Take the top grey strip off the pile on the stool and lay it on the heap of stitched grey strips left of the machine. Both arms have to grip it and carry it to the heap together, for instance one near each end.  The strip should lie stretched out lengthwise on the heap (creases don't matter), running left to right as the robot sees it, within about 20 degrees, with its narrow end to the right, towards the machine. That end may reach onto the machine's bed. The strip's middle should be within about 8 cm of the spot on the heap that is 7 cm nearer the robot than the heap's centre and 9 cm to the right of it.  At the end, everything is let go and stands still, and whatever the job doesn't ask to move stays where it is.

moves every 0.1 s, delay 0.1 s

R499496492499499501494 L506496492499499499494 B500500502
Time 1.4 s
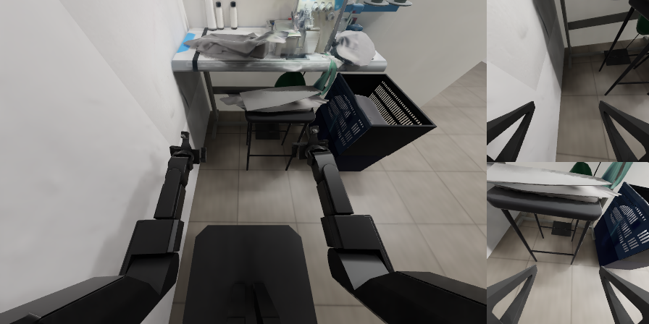C560 R571630350507554584599486501099e580606233 L438635346490557581599513502099e434607229

R498492483498499502494 L513492484499497498494
R498485474499499502484 L521486477500497497485
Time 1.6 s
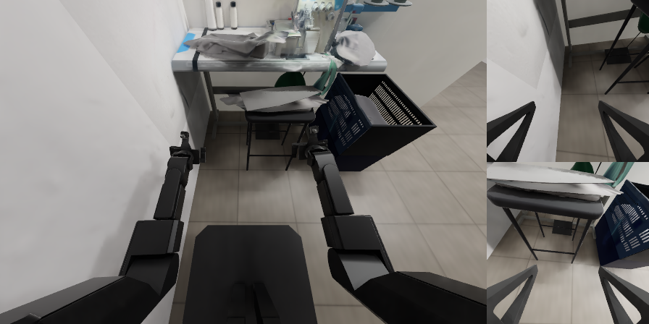C560 R570629348505556583599487502095e580606232 L437634344489559580599514504095e435607228

R499483470498499502488 L531486473499498495489
R501482473499499501494 L528485476500498496494
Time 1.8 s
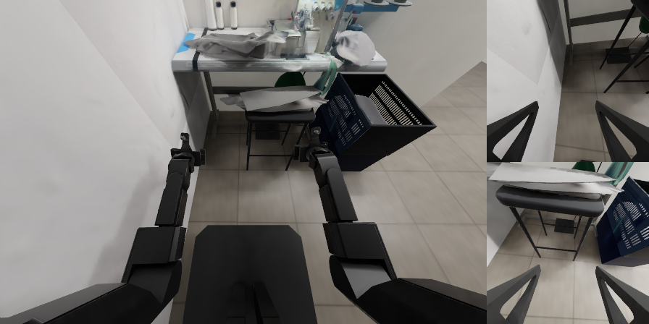C560 R569627343503558581599489503084e580607228 L441632339488560579599512506085e438608224

R501479475500499501488 L526483477500497496488
R500480472498499502488 L526483475500497496488
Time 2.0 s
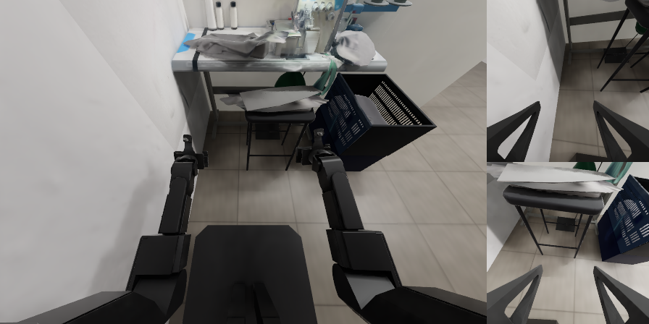C560 R569624338502559581599491504078e581607223 L445629334487561578599511508079e441609220

R500480471498499502494 L529483474500498495494
R500479471499498502489 L528484473499497495489
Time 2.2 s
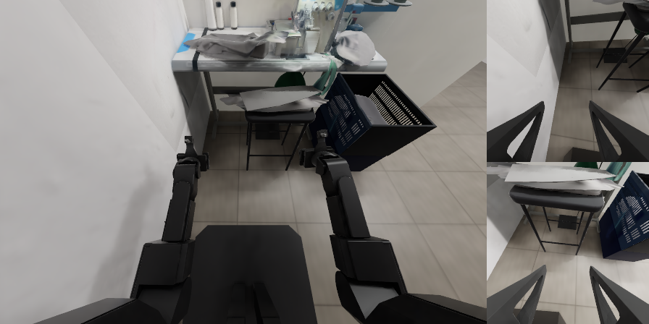C560 R568621332500561579600493505068e581606219 L449627330486562577599509510069e445609216

R500479471499498502488 L526482474500496495489e513500482
R500481471499499501493 L528482474500497495494e509499483
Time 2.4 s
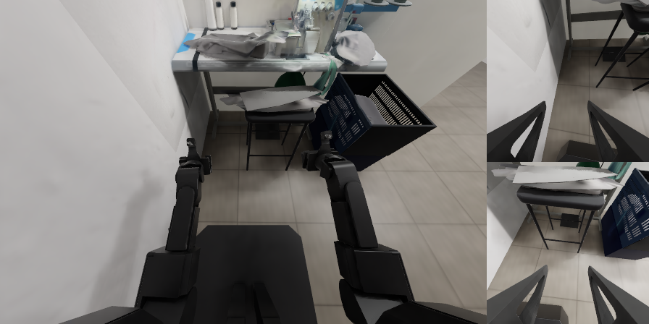C560 R568618327498563578600495507060e582606215 L453624324485564576599507514060e449609213

R499482473499499501489 L526484476500499497489
R499484476499499502489 L521486479500498496489
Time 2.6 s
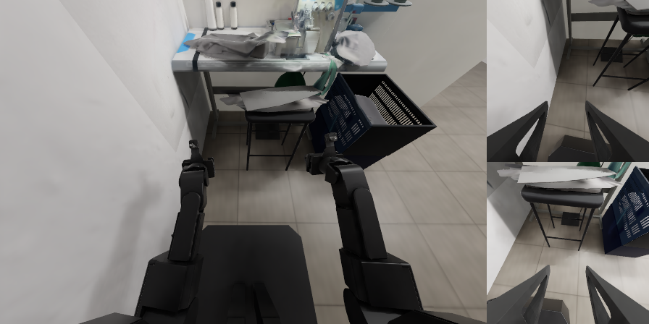C560 R567614321496564577600496508054e583605211 L457621319484564575599506515055e450609210

R501486480499499501494 L521489482499498495494
R501488484 L516490485500498496500e499499495
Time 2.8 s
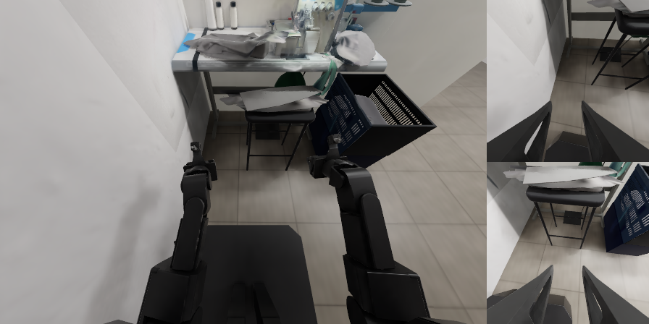C560 R566612318495565576600498509045e583605208 L460619316484565574598505517045e452609207

R501491488500499500500 L512493489e491500499
R501494489500499501494 L511494492500502500495
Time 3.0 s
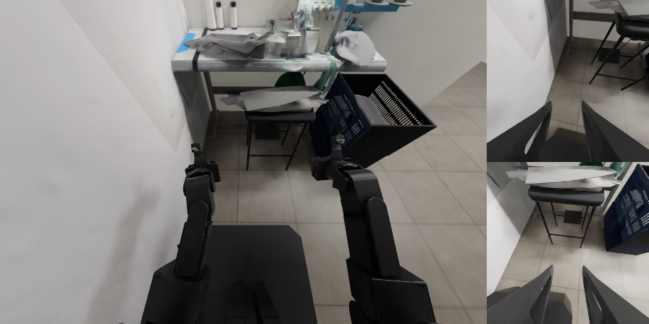C560 R566610315494565576600498510045e584604206 L464617313485566574598501520045e454609206

R502496490499500500494 L504497491499500500495
R501496491 L505497492
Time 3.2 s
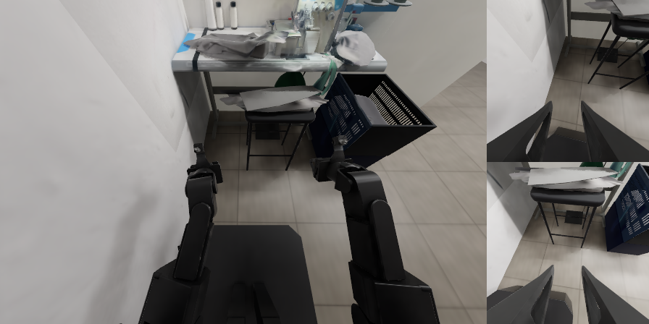C560 R566609313493565575599499510042e584604205 L465616312485566574598502519042e453608206

R500495492 L506497492e491500500
R500496492499499500500 L506497493499499499500e488500503
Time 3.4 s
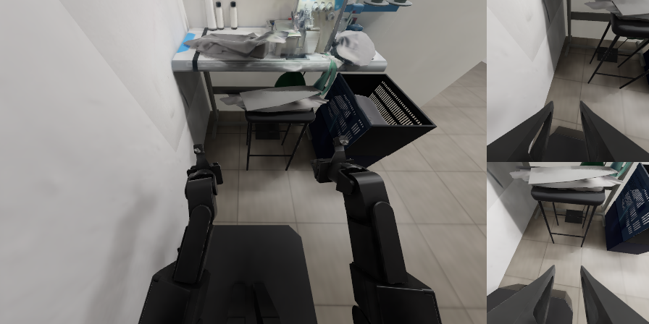C560 R566608312493566575599499510040e584604204 L466615310484566573598501520040e452608205

R501498491 L506496494
R502496493 L502496496
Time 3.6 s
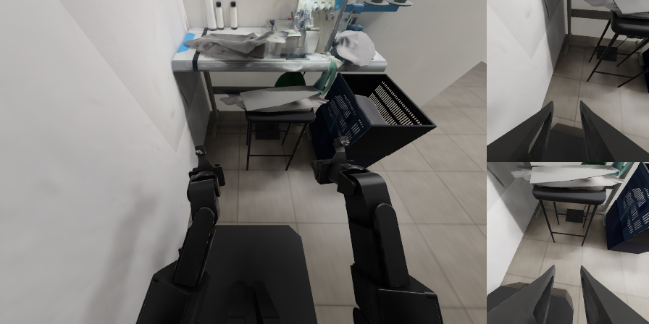C560 R566607311492566574599499511040e584603203 L468615309485567572598501520040e451608206

R502498494 L502497497
R502500496 L501500498e494500501
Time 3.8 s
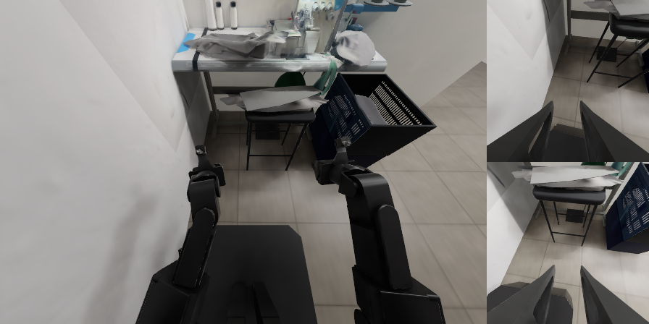C560 R566606310492566574599499511040e584603203 L468614309485567573598501520040e451608206

R502500498 L501501498e494500501
R502501497
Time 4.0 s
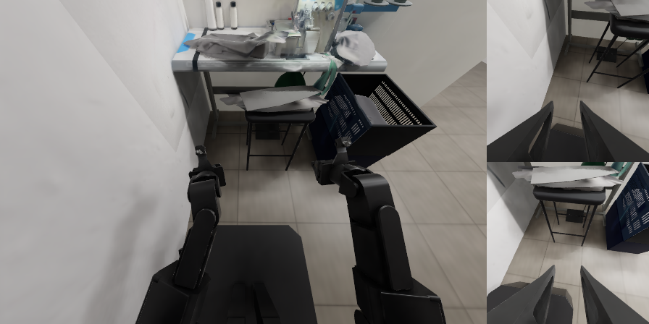C560 R566606310492566574599499511040e584603203 L468614308484567573598500521040e451608206

R502501498
R502501497
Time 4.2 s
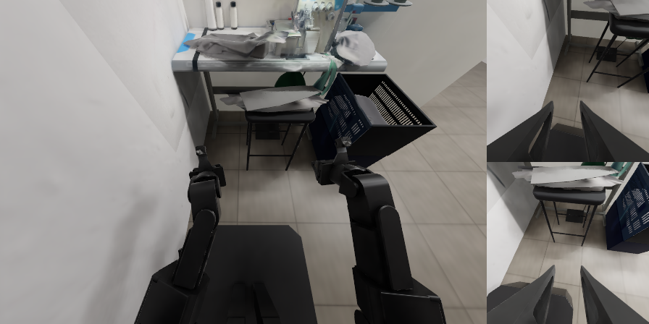C560 R566606310492566574599499511040e585603203 L468614308485567573598501520040e450608206

R501500498
hold
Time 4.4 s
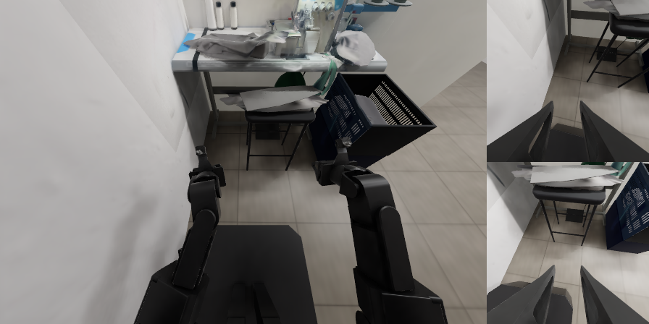C560 R566607309492567574599499511040e585603202 L468614308484567573598501520040e450608206

hold
B505499500
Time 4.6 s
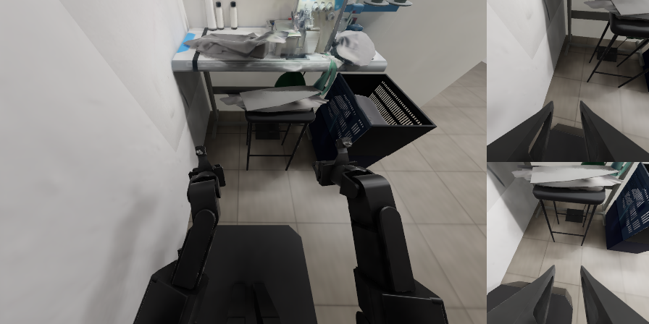C560 R566606309492566574599499511040e585603202 L468614308484567573598501520040e450608206

B509497500
B514496499
B518494499
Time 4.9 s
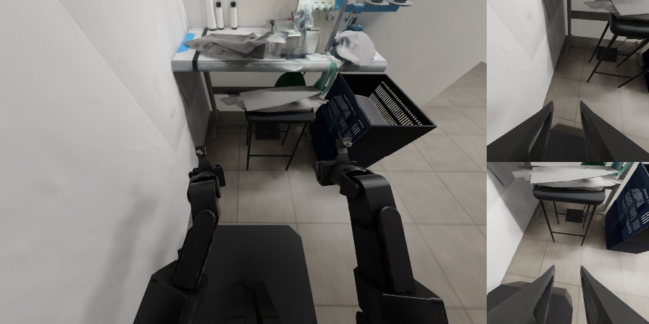C560 R566606309492566574599499511040e585603202 L468614308484567573598501520040e450608206

B519493500
B520493500
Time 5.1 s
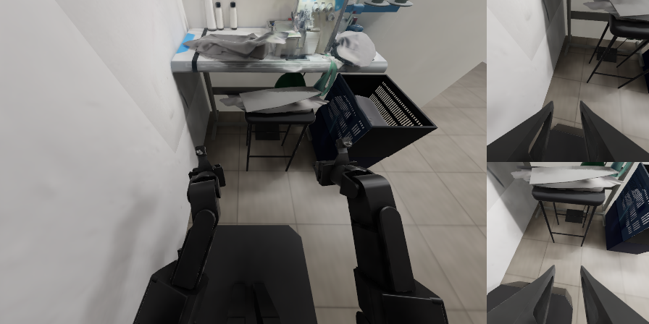C560 R566606309492566574599499511040e585603202 L468614308484567573598501520040e449608206

B519493500
B519493500
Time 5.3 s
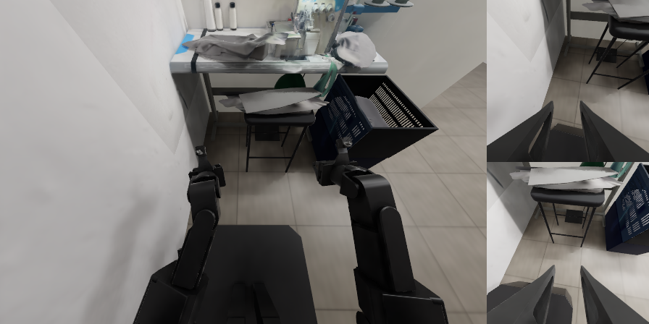C560 R566606309492567574599499511040e585603202 L468614308484567573598501520040e449608206

B519493500
B519493500
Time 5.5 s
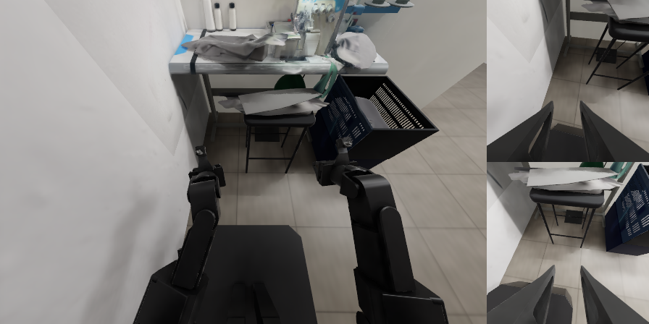C560 R566606309492567574599499511040e585603202 L468614308484567573598501520040e449608206

B519493500
B520493500
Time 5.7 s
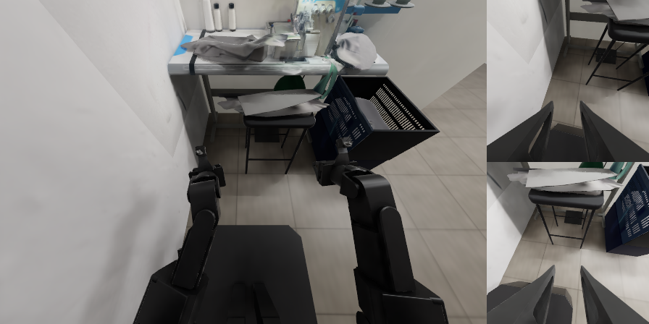C560 R566606309492567574599499511040e585603202 L468614308484567573598501520040e449608206

B520493500
B520493500
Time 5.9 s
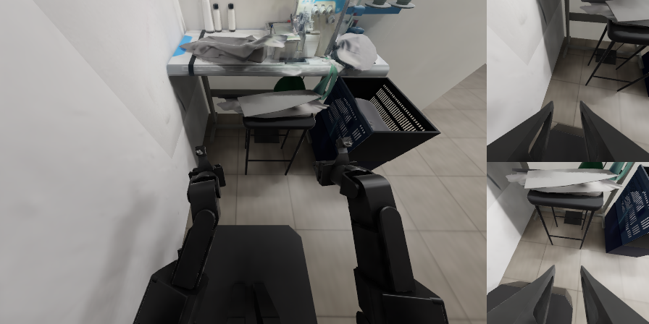C560 R566606309492567574599499511040e585603202 L468614308484567573598501520040e449608206

B519493500
B519493500
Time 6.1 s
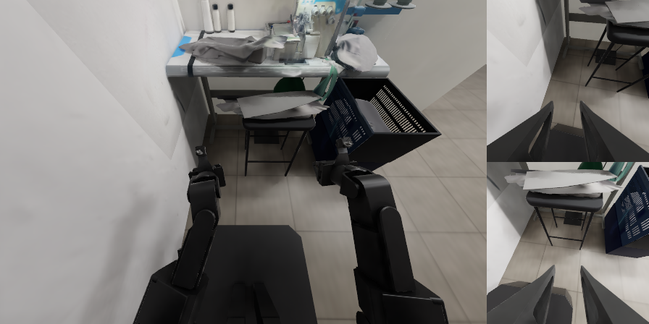C560 R566606309492567574599499511040e585603202 L468614308484567573598501520040e449608206

B519494500
B519494500
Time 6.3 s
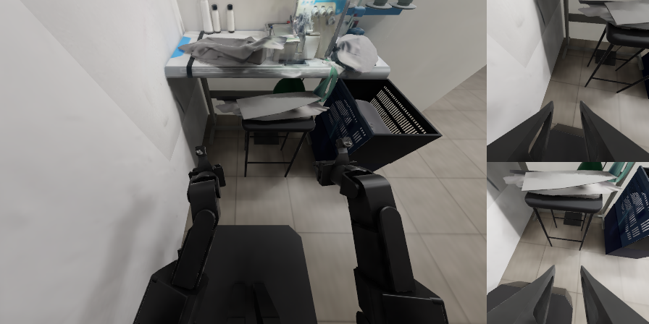C560 R566606309492567574599499511040e585603202 L468614308484567573598501520040e449608206

B519494500
B519493500
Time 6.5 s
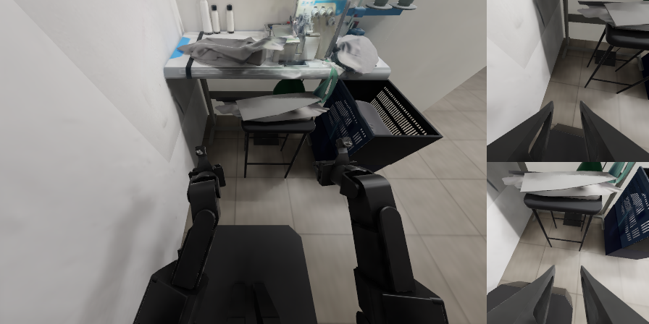C560 R566606309492567574599499511040e585603202 L468614308484567573598501520040e449608206

B519493500
B519493500
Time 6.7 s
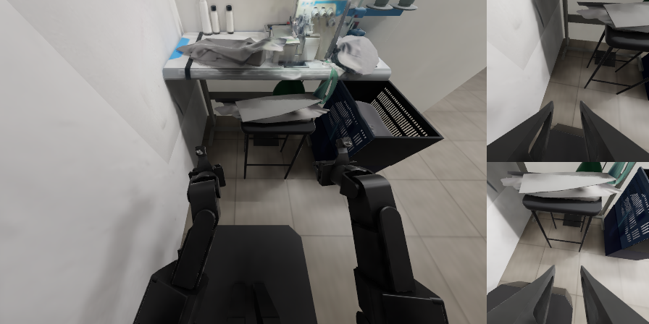C560 R566606309492567574599499511040e585603202 L468614308484567573598501520040e449608206

B519493500
B519493500
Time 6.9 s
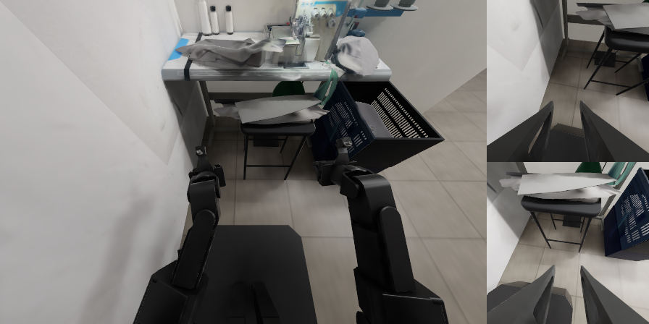C560 R566606309492567574599499511040e585603202 L468614308484567573598501520040e449608206

B519493500
B519493500
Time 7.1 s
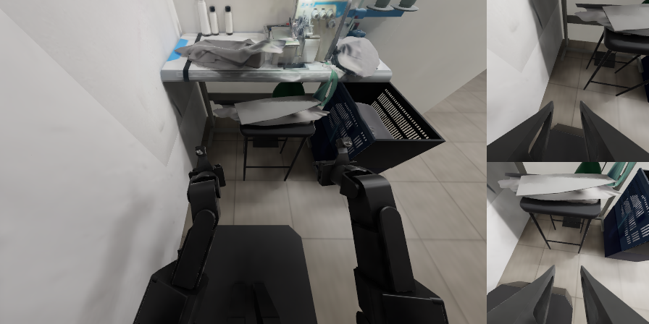C560 R566606309492567574599499511040e585603202 L468614308484567573598501520040e449608206

B520493500
B520493500
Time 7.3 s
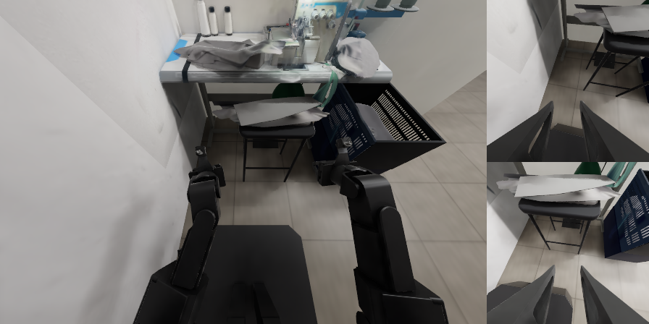C560 R566606309492567574599499511040e585603202 L468614308484567573598501520040e449608206

B520493500
B519493499
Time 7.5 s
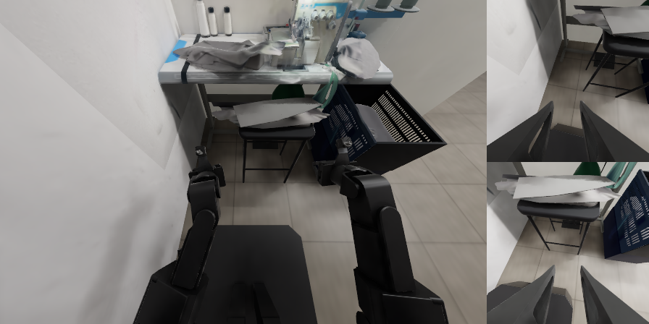C560 R566606309492567574599499511040e585603202 L468614308484567573598501520040e449608206

B519493500
B519493500
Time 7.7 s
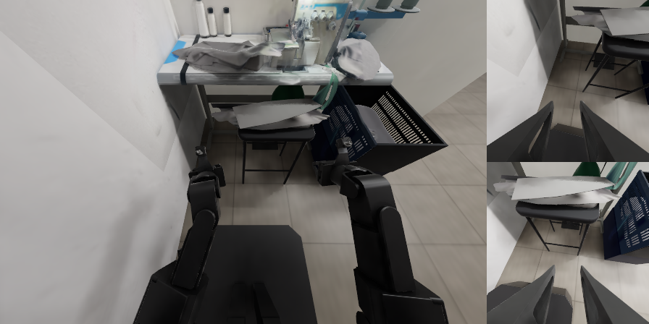C560 R566606309492567574599499511040e585603202 L468614308484567573598501520040e449608206

B519493500
B519493500
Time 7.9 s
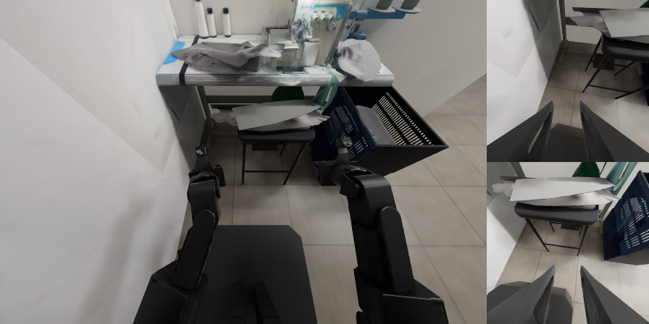C560 R566606309492567574599499511040e585603202 L468614308484567573598501520040e449608206

B519493500
B519493500
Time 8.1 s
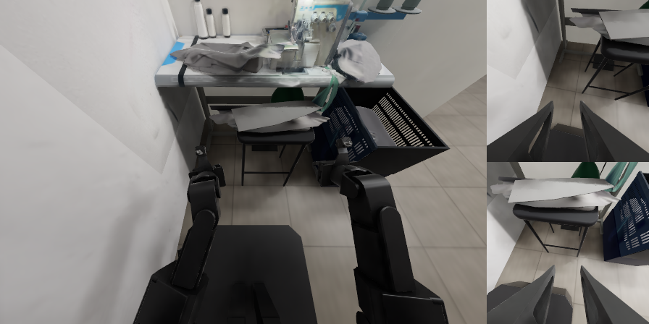C560 R566606309492567574599499511040e585603202 L468614308484567573598501520040e449608206

B519493500
B519493500
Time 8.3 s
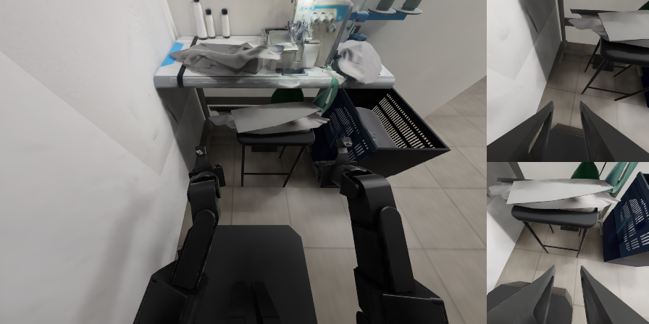C560 R566606309492567574599499511040e585603202 L468614308484567573598501520040e449608206

B519493500
B519493500
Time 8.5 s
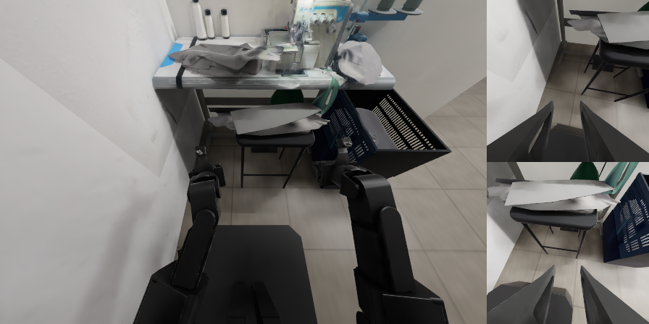C560 R566606309492567574599499511040e585603202 L468614308484567573598501520040e449608206

B520493500
B520493500
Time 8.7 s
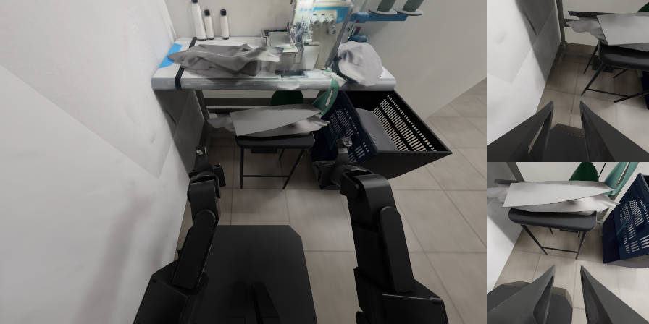C560 R566606309492567574599499511040e585603202 L468614308484567573598501520040e449608206

B520493500
B519493500
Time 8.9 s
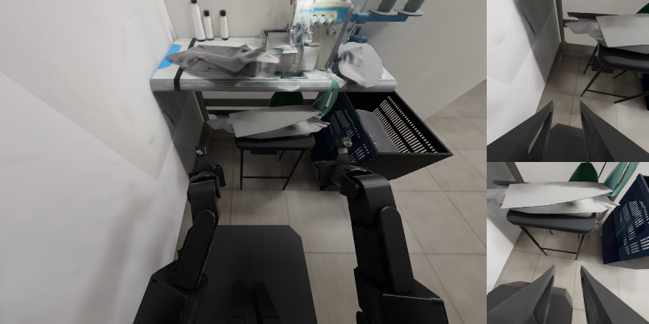C560 R566606309492567574599499511040e585603202 L468614308484567573598501520040e449608206

B519493500
B519494500
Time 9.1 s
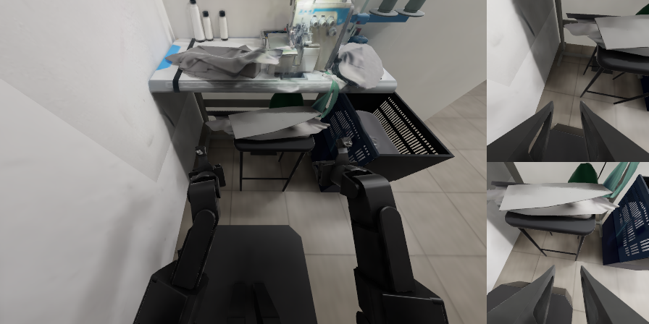C560 R566606309492567574599499511040e585603202 L468614308484567573598501520040e449608206

B519494500
B519494500
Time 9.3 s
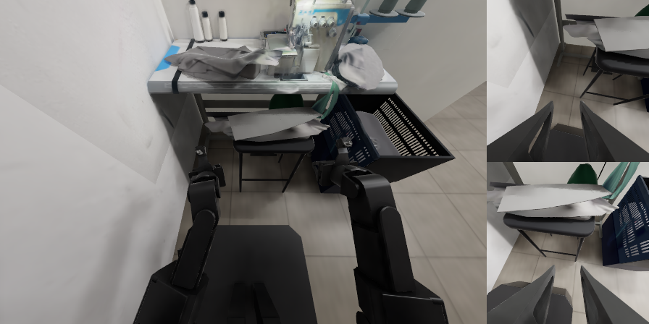C560 R566606309492567574599499511040e585603202 L468614308484567573598501520040e449608206

B519493500
B519493499
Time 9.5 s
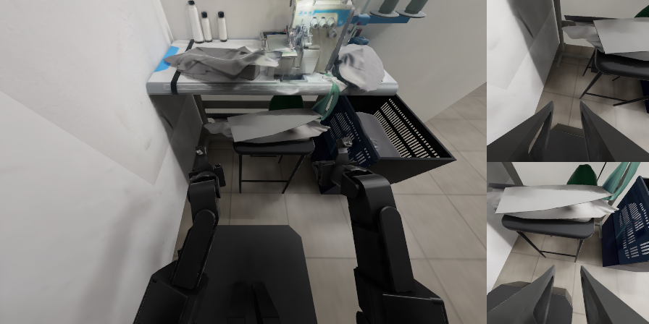C560 R566606309492567574599499511040e585603202 L468614308484567573598501520040e450608206

B519493500
B519493500
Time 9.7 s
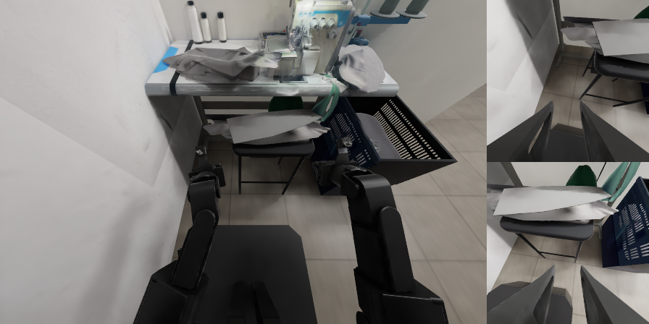C560 R566606309492567574599499511040e585603202 L468614308484567573598501520040e449608206

B519493500
B519493500
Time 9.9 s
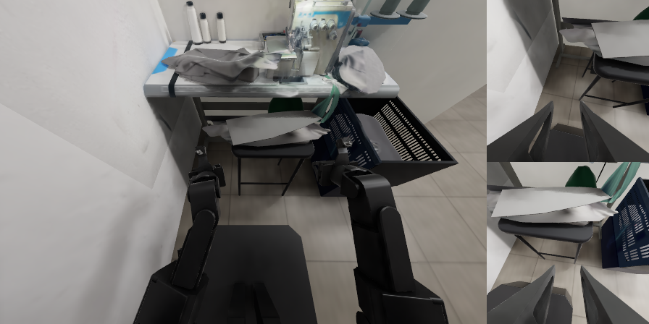C560 R566606309492567574599499511040e585603202 L468614308484567573598501520040e449608206

B520493500
B520493500
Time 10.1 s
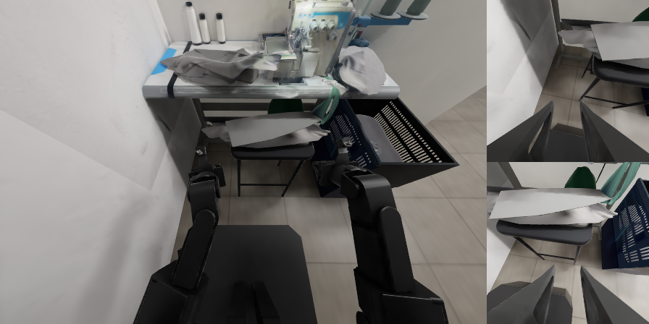C560 R566606309492567574599499511040e585603202 L468614308484567573598501520040e449608206

B520493500
B519493500
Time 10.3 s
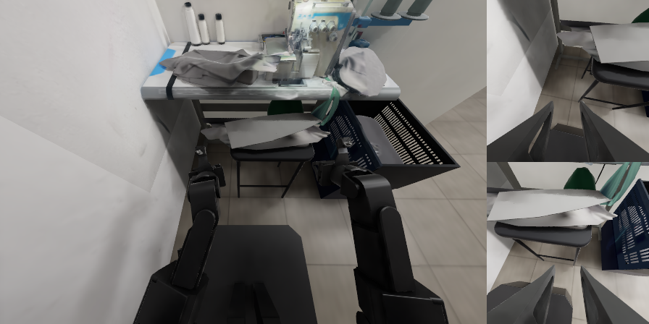C560 R566606309492567574599499511040e585603202 L468614308484567573598501520040e449608206

B519493500
B519493500
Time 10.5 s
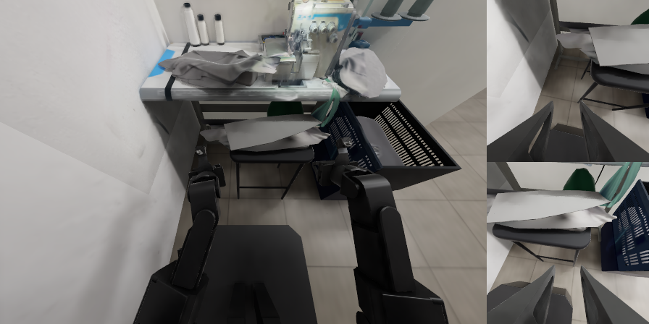C560 R566606309492567574599499511040e585603202 L468614308484567573598501520040e449608206

B519493500
B519493500
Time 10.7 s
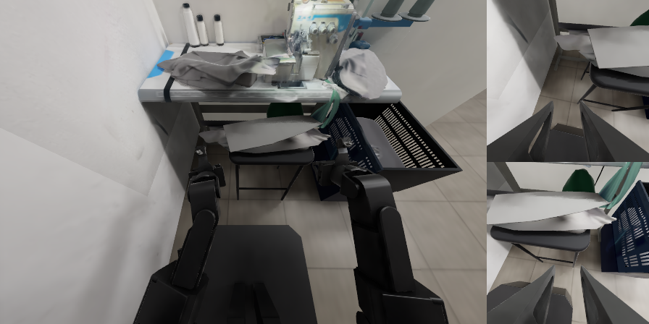C560 R566606309492567574599499511040e585603202 L468614308484567573598501520040e449608206

B519493500
B519493500
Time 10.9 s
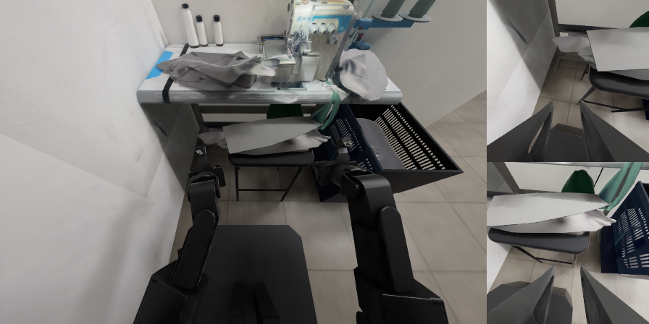C560 R566606309492567574599499511040e585603202 L468614308484567573598501520040e449608206

B519493500
B519493500
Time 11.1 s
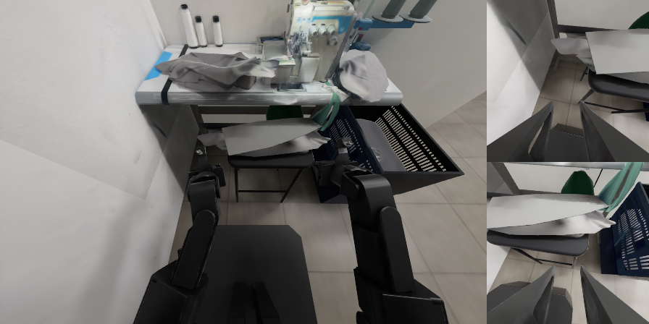C560 R566606309492567574599499511040e585603202 L468614308484567573598501520040e449608206

B519493500
B519493500
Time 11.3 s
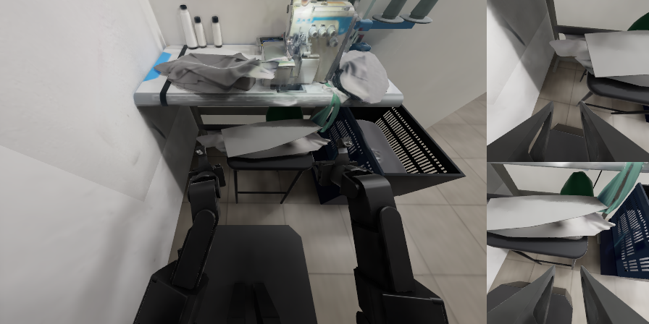C560 R566606309492567574599499511040e585603202 L468614308484567573598501520040e449608206

B520493500
B520493500
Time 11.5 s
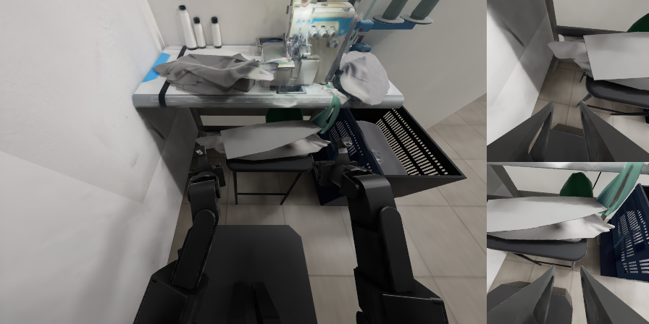C560 R566606309492567574599499511040e585603202 L468614308484567573598501520040e449608206

B520493499
B519493499
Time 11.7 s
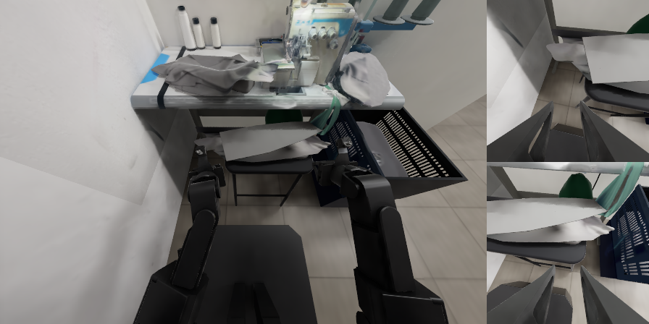C560 R566606309492567574599499511040e585603202 L468614308484567573598501520040e449608206

B519493500
B519493500
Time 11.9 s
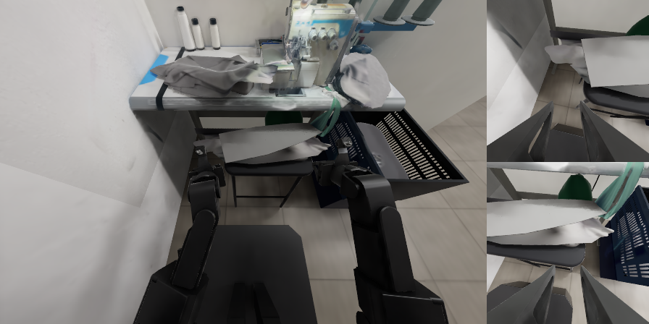C560 R566606309492567574599499511040e585603202 L468614308484567573598501520040e449608206

B519493500
B519493500
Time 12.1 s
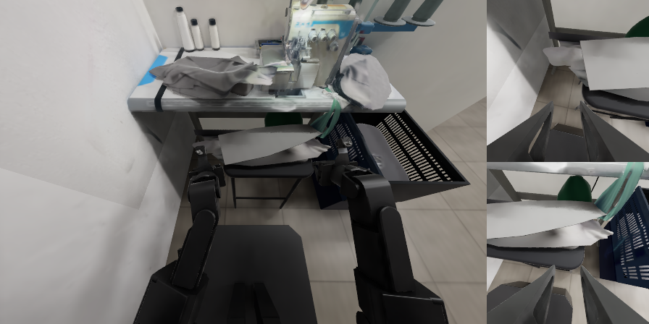C560 R566606309492567574599499511040e585603202 L468614308484567573598501520040e449608206

B519494500
B519494500
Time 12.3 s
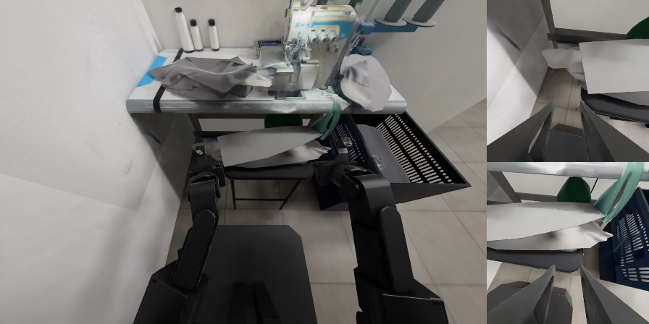C560 R566606309492567574599499511040e585603202 L468614308484567573598501520040e449608206

B519494500
B519493500
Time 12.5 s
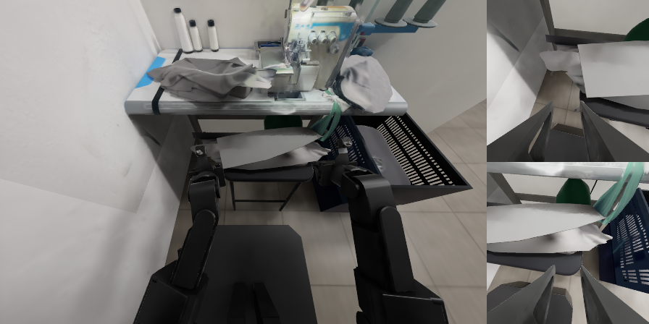C560 R566606309492567574599499511040e585603202 L468614308484567573598501520040e450608206

B520493500
B520493500
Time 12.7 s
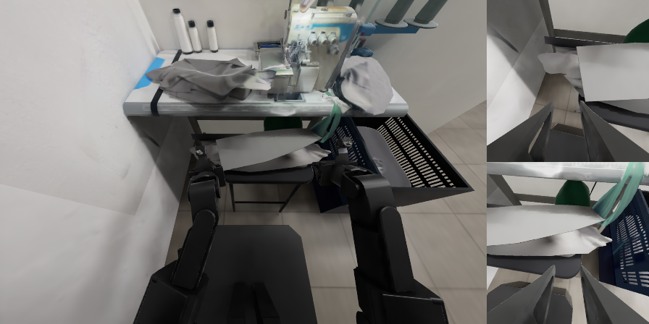C560 R566606309492567574599499511040e585603202 L468614308484567573598501520040e449608206

B520493500
B519493500
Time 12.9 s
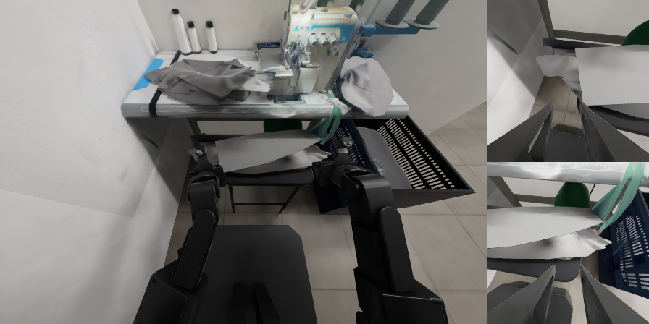C560 R566606309492567574599499511040e585603202 L468614308484567573598501520040e449608206

B519493500
B519493500
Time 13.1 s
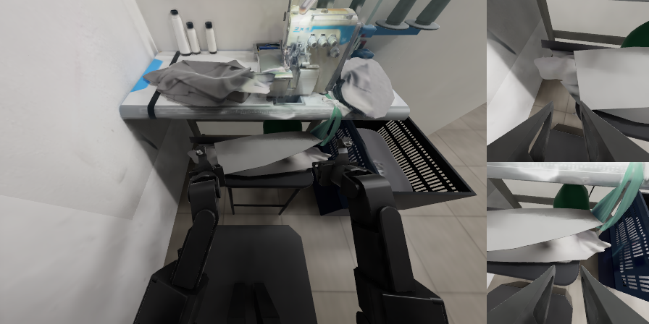C560 R566606309492567574599499511040e585603202 L468614308484567573598501520040e449608206

B519493500
B519493500
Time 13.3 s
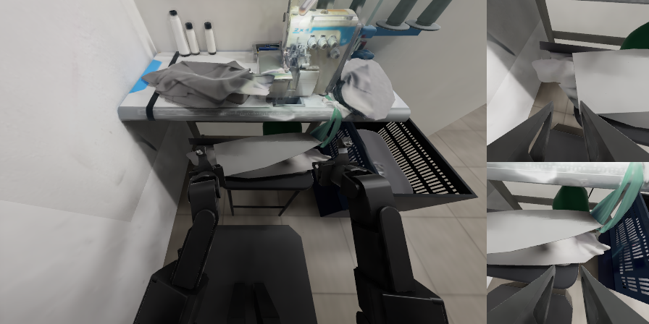C560 R566606309492567574599499511040e585603202 L468614308484567573598501520040e449608206

B519493500
B519493500
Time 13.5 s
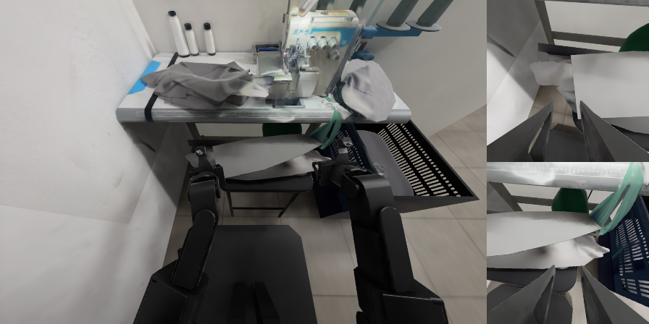C560 R566606309492567574599499511040e585603202 L468614308484567573598501520040e449608206

B519493500
B519493499
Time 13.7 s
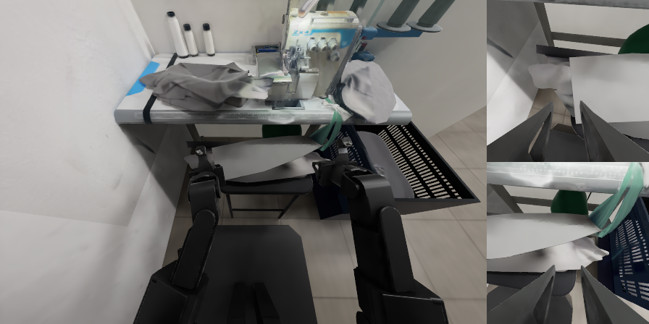C560 R566606309492567574599499511040e585603202 L468614308484567573598501520040e449608206

B519493500
B515495500
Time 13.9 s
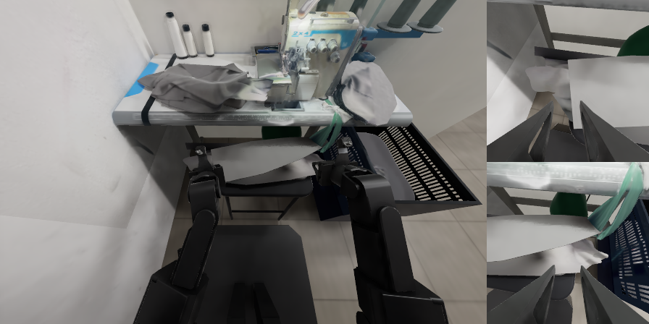C560 R566606309492567574599499511040e585603202 L468614308484567573598501520040e449608206

B510496500
B506497500
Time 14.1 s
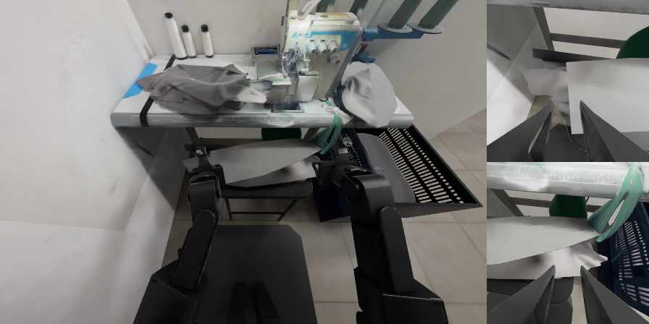C560 R566606309492567574599499511040e585603202 L468614308484567573598501520040e449608206

hold
hold
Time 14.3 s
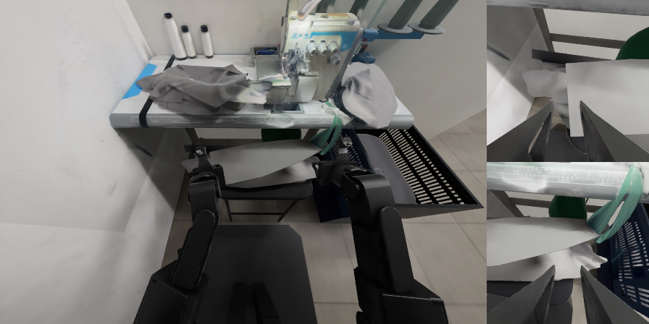C560 R566606309492567574599499511040e585603202 L468614308484567573598501520040e449608206

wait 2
L499505506500499499500
L498509513500498499500
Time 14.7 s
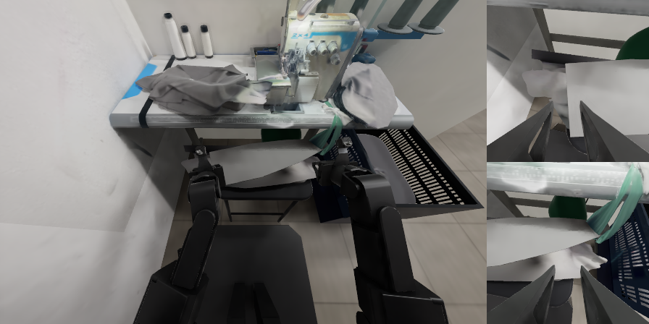C560 R566606309492567574599499511040e585603202 L468614308485567573598500520040e449608206

L497514519500496500500
L496516522500496500500
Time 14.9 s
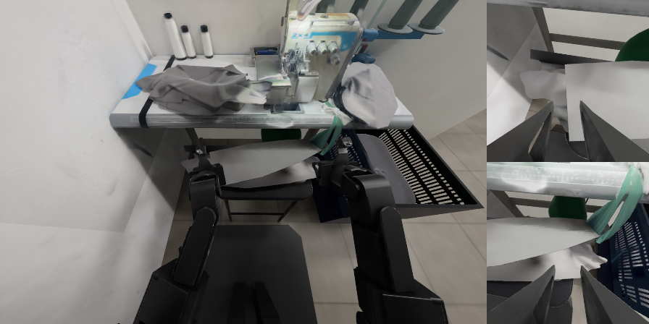C560 R566606309492567574599499511040e585603202 L468615309485567573598500520040e449608207

L500517517498497499500e495502521
L501516511e492501516
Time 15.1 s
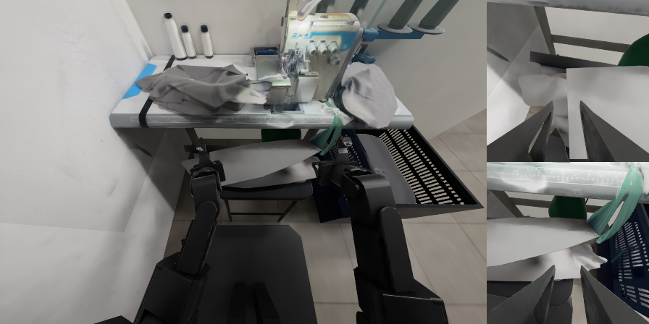C560 R566606309492567574599499511040e585603202 L466618314482566573597499525040e450609211

L503514508
L498515504
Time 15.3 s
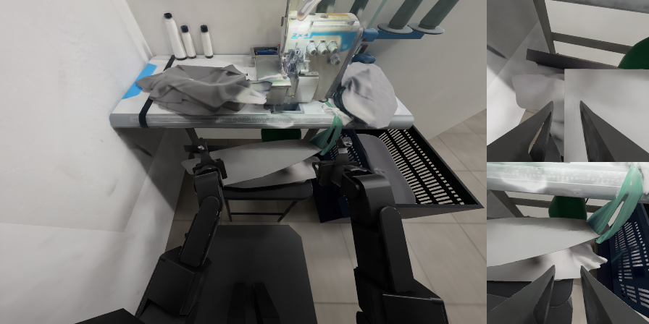C560 R566606309492567574599499511040e585603202 L467620316482566573597498526040e449609214

L498513502
L498511502
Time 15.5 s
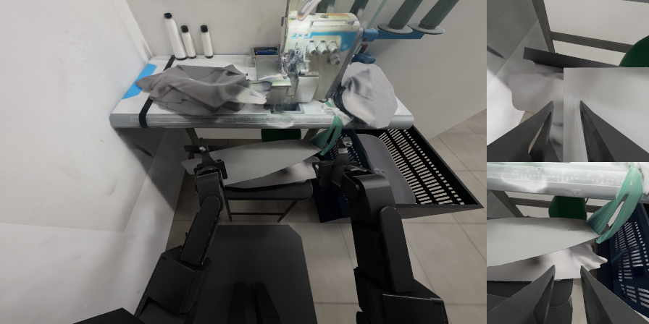C560 R566606309492567574599499511040e585603202 L467622317482567573597498525040e449609214

L497511501e490500505
L497512501e489500505
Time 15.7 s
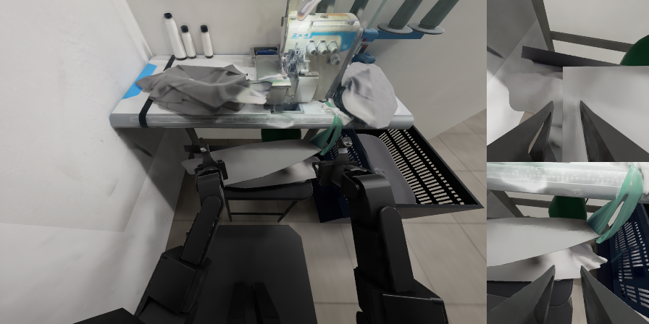C560 R566606309492567574599499511040e585603202 L468623317482567572597498525040e448609214

L498510502
L500506502500500501460
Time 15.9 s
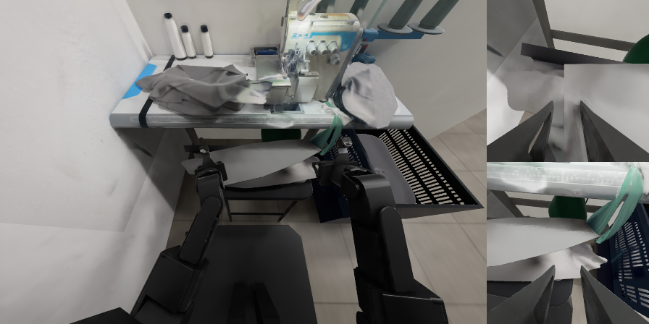C560 R566606309492567574599499511040e585603202 L467625317482567572597499525040e446609215

L500504501500500501460
L501503501500500501475
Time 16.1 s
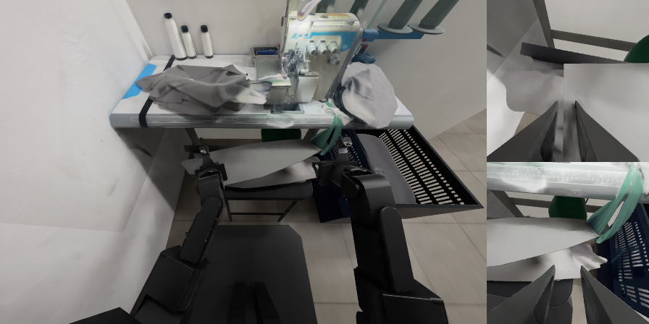C560 R566606309492567574599499511040e585603202 L467626317482566572597499526017e446609215

L501503501499500501492
L501503501499501500492
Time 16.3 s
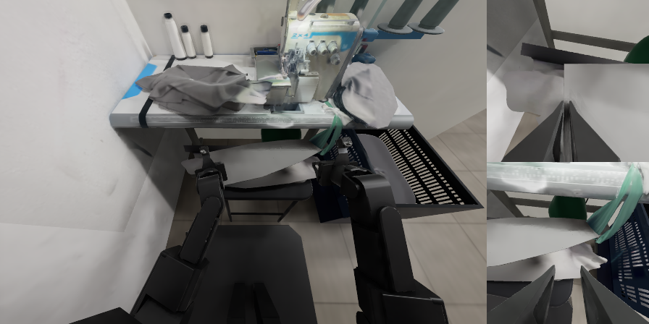C560 R566606309492567574599499511040e585603202 L467626317481566572597499526009e446609215

L501503501500501500492
L500502501
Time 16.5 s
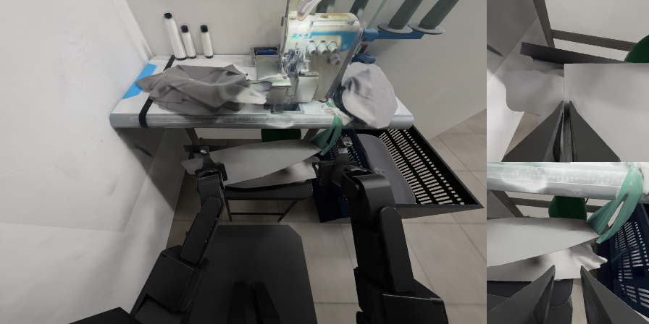C560 R566606309492567574599499511040e585603202 L467626317481567572597499526009e446609215

L500502500
hold
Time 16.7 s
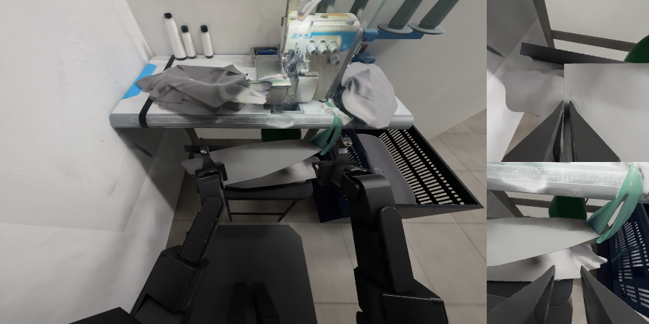C560 R566606309492567574599499511040e585603202 L467626317481566573597499526009e446609215

hold
R500503505 L490499499
R499506511500499501500 L480497497
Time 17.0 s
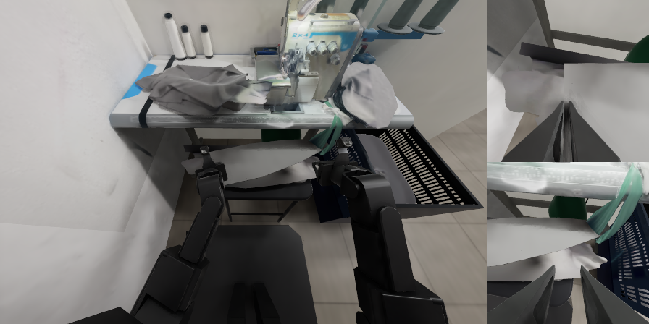C560 R566606309492567574599499511040e585603202 L467626317481566573597499526009e446609215

R498509517 L467493495500501501492
R498511522 L459491494
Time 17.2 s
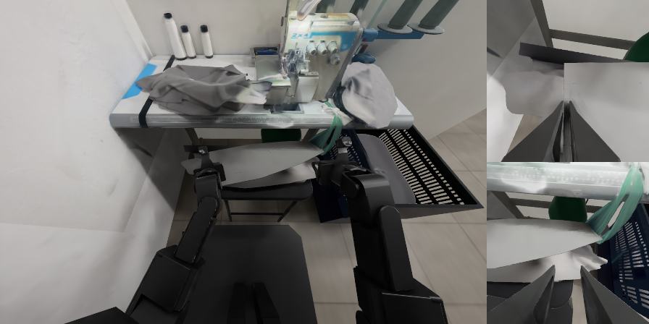C560 R566607311492566575599500511040e585603203 L464626317484567572597499523009e442608215

R497512522 L457491491501500502492
R497513521499499500500 L462491489501501501492
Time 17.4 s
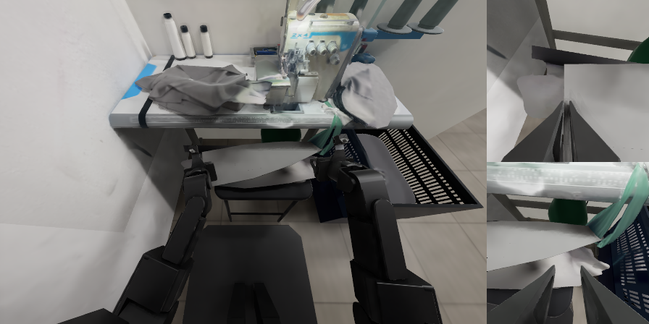C560 R566608314491566575599500512040e585604207 L457625316484567572597499522009e436607213

R498515518 L463492486501502501492
R498516516499499500500 L465492485501502501492
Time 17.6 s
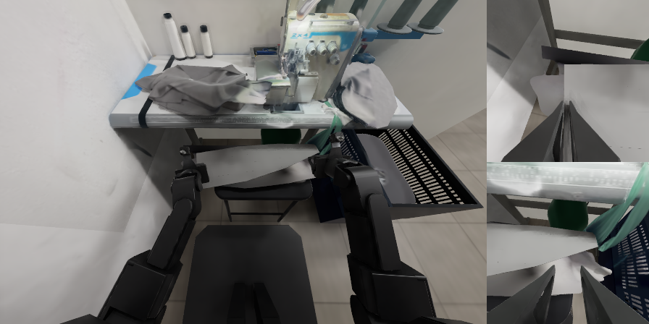C560 R566609317491566575599500512040e585604209 L452625315485568572598499521009e431606211

R499513510 L476494488
R498512508 L481495489502501501492
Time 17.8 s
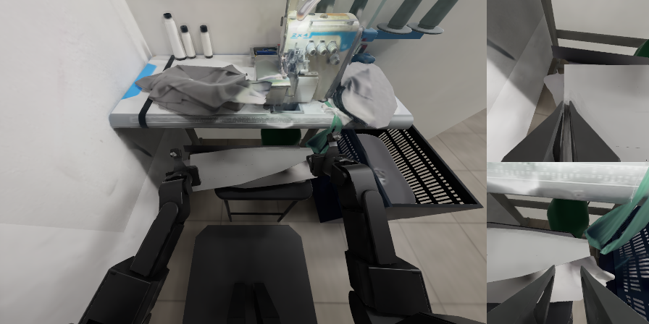C560 R565612320491566574599500513040e585605211 L444624312486568572598500519009e424603207

R498510508 L485495489
R498511508 L479497485500501501492
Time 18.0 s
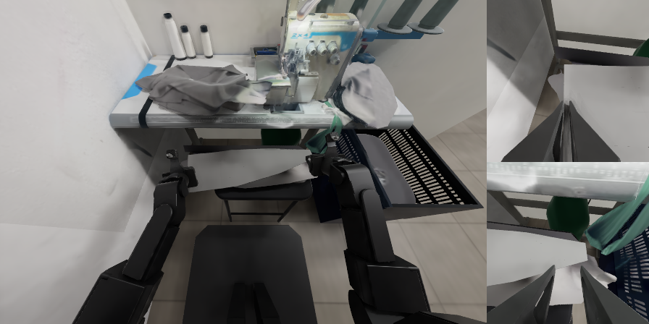C560 R565613320491566574599500513040e585605211 L443623311488567573598499518009e422602206

R498509508 L484497489
R497508507 L487495492
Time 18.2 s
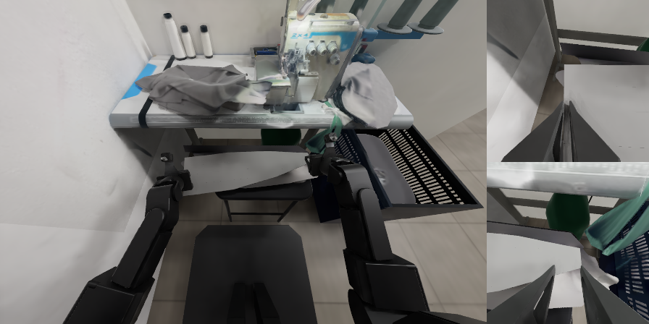C560 R565615321491566574599500513040e585605212 L440624309488568573599499517009e419599203

R497507506 L490496493501501500492
R496507506 L491496493
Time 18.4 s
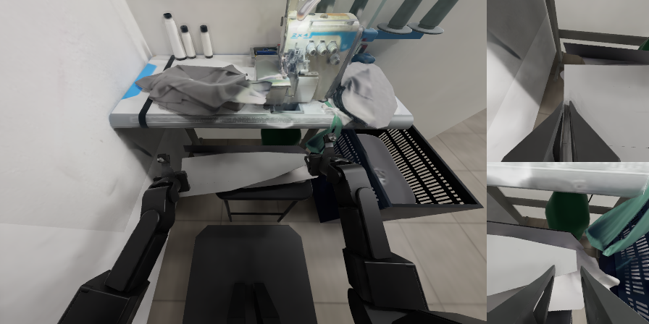C560 R566616322491566574599500513040e585605212 L437624307489567573599499516009e416598201

R497506506 L489496493
R496506506 L491496493
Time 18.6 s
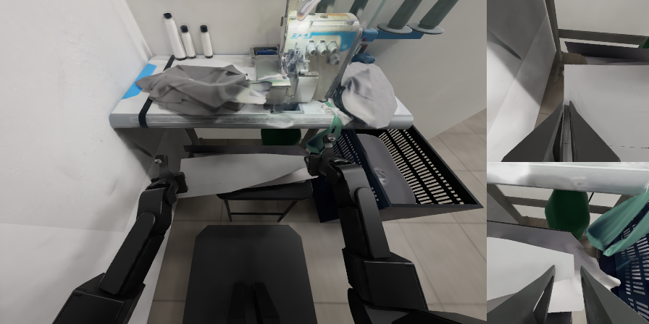C560 R566617322491567574599499513040e585605212 L436624306489567573599500515009e415597200

R496506506 L491497493501501500492
R496505505 L492497494
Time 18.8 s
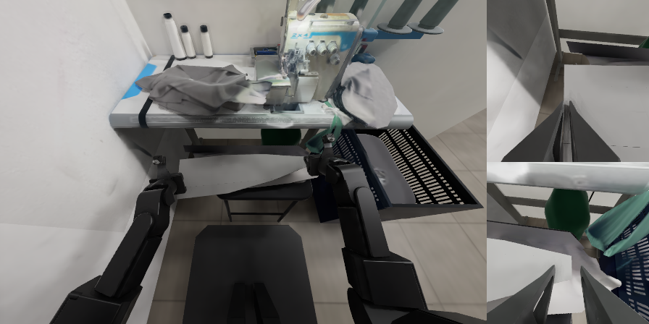C560 R566617322491566574599499513040e585605212 L435624306490567573599499515009e414596199

R497504505 L493496496
R497503505 L498496498
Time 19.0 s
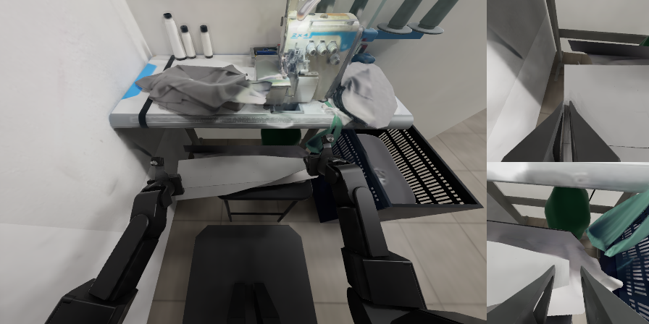C560 R565618322491567574599500513040e585605212 L433624305490567573599500514009e413595198

R497503504 L499496498
R497502504 L499496498
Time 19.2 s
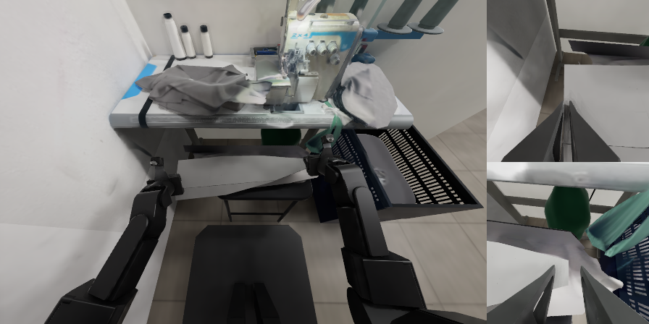C560 R565618322491567574599500513040e585605213 L433624305490567573599500514009e413595198

R497502504 L499496498
R497502503 L499498498
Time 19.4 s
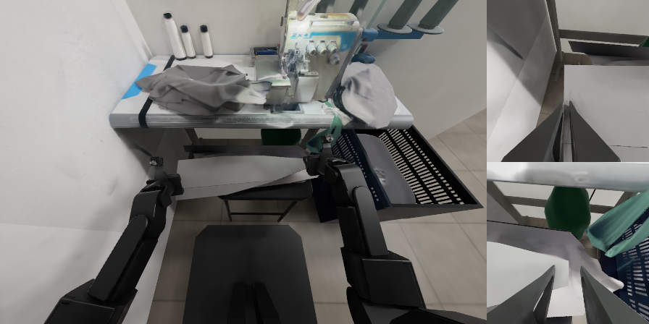C560 R565618323491567574599500513040e585605213 L433623305490567574599499514009e413595198

R498501502
hold
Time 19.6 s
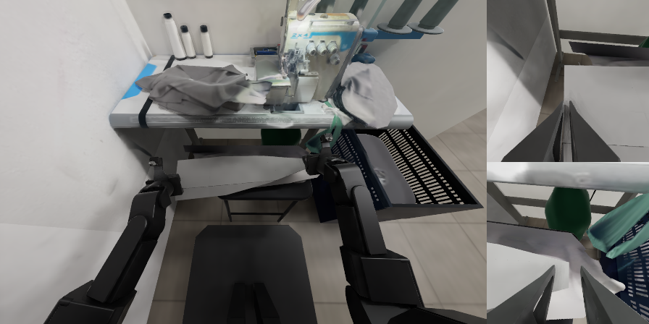C560 R565618323491567574599500513040e584605213 L433623304490567574599499514009e413595197

hold
hold
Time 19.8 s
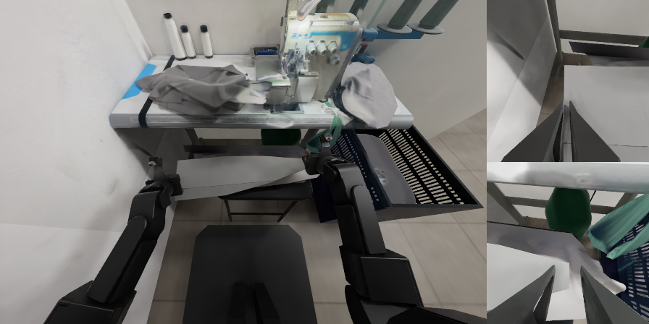C560 R565618324490566574599500513040e584605214 L433623304490567574599499514009e412595197

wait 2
R499507499
R498512498
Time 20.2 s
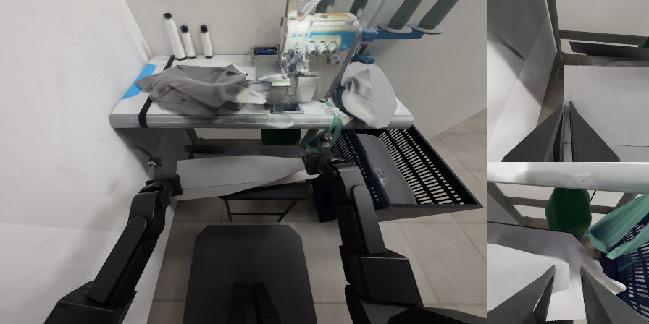C560 R565618324491566574599500513040e584605214 L433623304490567574599499514009e412595197

R497516496
R498513495
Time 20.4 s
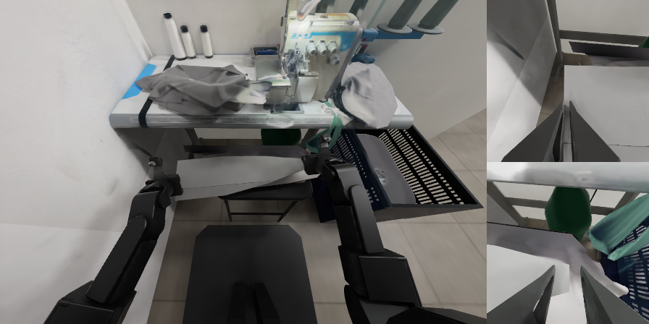C560 R564619324491565575599500513040e584605214 L433623304490567574599499514009e412595197

R499513494
R500513494
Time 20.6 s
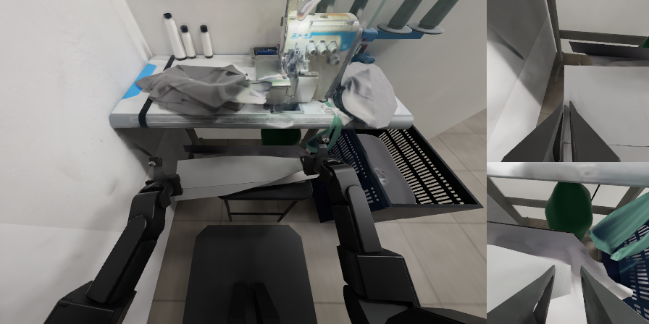C560 R564621325490565575599500513040e583605214 L433623304490567574599499514009e412595197

R500515493
R500516493
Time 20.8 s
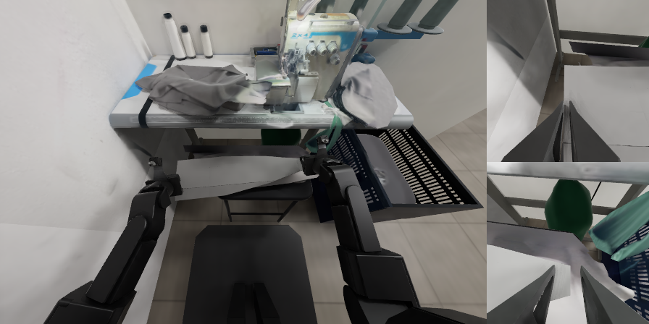C560 R564622325490565575599500513040e583605214 L433623304490567574599499514009e412595197

R500515493
R500512493
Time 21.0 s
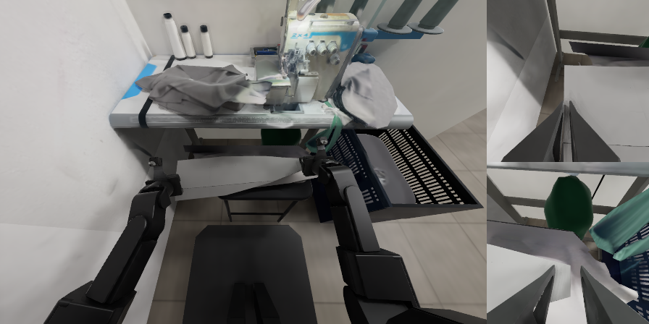C560 R564623325490565575599500513040e583605213 L433623304490567574599499514009e412595197

R500509493498500500460
R500507493499500500460
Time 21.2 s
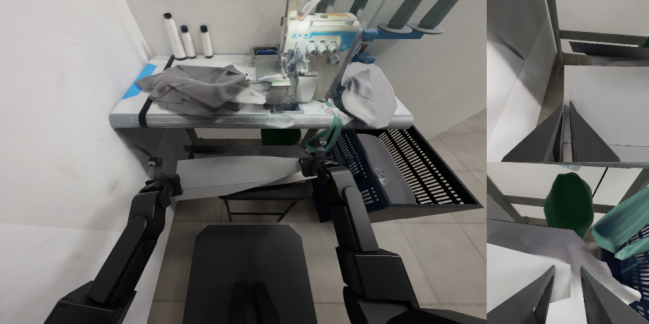C560 R564625325490565575599500513040e583605213 L433623304490567574599499514009e412595197

R500507493499500500475
R500507493498500500492
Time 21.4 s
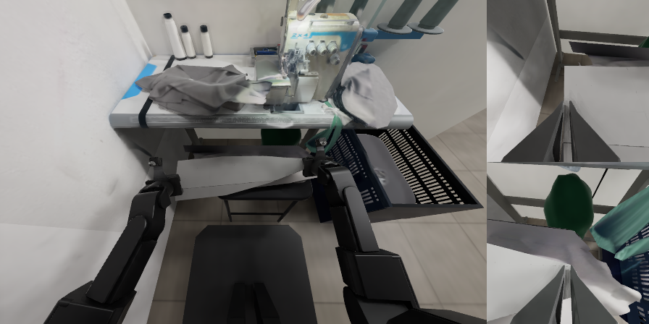C560 R564625325490565575599500513008e583605213 L433623304490567574599499514009e412595197

R500506493498500500492
R500505495499500500492
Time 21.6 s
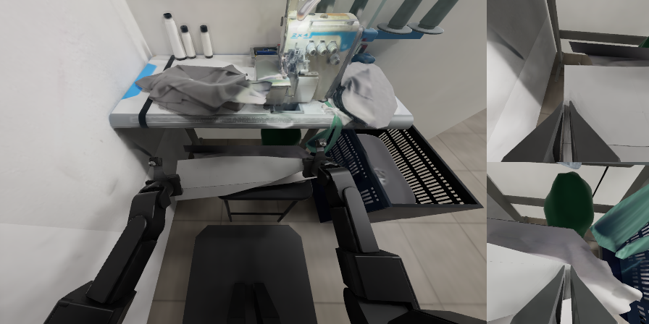C560 R564625324490565575599500513008e583605212 L433623304490567574599499514009e412595197

R500503497
R500502498
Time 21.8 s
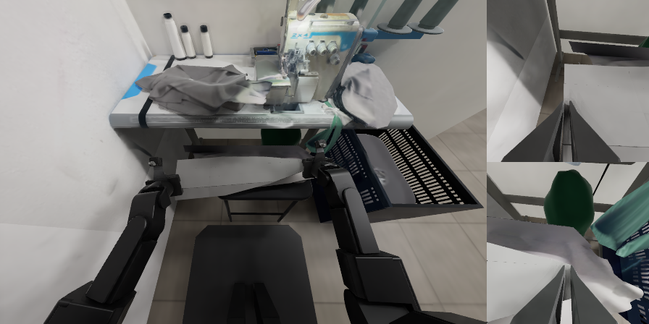C560 R564626324490566575599500513008e583605212 L433623304490567574599499514009e412595197

R500502499
hold
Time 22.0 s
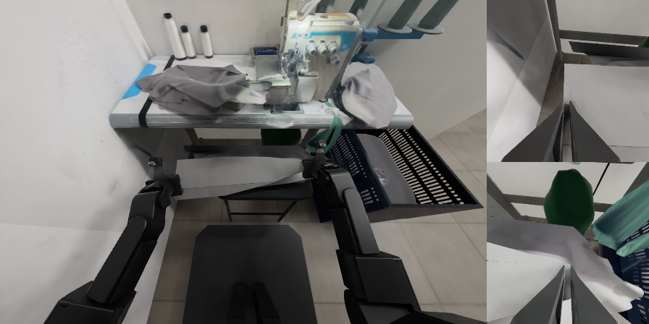C560 R564626323490566575599500513008e583605212 L433623304490567574599499514009e412595197

hold
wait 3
R499489500501501501492 L500491501501500501492
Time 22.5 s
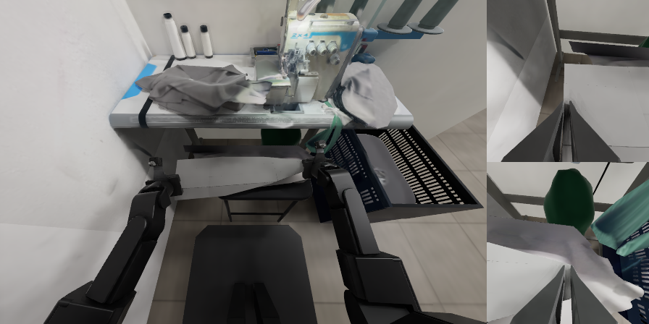C560 R564626323490566575599500513008e583605212 L433623304490567574599499514009e412595197

R498478500502501501492 L501481502502501501492
R496458502506501501492 L501466506505502501492
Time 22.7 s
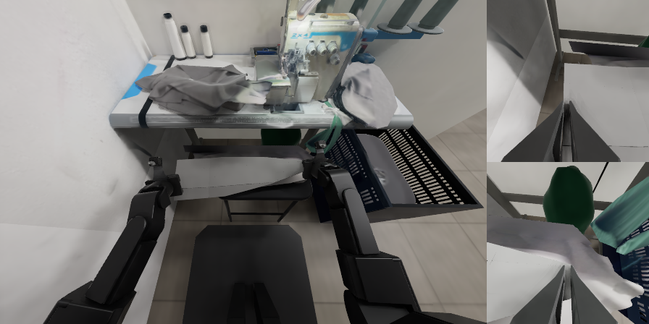C560 R564626323491567574599500512008e583605212 L433622304490567573599499514009e412594197

R495442505509501501492 L501457509506502501492
R495432507511501500492 L499449513508502501492
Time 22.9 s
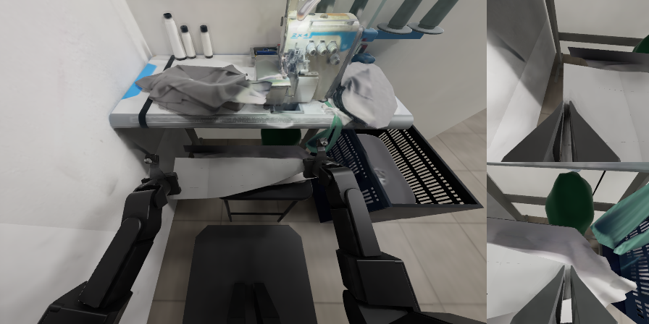C560 R562620322491567574599500512008e582606212 L434616304491566574599499513009e411594198

R497427511513502500492 L498444517509502501492
R497423514514502500492 L496444518509502501492
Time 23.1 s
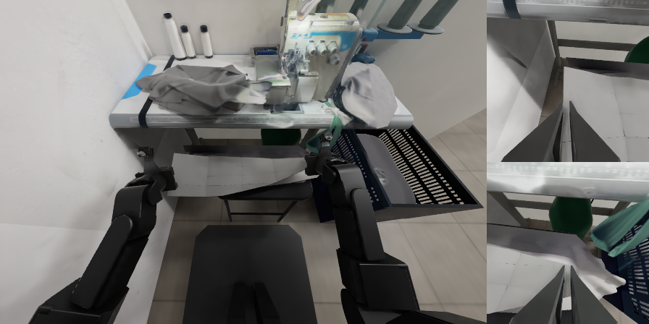C560 R561611322491564576599500511008e581606213 L434607306492564577599499511009e409594200

R496424513514502499492 L496444520509502501492
R497425513514502498492 L495444521509502500492
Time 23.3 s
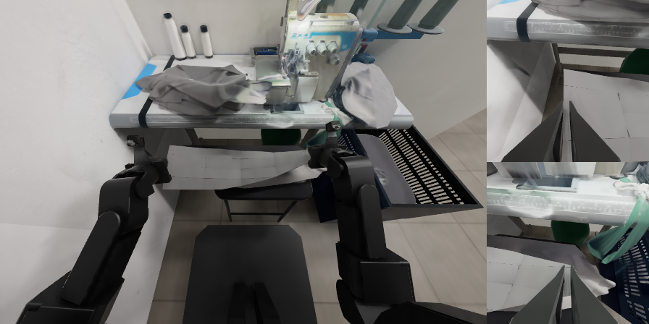C560 R560600323493560579600499510008e580607218 L433597309493560579600499510009e407593205

R495427513514502499492 L494443523509502500492
R493427513515501499492 L492444524509501501492e491498539
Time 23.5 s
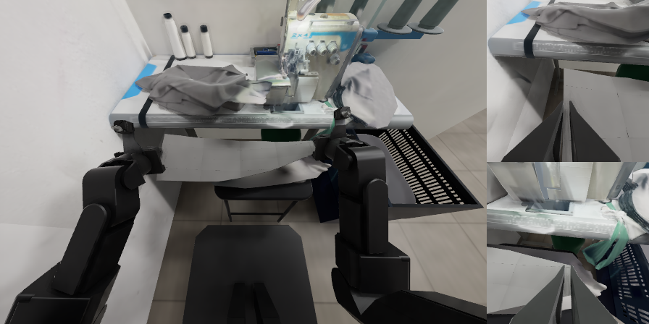C560 R560588325496556583600497507008e579607224 L432587313495557582600498508009e404593211

R492428511514501499492 L492443525509501500492e491496542
R492431512513501498492 L491446526508501499492
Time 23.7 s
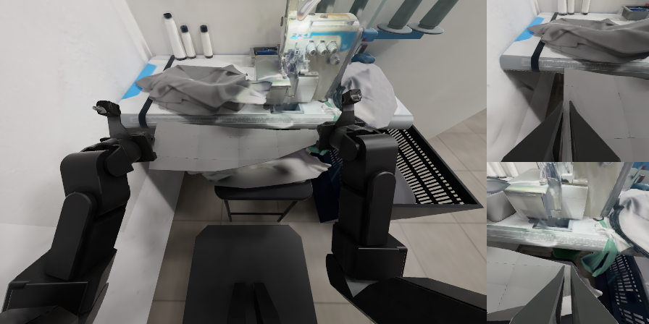C560 R559577327497551586600495506008e578607232 L431577317496553585600497507009e402592219

R489432514513501498492 L487447529509502501492
R485440519510501498492 L482455534507501501492
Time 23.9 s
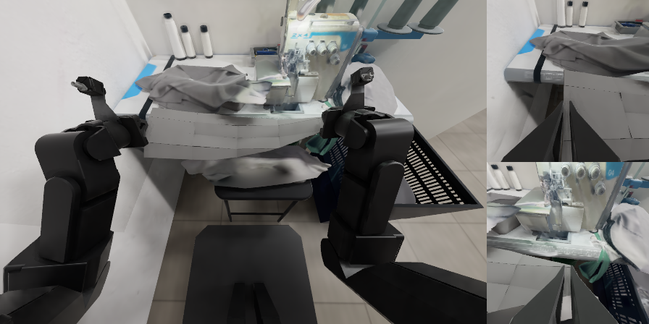C560 R558567330500546589600493504008e576606241 L430566322498549587600496505009e400590227

R480446523509501498492 L476465539503500500492
R479461525506501498492 L475478540e482476532
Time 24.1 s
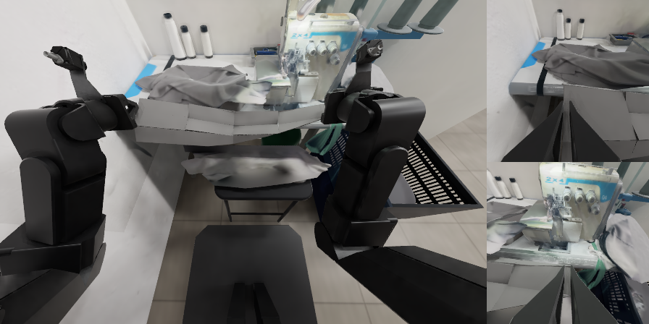C560 R555556333502542591600491502008e573603252 L427558328500545589600496502009e397586235

R478478526502500498492 L474487537e483477523
R481487525500501498492 L477496533498499501492
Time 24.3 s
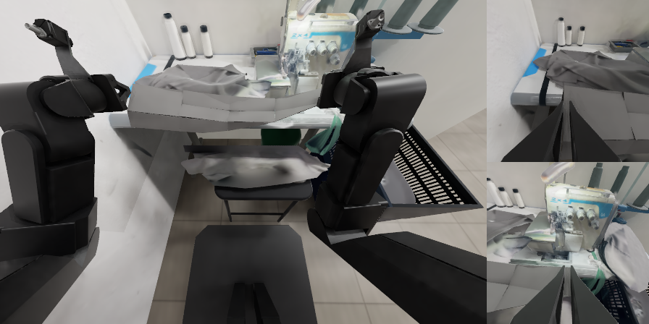C560 R551550338504539592599489500008e569601260 L423553335500543590600496502009e394582241

R481489525500501498492 L479500534497500500492
R479491526500501498492 L476501535
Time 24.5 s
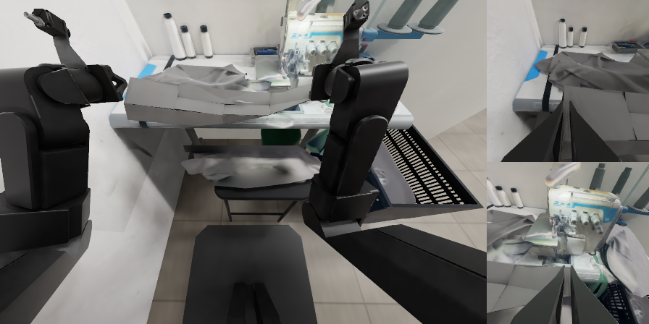C560 R548549342506540591599487499008e565599265 L419552341501544590600496501009e391579244

R479493526499501498492 L475502534497499500492
R478493527498500498492 L475503534496499499492
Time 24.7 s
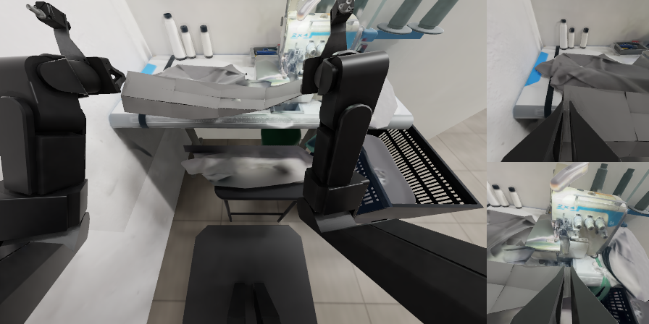C560 R544549347508541591599486498008e562597269 L416551348502545589600496500009e391576248

R479492527499501498492e491483526 L474502535497499499492
R480492527499501498492e493483525 L474501534497499499492
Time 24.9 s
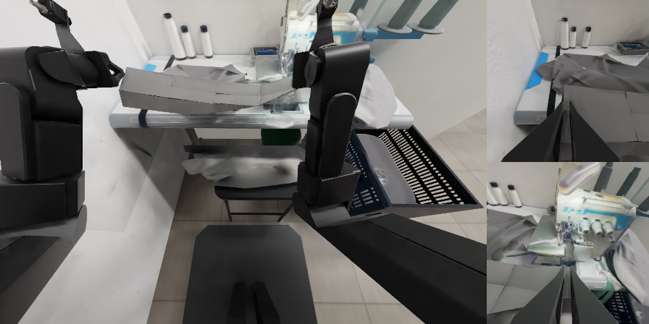C560 R541549351509543590599485498008e559596272 L413551352503546589600496499009e390575250

R480493527499500496492 L474503534496499499492
R479493527498501497492 L474502535497499500492
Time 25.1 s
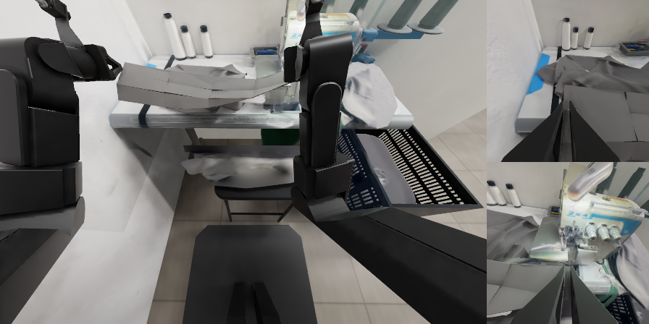C560 R536548357511544589598483496008e557592277 L408551360504547588600496498009e389571255

R478493526498501498492 L475503534497498499492
R480495530498501498492 L477508533496498499492
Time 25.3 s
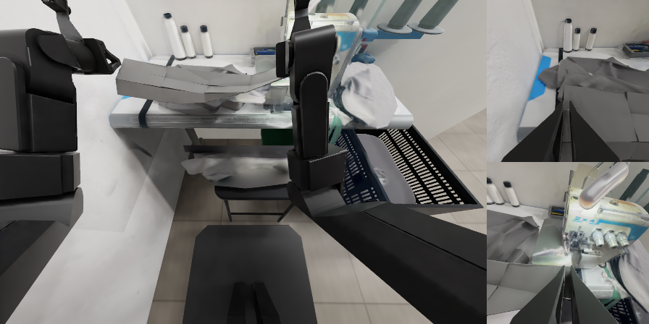C560 R533548362513545588598481495008e554589280 L404551366504548587600496497009e389568259

R484498533497501497492e497477525 L479511535495499499492
R487500531496502497492e501477524 L483513533495499498492
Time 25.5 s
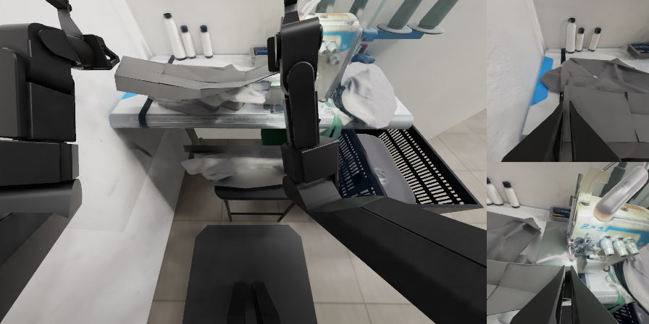C560 R529548367514547587598480495008e551586284 L400551372504550587600497497009e389565263

R492501533496501496492 L489518531494499498492
R497506536495501496492 L496524530493500498492
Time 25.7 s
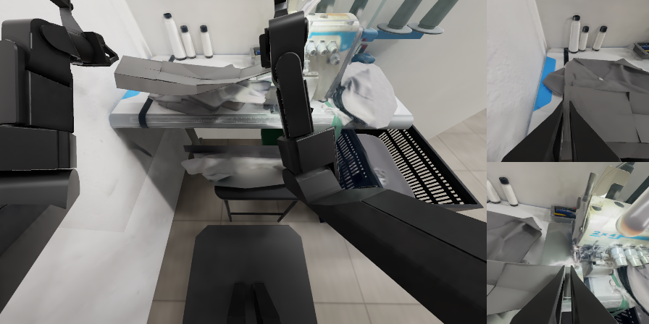C560 R526549371515549586598479495008e551583287 L397552377504551586600497498009e389562266

R500507532495502498492 L503524528494501498492
R501507530495502499492 L505529525494501499492
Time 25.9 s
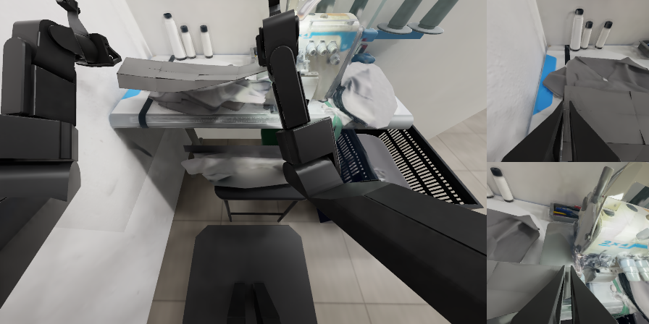C560 R525552379518552583597474495008e551579291 L395556383505555583600496497009e390559270

R502508530495502500492e507477519 L504534524493501500492
R504505524497502500492e511479517 L505530518494500499492
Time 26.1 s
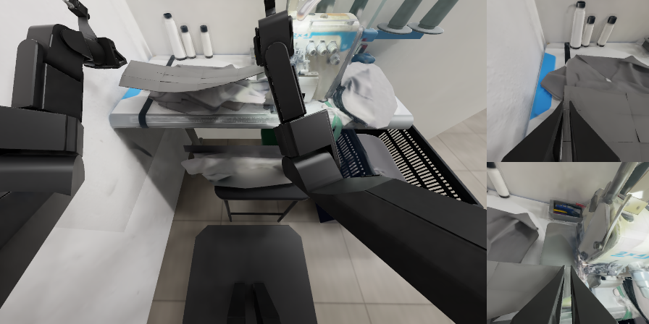C560 R524555384518556581597475495008e550576293 L394561387505557582600496497009e392558273

R508503518498502496492 L507532512494500499492
R513506514498502498492 L507533508494501500492
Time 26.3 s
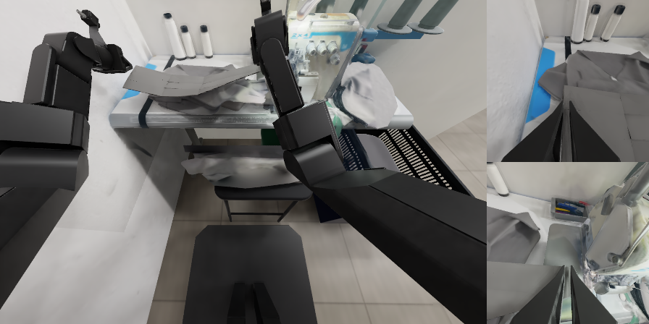C560 R522557388519558580596474496008e551573296 L394566390505560580600495498009e394557276

R511503511 L507530507495501500492
R512499509500502500492 L509525506496501500492
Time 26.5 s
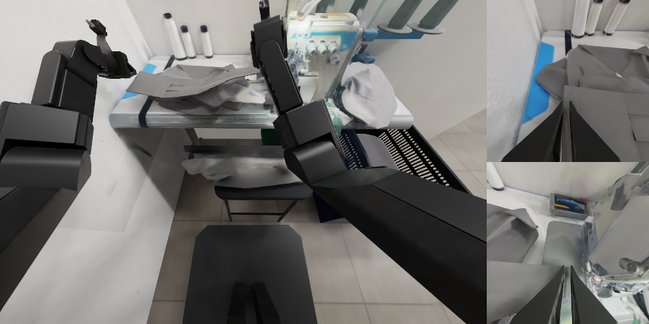C560 R523560389520559578596473496008e551572296 L394572390505562578600495498009e394558276

R512497507500502500492e514490508 L509521505497501500492
R512496507e516489509 L510521504
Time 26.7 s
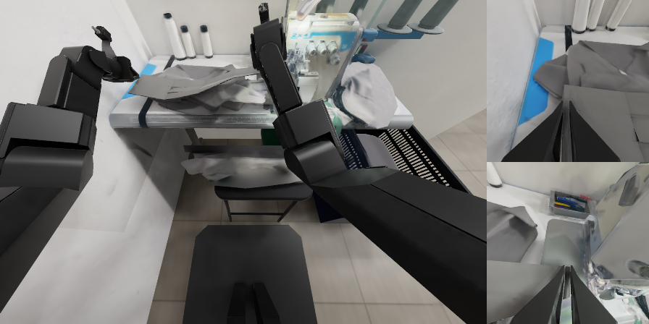C560 R523562390520560578596472496008e551572296 L394574391505563577600495498009e395558277

R514493508501502498492 L510520503
R509493506 L510516503497501500492
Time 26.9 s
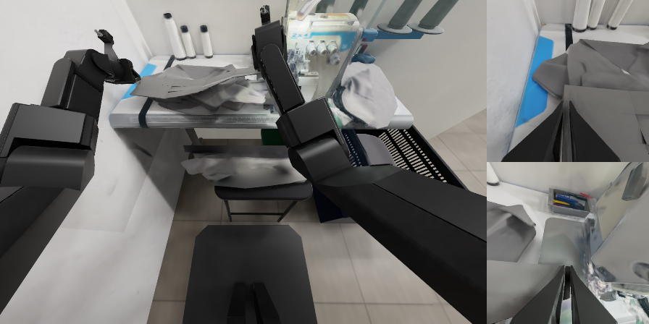C560 R524563391520561577596473496008e553571297 L394576392505563578600495498009e395558277

R507492505 L509518502496501500492
R507491505 L510517502
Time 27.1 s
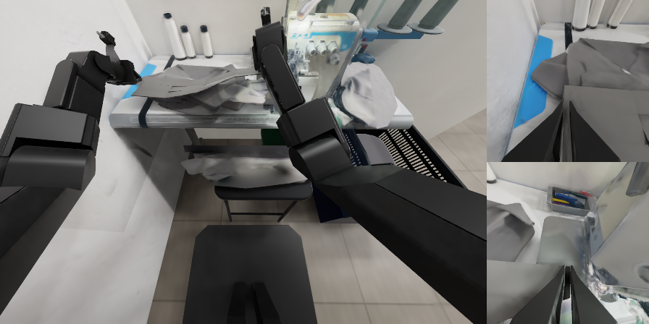C560 R524564391521562576596473496008e554570298 L394578392505564577600495498009e396558277

R507492504e511491506 L510516502
R507494504501501500492e512490507 L510517502
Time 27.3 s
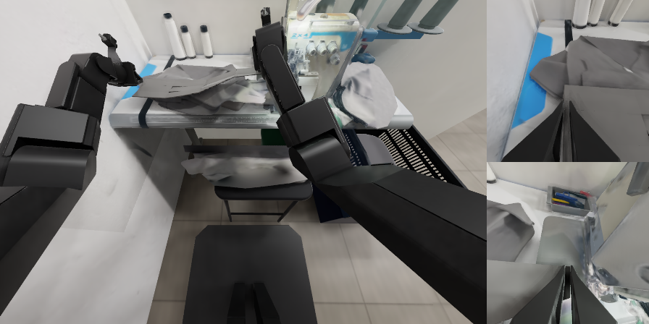C560 R524564391520562576596474496008e554570298 L394579392505564577600495498009e396558277

R511492506501501497492 L511520501
R509491505 L511517501
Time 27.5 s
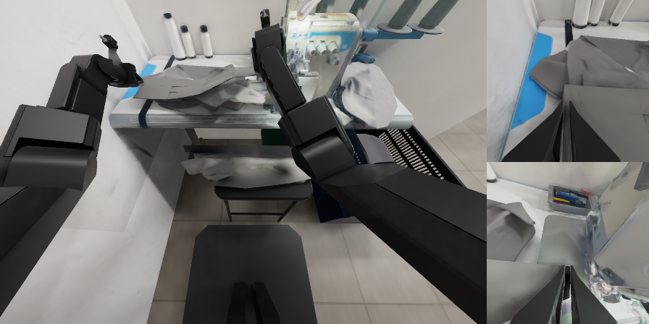C560 R524565391520562576596473496008e556570298 L394580392505564577600495498009e396559277

R508490505 L510513501
R508489504 L509510502
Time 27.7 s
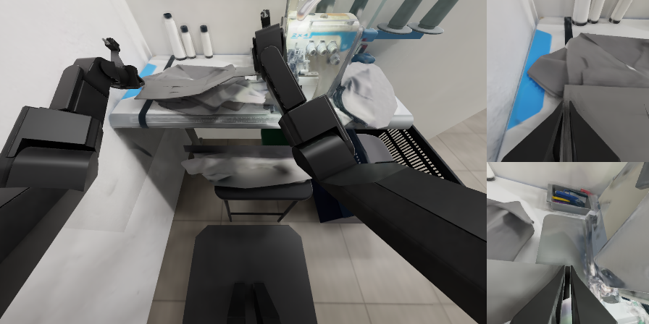C560 R524565391521562575596473496008e556569298 L394581392505564577600495498009e396559277

R508489504 L509510502
R508489505 L509509502
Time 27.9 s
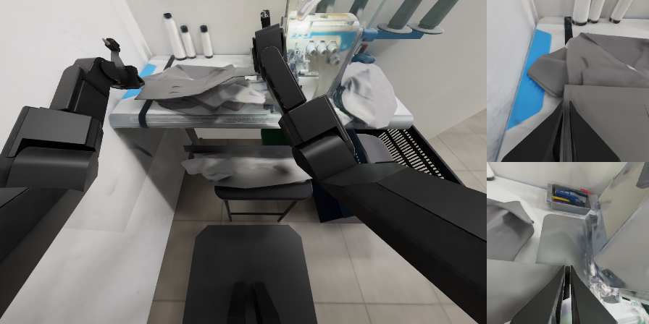C560 R524565391521563575596473496008e556569299 L394582392505564576600495498009e396559277

R508489505 L509506502
R506491503 L505503501
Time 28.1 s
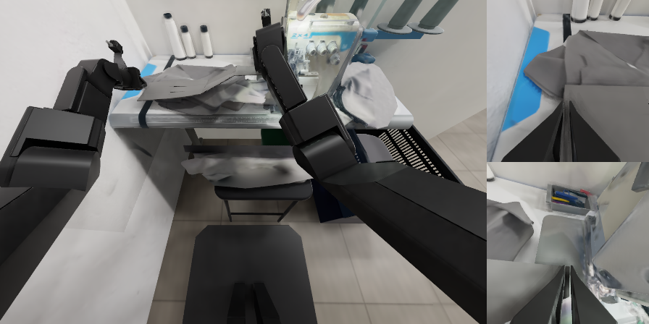C560 R525565391521562575596473496008e556569299 L395583392505565576600495497009e397560278

R503496501 L501502500
hold
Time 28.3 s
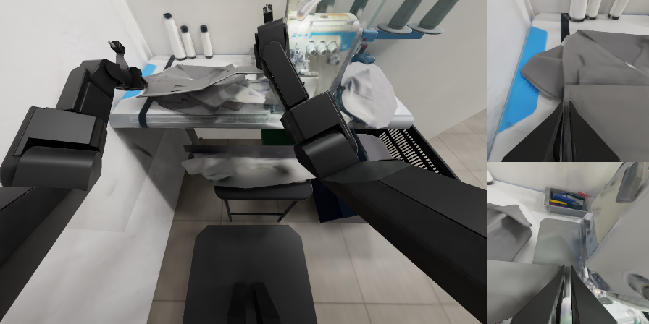C560 R526563392522561576596473495008e557568299 L397583392506565576600495497009e397560278

hold
R501499501501500500515 L500501500500500500515
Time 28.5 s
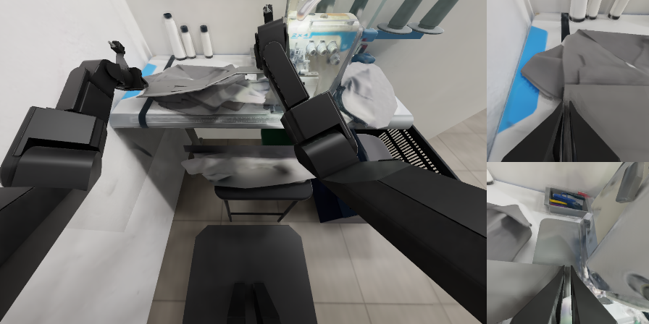C560 R526563392521561576596473495008e557568299 L397584392506565576600495497009e397560278

R500499500501500500515 L500501500500500500515
R500499500500500500513 L500501500500500500513
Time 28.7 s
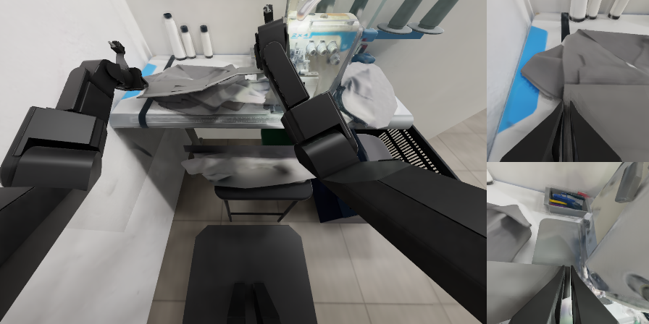C560 R526563392522561576596473495015e557568299 L397584392506565576600495497015e397560278

hold
hold
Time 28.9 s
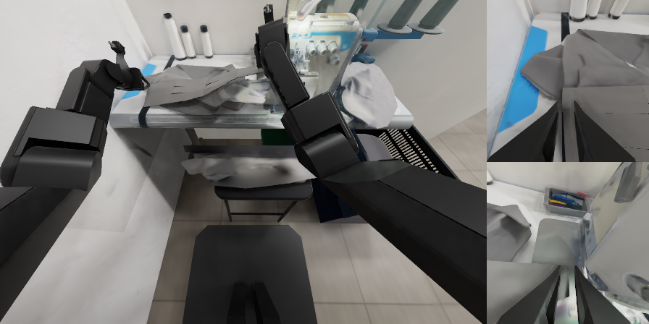C560 R526563392522561576596473495021e557568299 L397584392506565576600495497022e397560278

hold
hold
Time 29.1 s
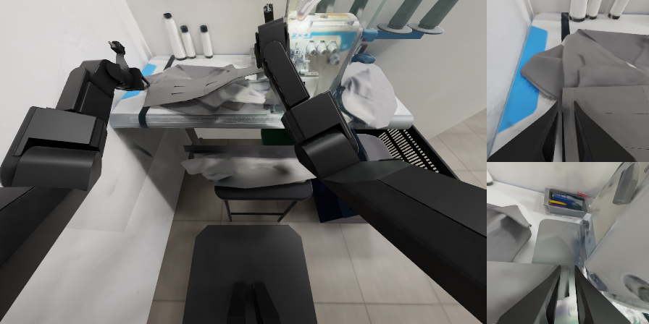C560 R526563392522561576596473495022e557568299 L397584392506565576600495497022e397560278

R499490498 L500489499
R498479496 L499479498
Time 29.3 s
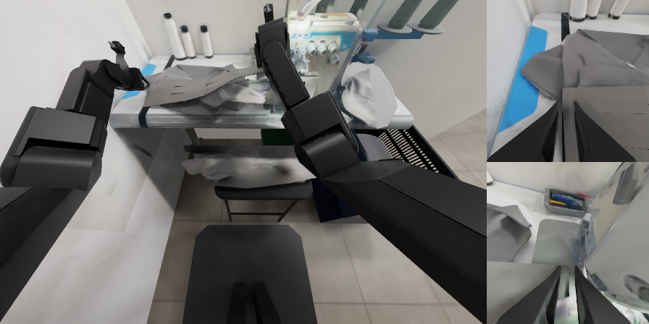C560 R526563392522562575596473495022e557567300 L397584392506566575600495497022e397560278

R495468488505499501500 L500465489503499499500
R493464479509498502500 L500456480506498499500
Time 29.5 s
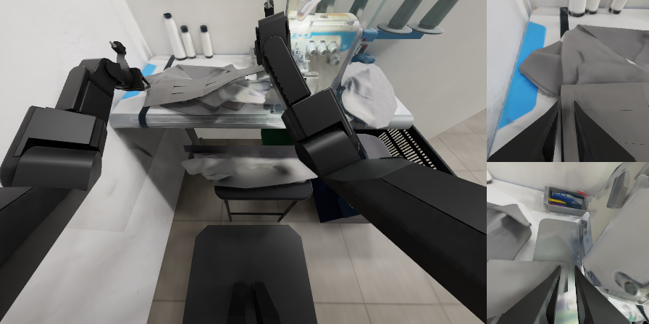C560 R526559391522563575596473495022e557566300 L398583391506568573600494497022e397560278

R492476472511497502500 L501461473508499501500
R494492472509497502500 L496475471507499502500
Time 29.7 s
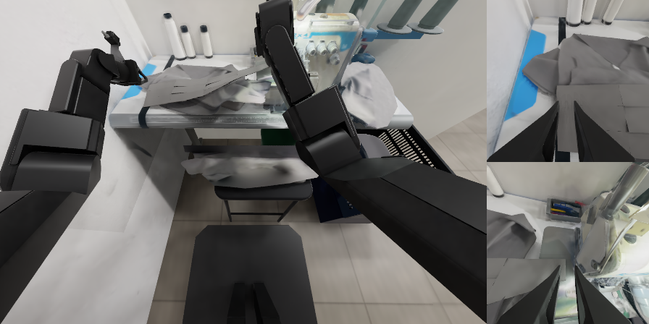C560 R525552388521559578596474494022e558566301 L400577389506566575600493498022e397561276

R495505474506497501500e510520487 L498481475505500501500
R496502480506498501500e509514490 L498482480504499501500
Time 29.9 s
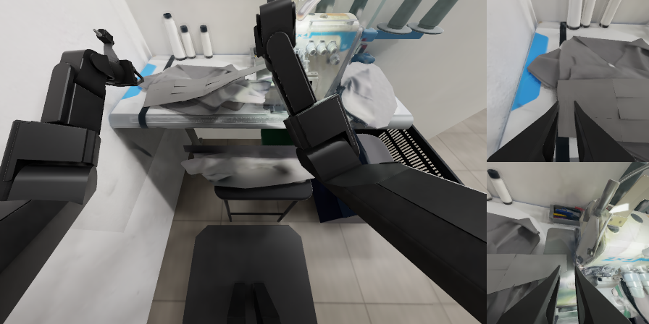C560 R524549382518553583597476494022e559570298 L400574382505564577600494498022e394565270

R498498485505499500500 L496481486505499501500
R496501487503499501500 L495484487504499501500
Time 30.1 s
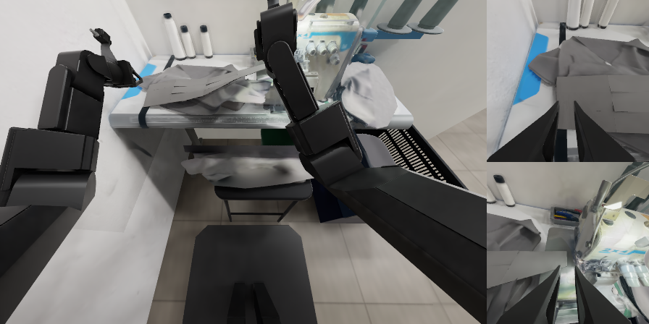C560 R524548379517549585597476494022e561572297 L401572379505562578600494499022e393566267

R496503488502499501500 L494488488503499501500
R498504489502499501500 L494488489
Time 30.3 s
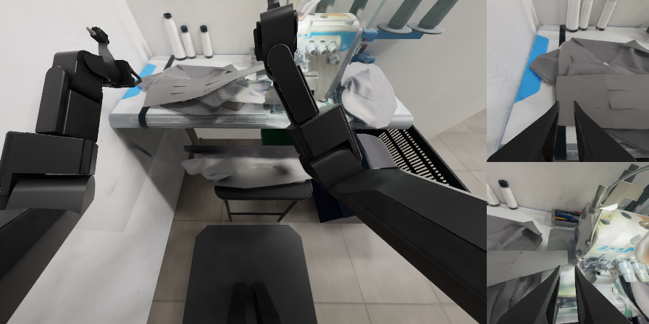C560 R523547377516547586597477494022e561573296 L402571377504561579600494499022e393567266

R499504490502499500500 L494488490
R499504490502499500500 L493488490503498500500
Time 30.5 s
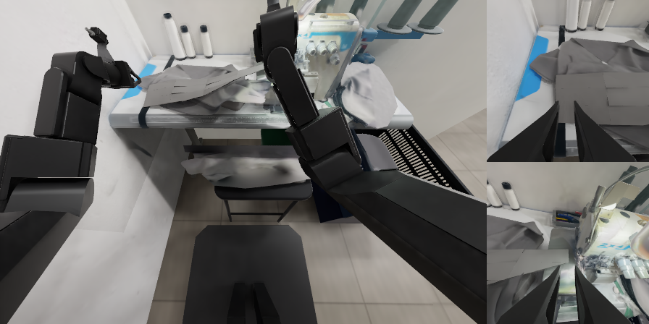C560 R522547376516546587597478494022e561574295 L402570376504561579600495499022e392568264

R499504490 L494488490503498500500
R499504491502500500500 L494490490
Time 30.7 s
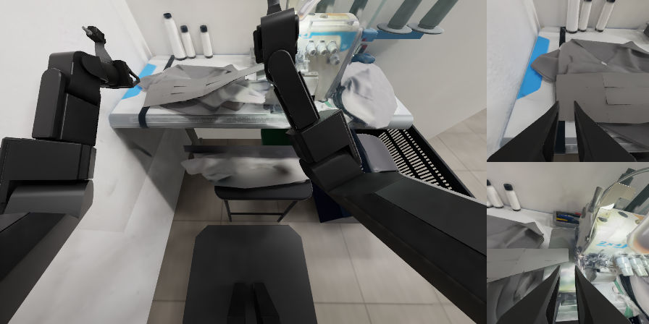C560 R522547375515545588597478495022e562574295 L402569375504560580600494499022e392568264

R500505494 L493490493
R500507496 L492490496
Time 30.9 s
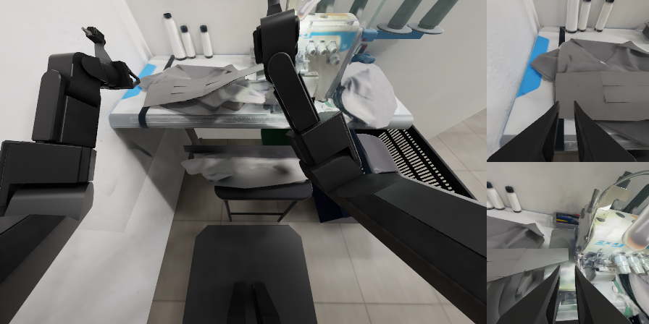C560 R522546374515544589597478494022e562575294 L403569373504560580600494500022e392569263

R500506497 L492492497
R500505497 L492492497
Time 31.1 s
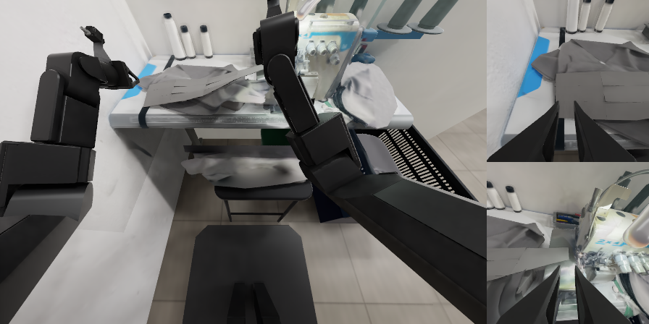C560 R522547373515544589597478494022e562576294 L403569373504560580600494500022e392569262

R500505497 L492492497
R500505498 L492492497
R500503499 L494494498
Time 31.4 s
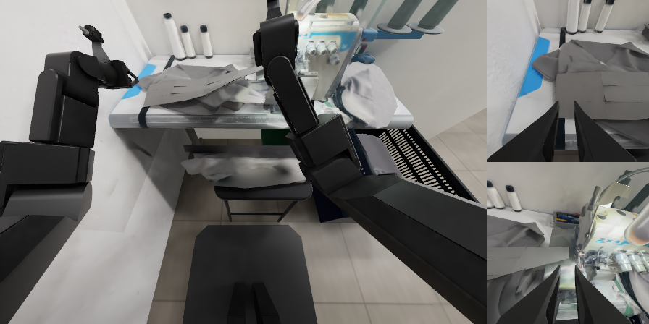C560 R522548373515544589597478494022e562576293 L402568373503559581600494500022e392569262

L498497499
hold
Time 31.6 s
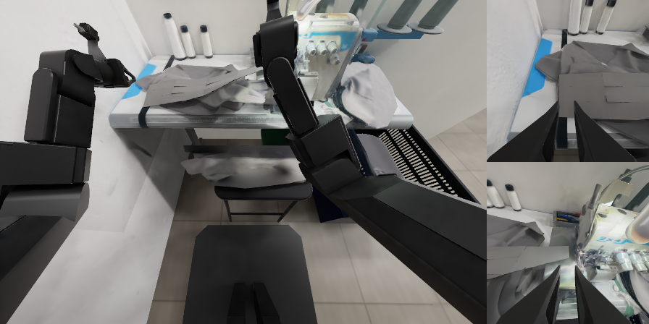C560 R522548373515544589597478494022e562576293 L401567372503559581600495500022e391568262

hold
hold
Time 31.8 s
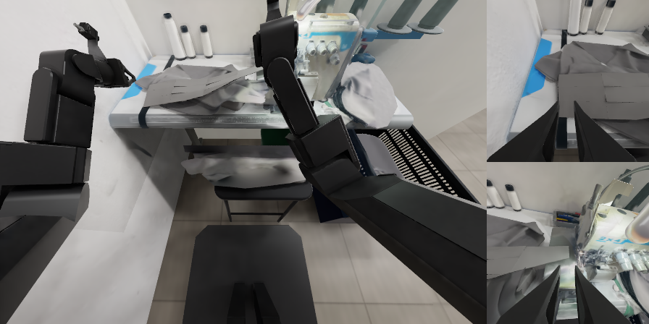C560 R522548373515544589597478494022e562576293 L401567372503559581600495500022e391568262

hold
hold
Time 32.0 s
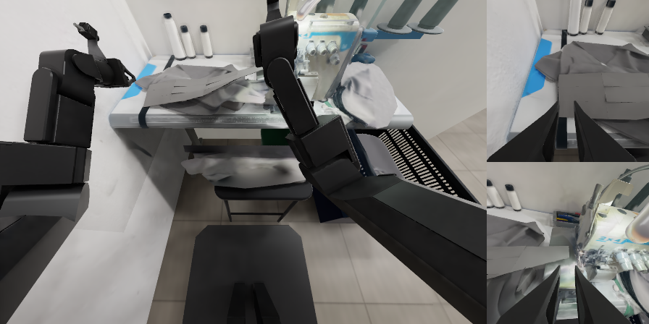C560 R522548373515544589597478494022e562576293 L401567372503559581600495500022e391568262

hold
hold
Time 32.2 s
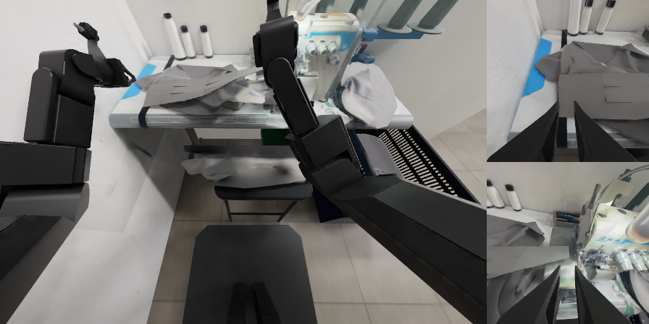C560 R522548373515544589597478494022e562576293 L401567372503559581600495500022e391568262

hold
hold
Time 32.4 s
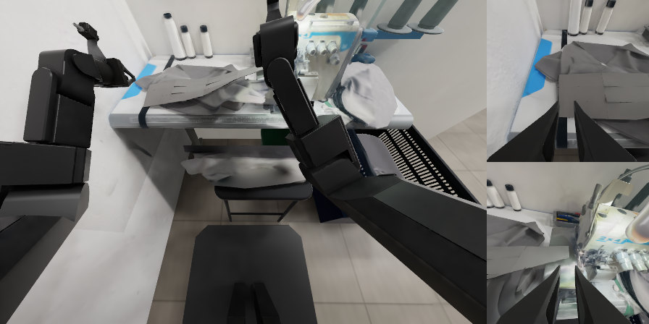C560 R522548373515544589597478494022e562577293 L401567372503559581600495500022e391568262

hold
hold
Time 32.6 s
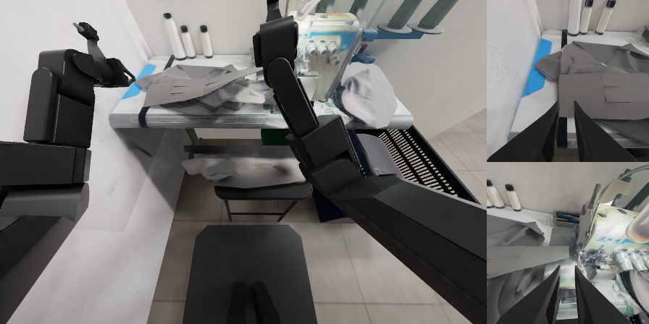C560 R522548373515544589597478494022e562577293 L401567372503559581600495500022e391568262

hold
hold
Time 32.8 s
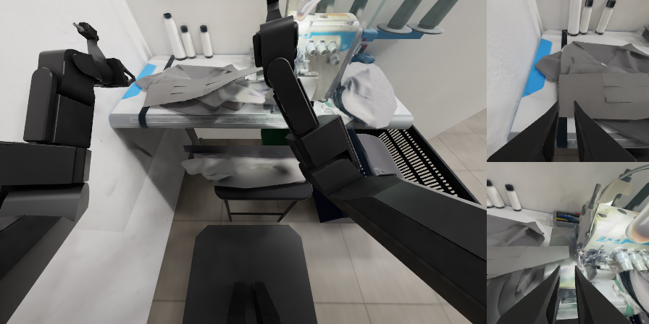C560 R522548373515544589597478494022e562577293 L401567372503559581600495500022e391568262

done
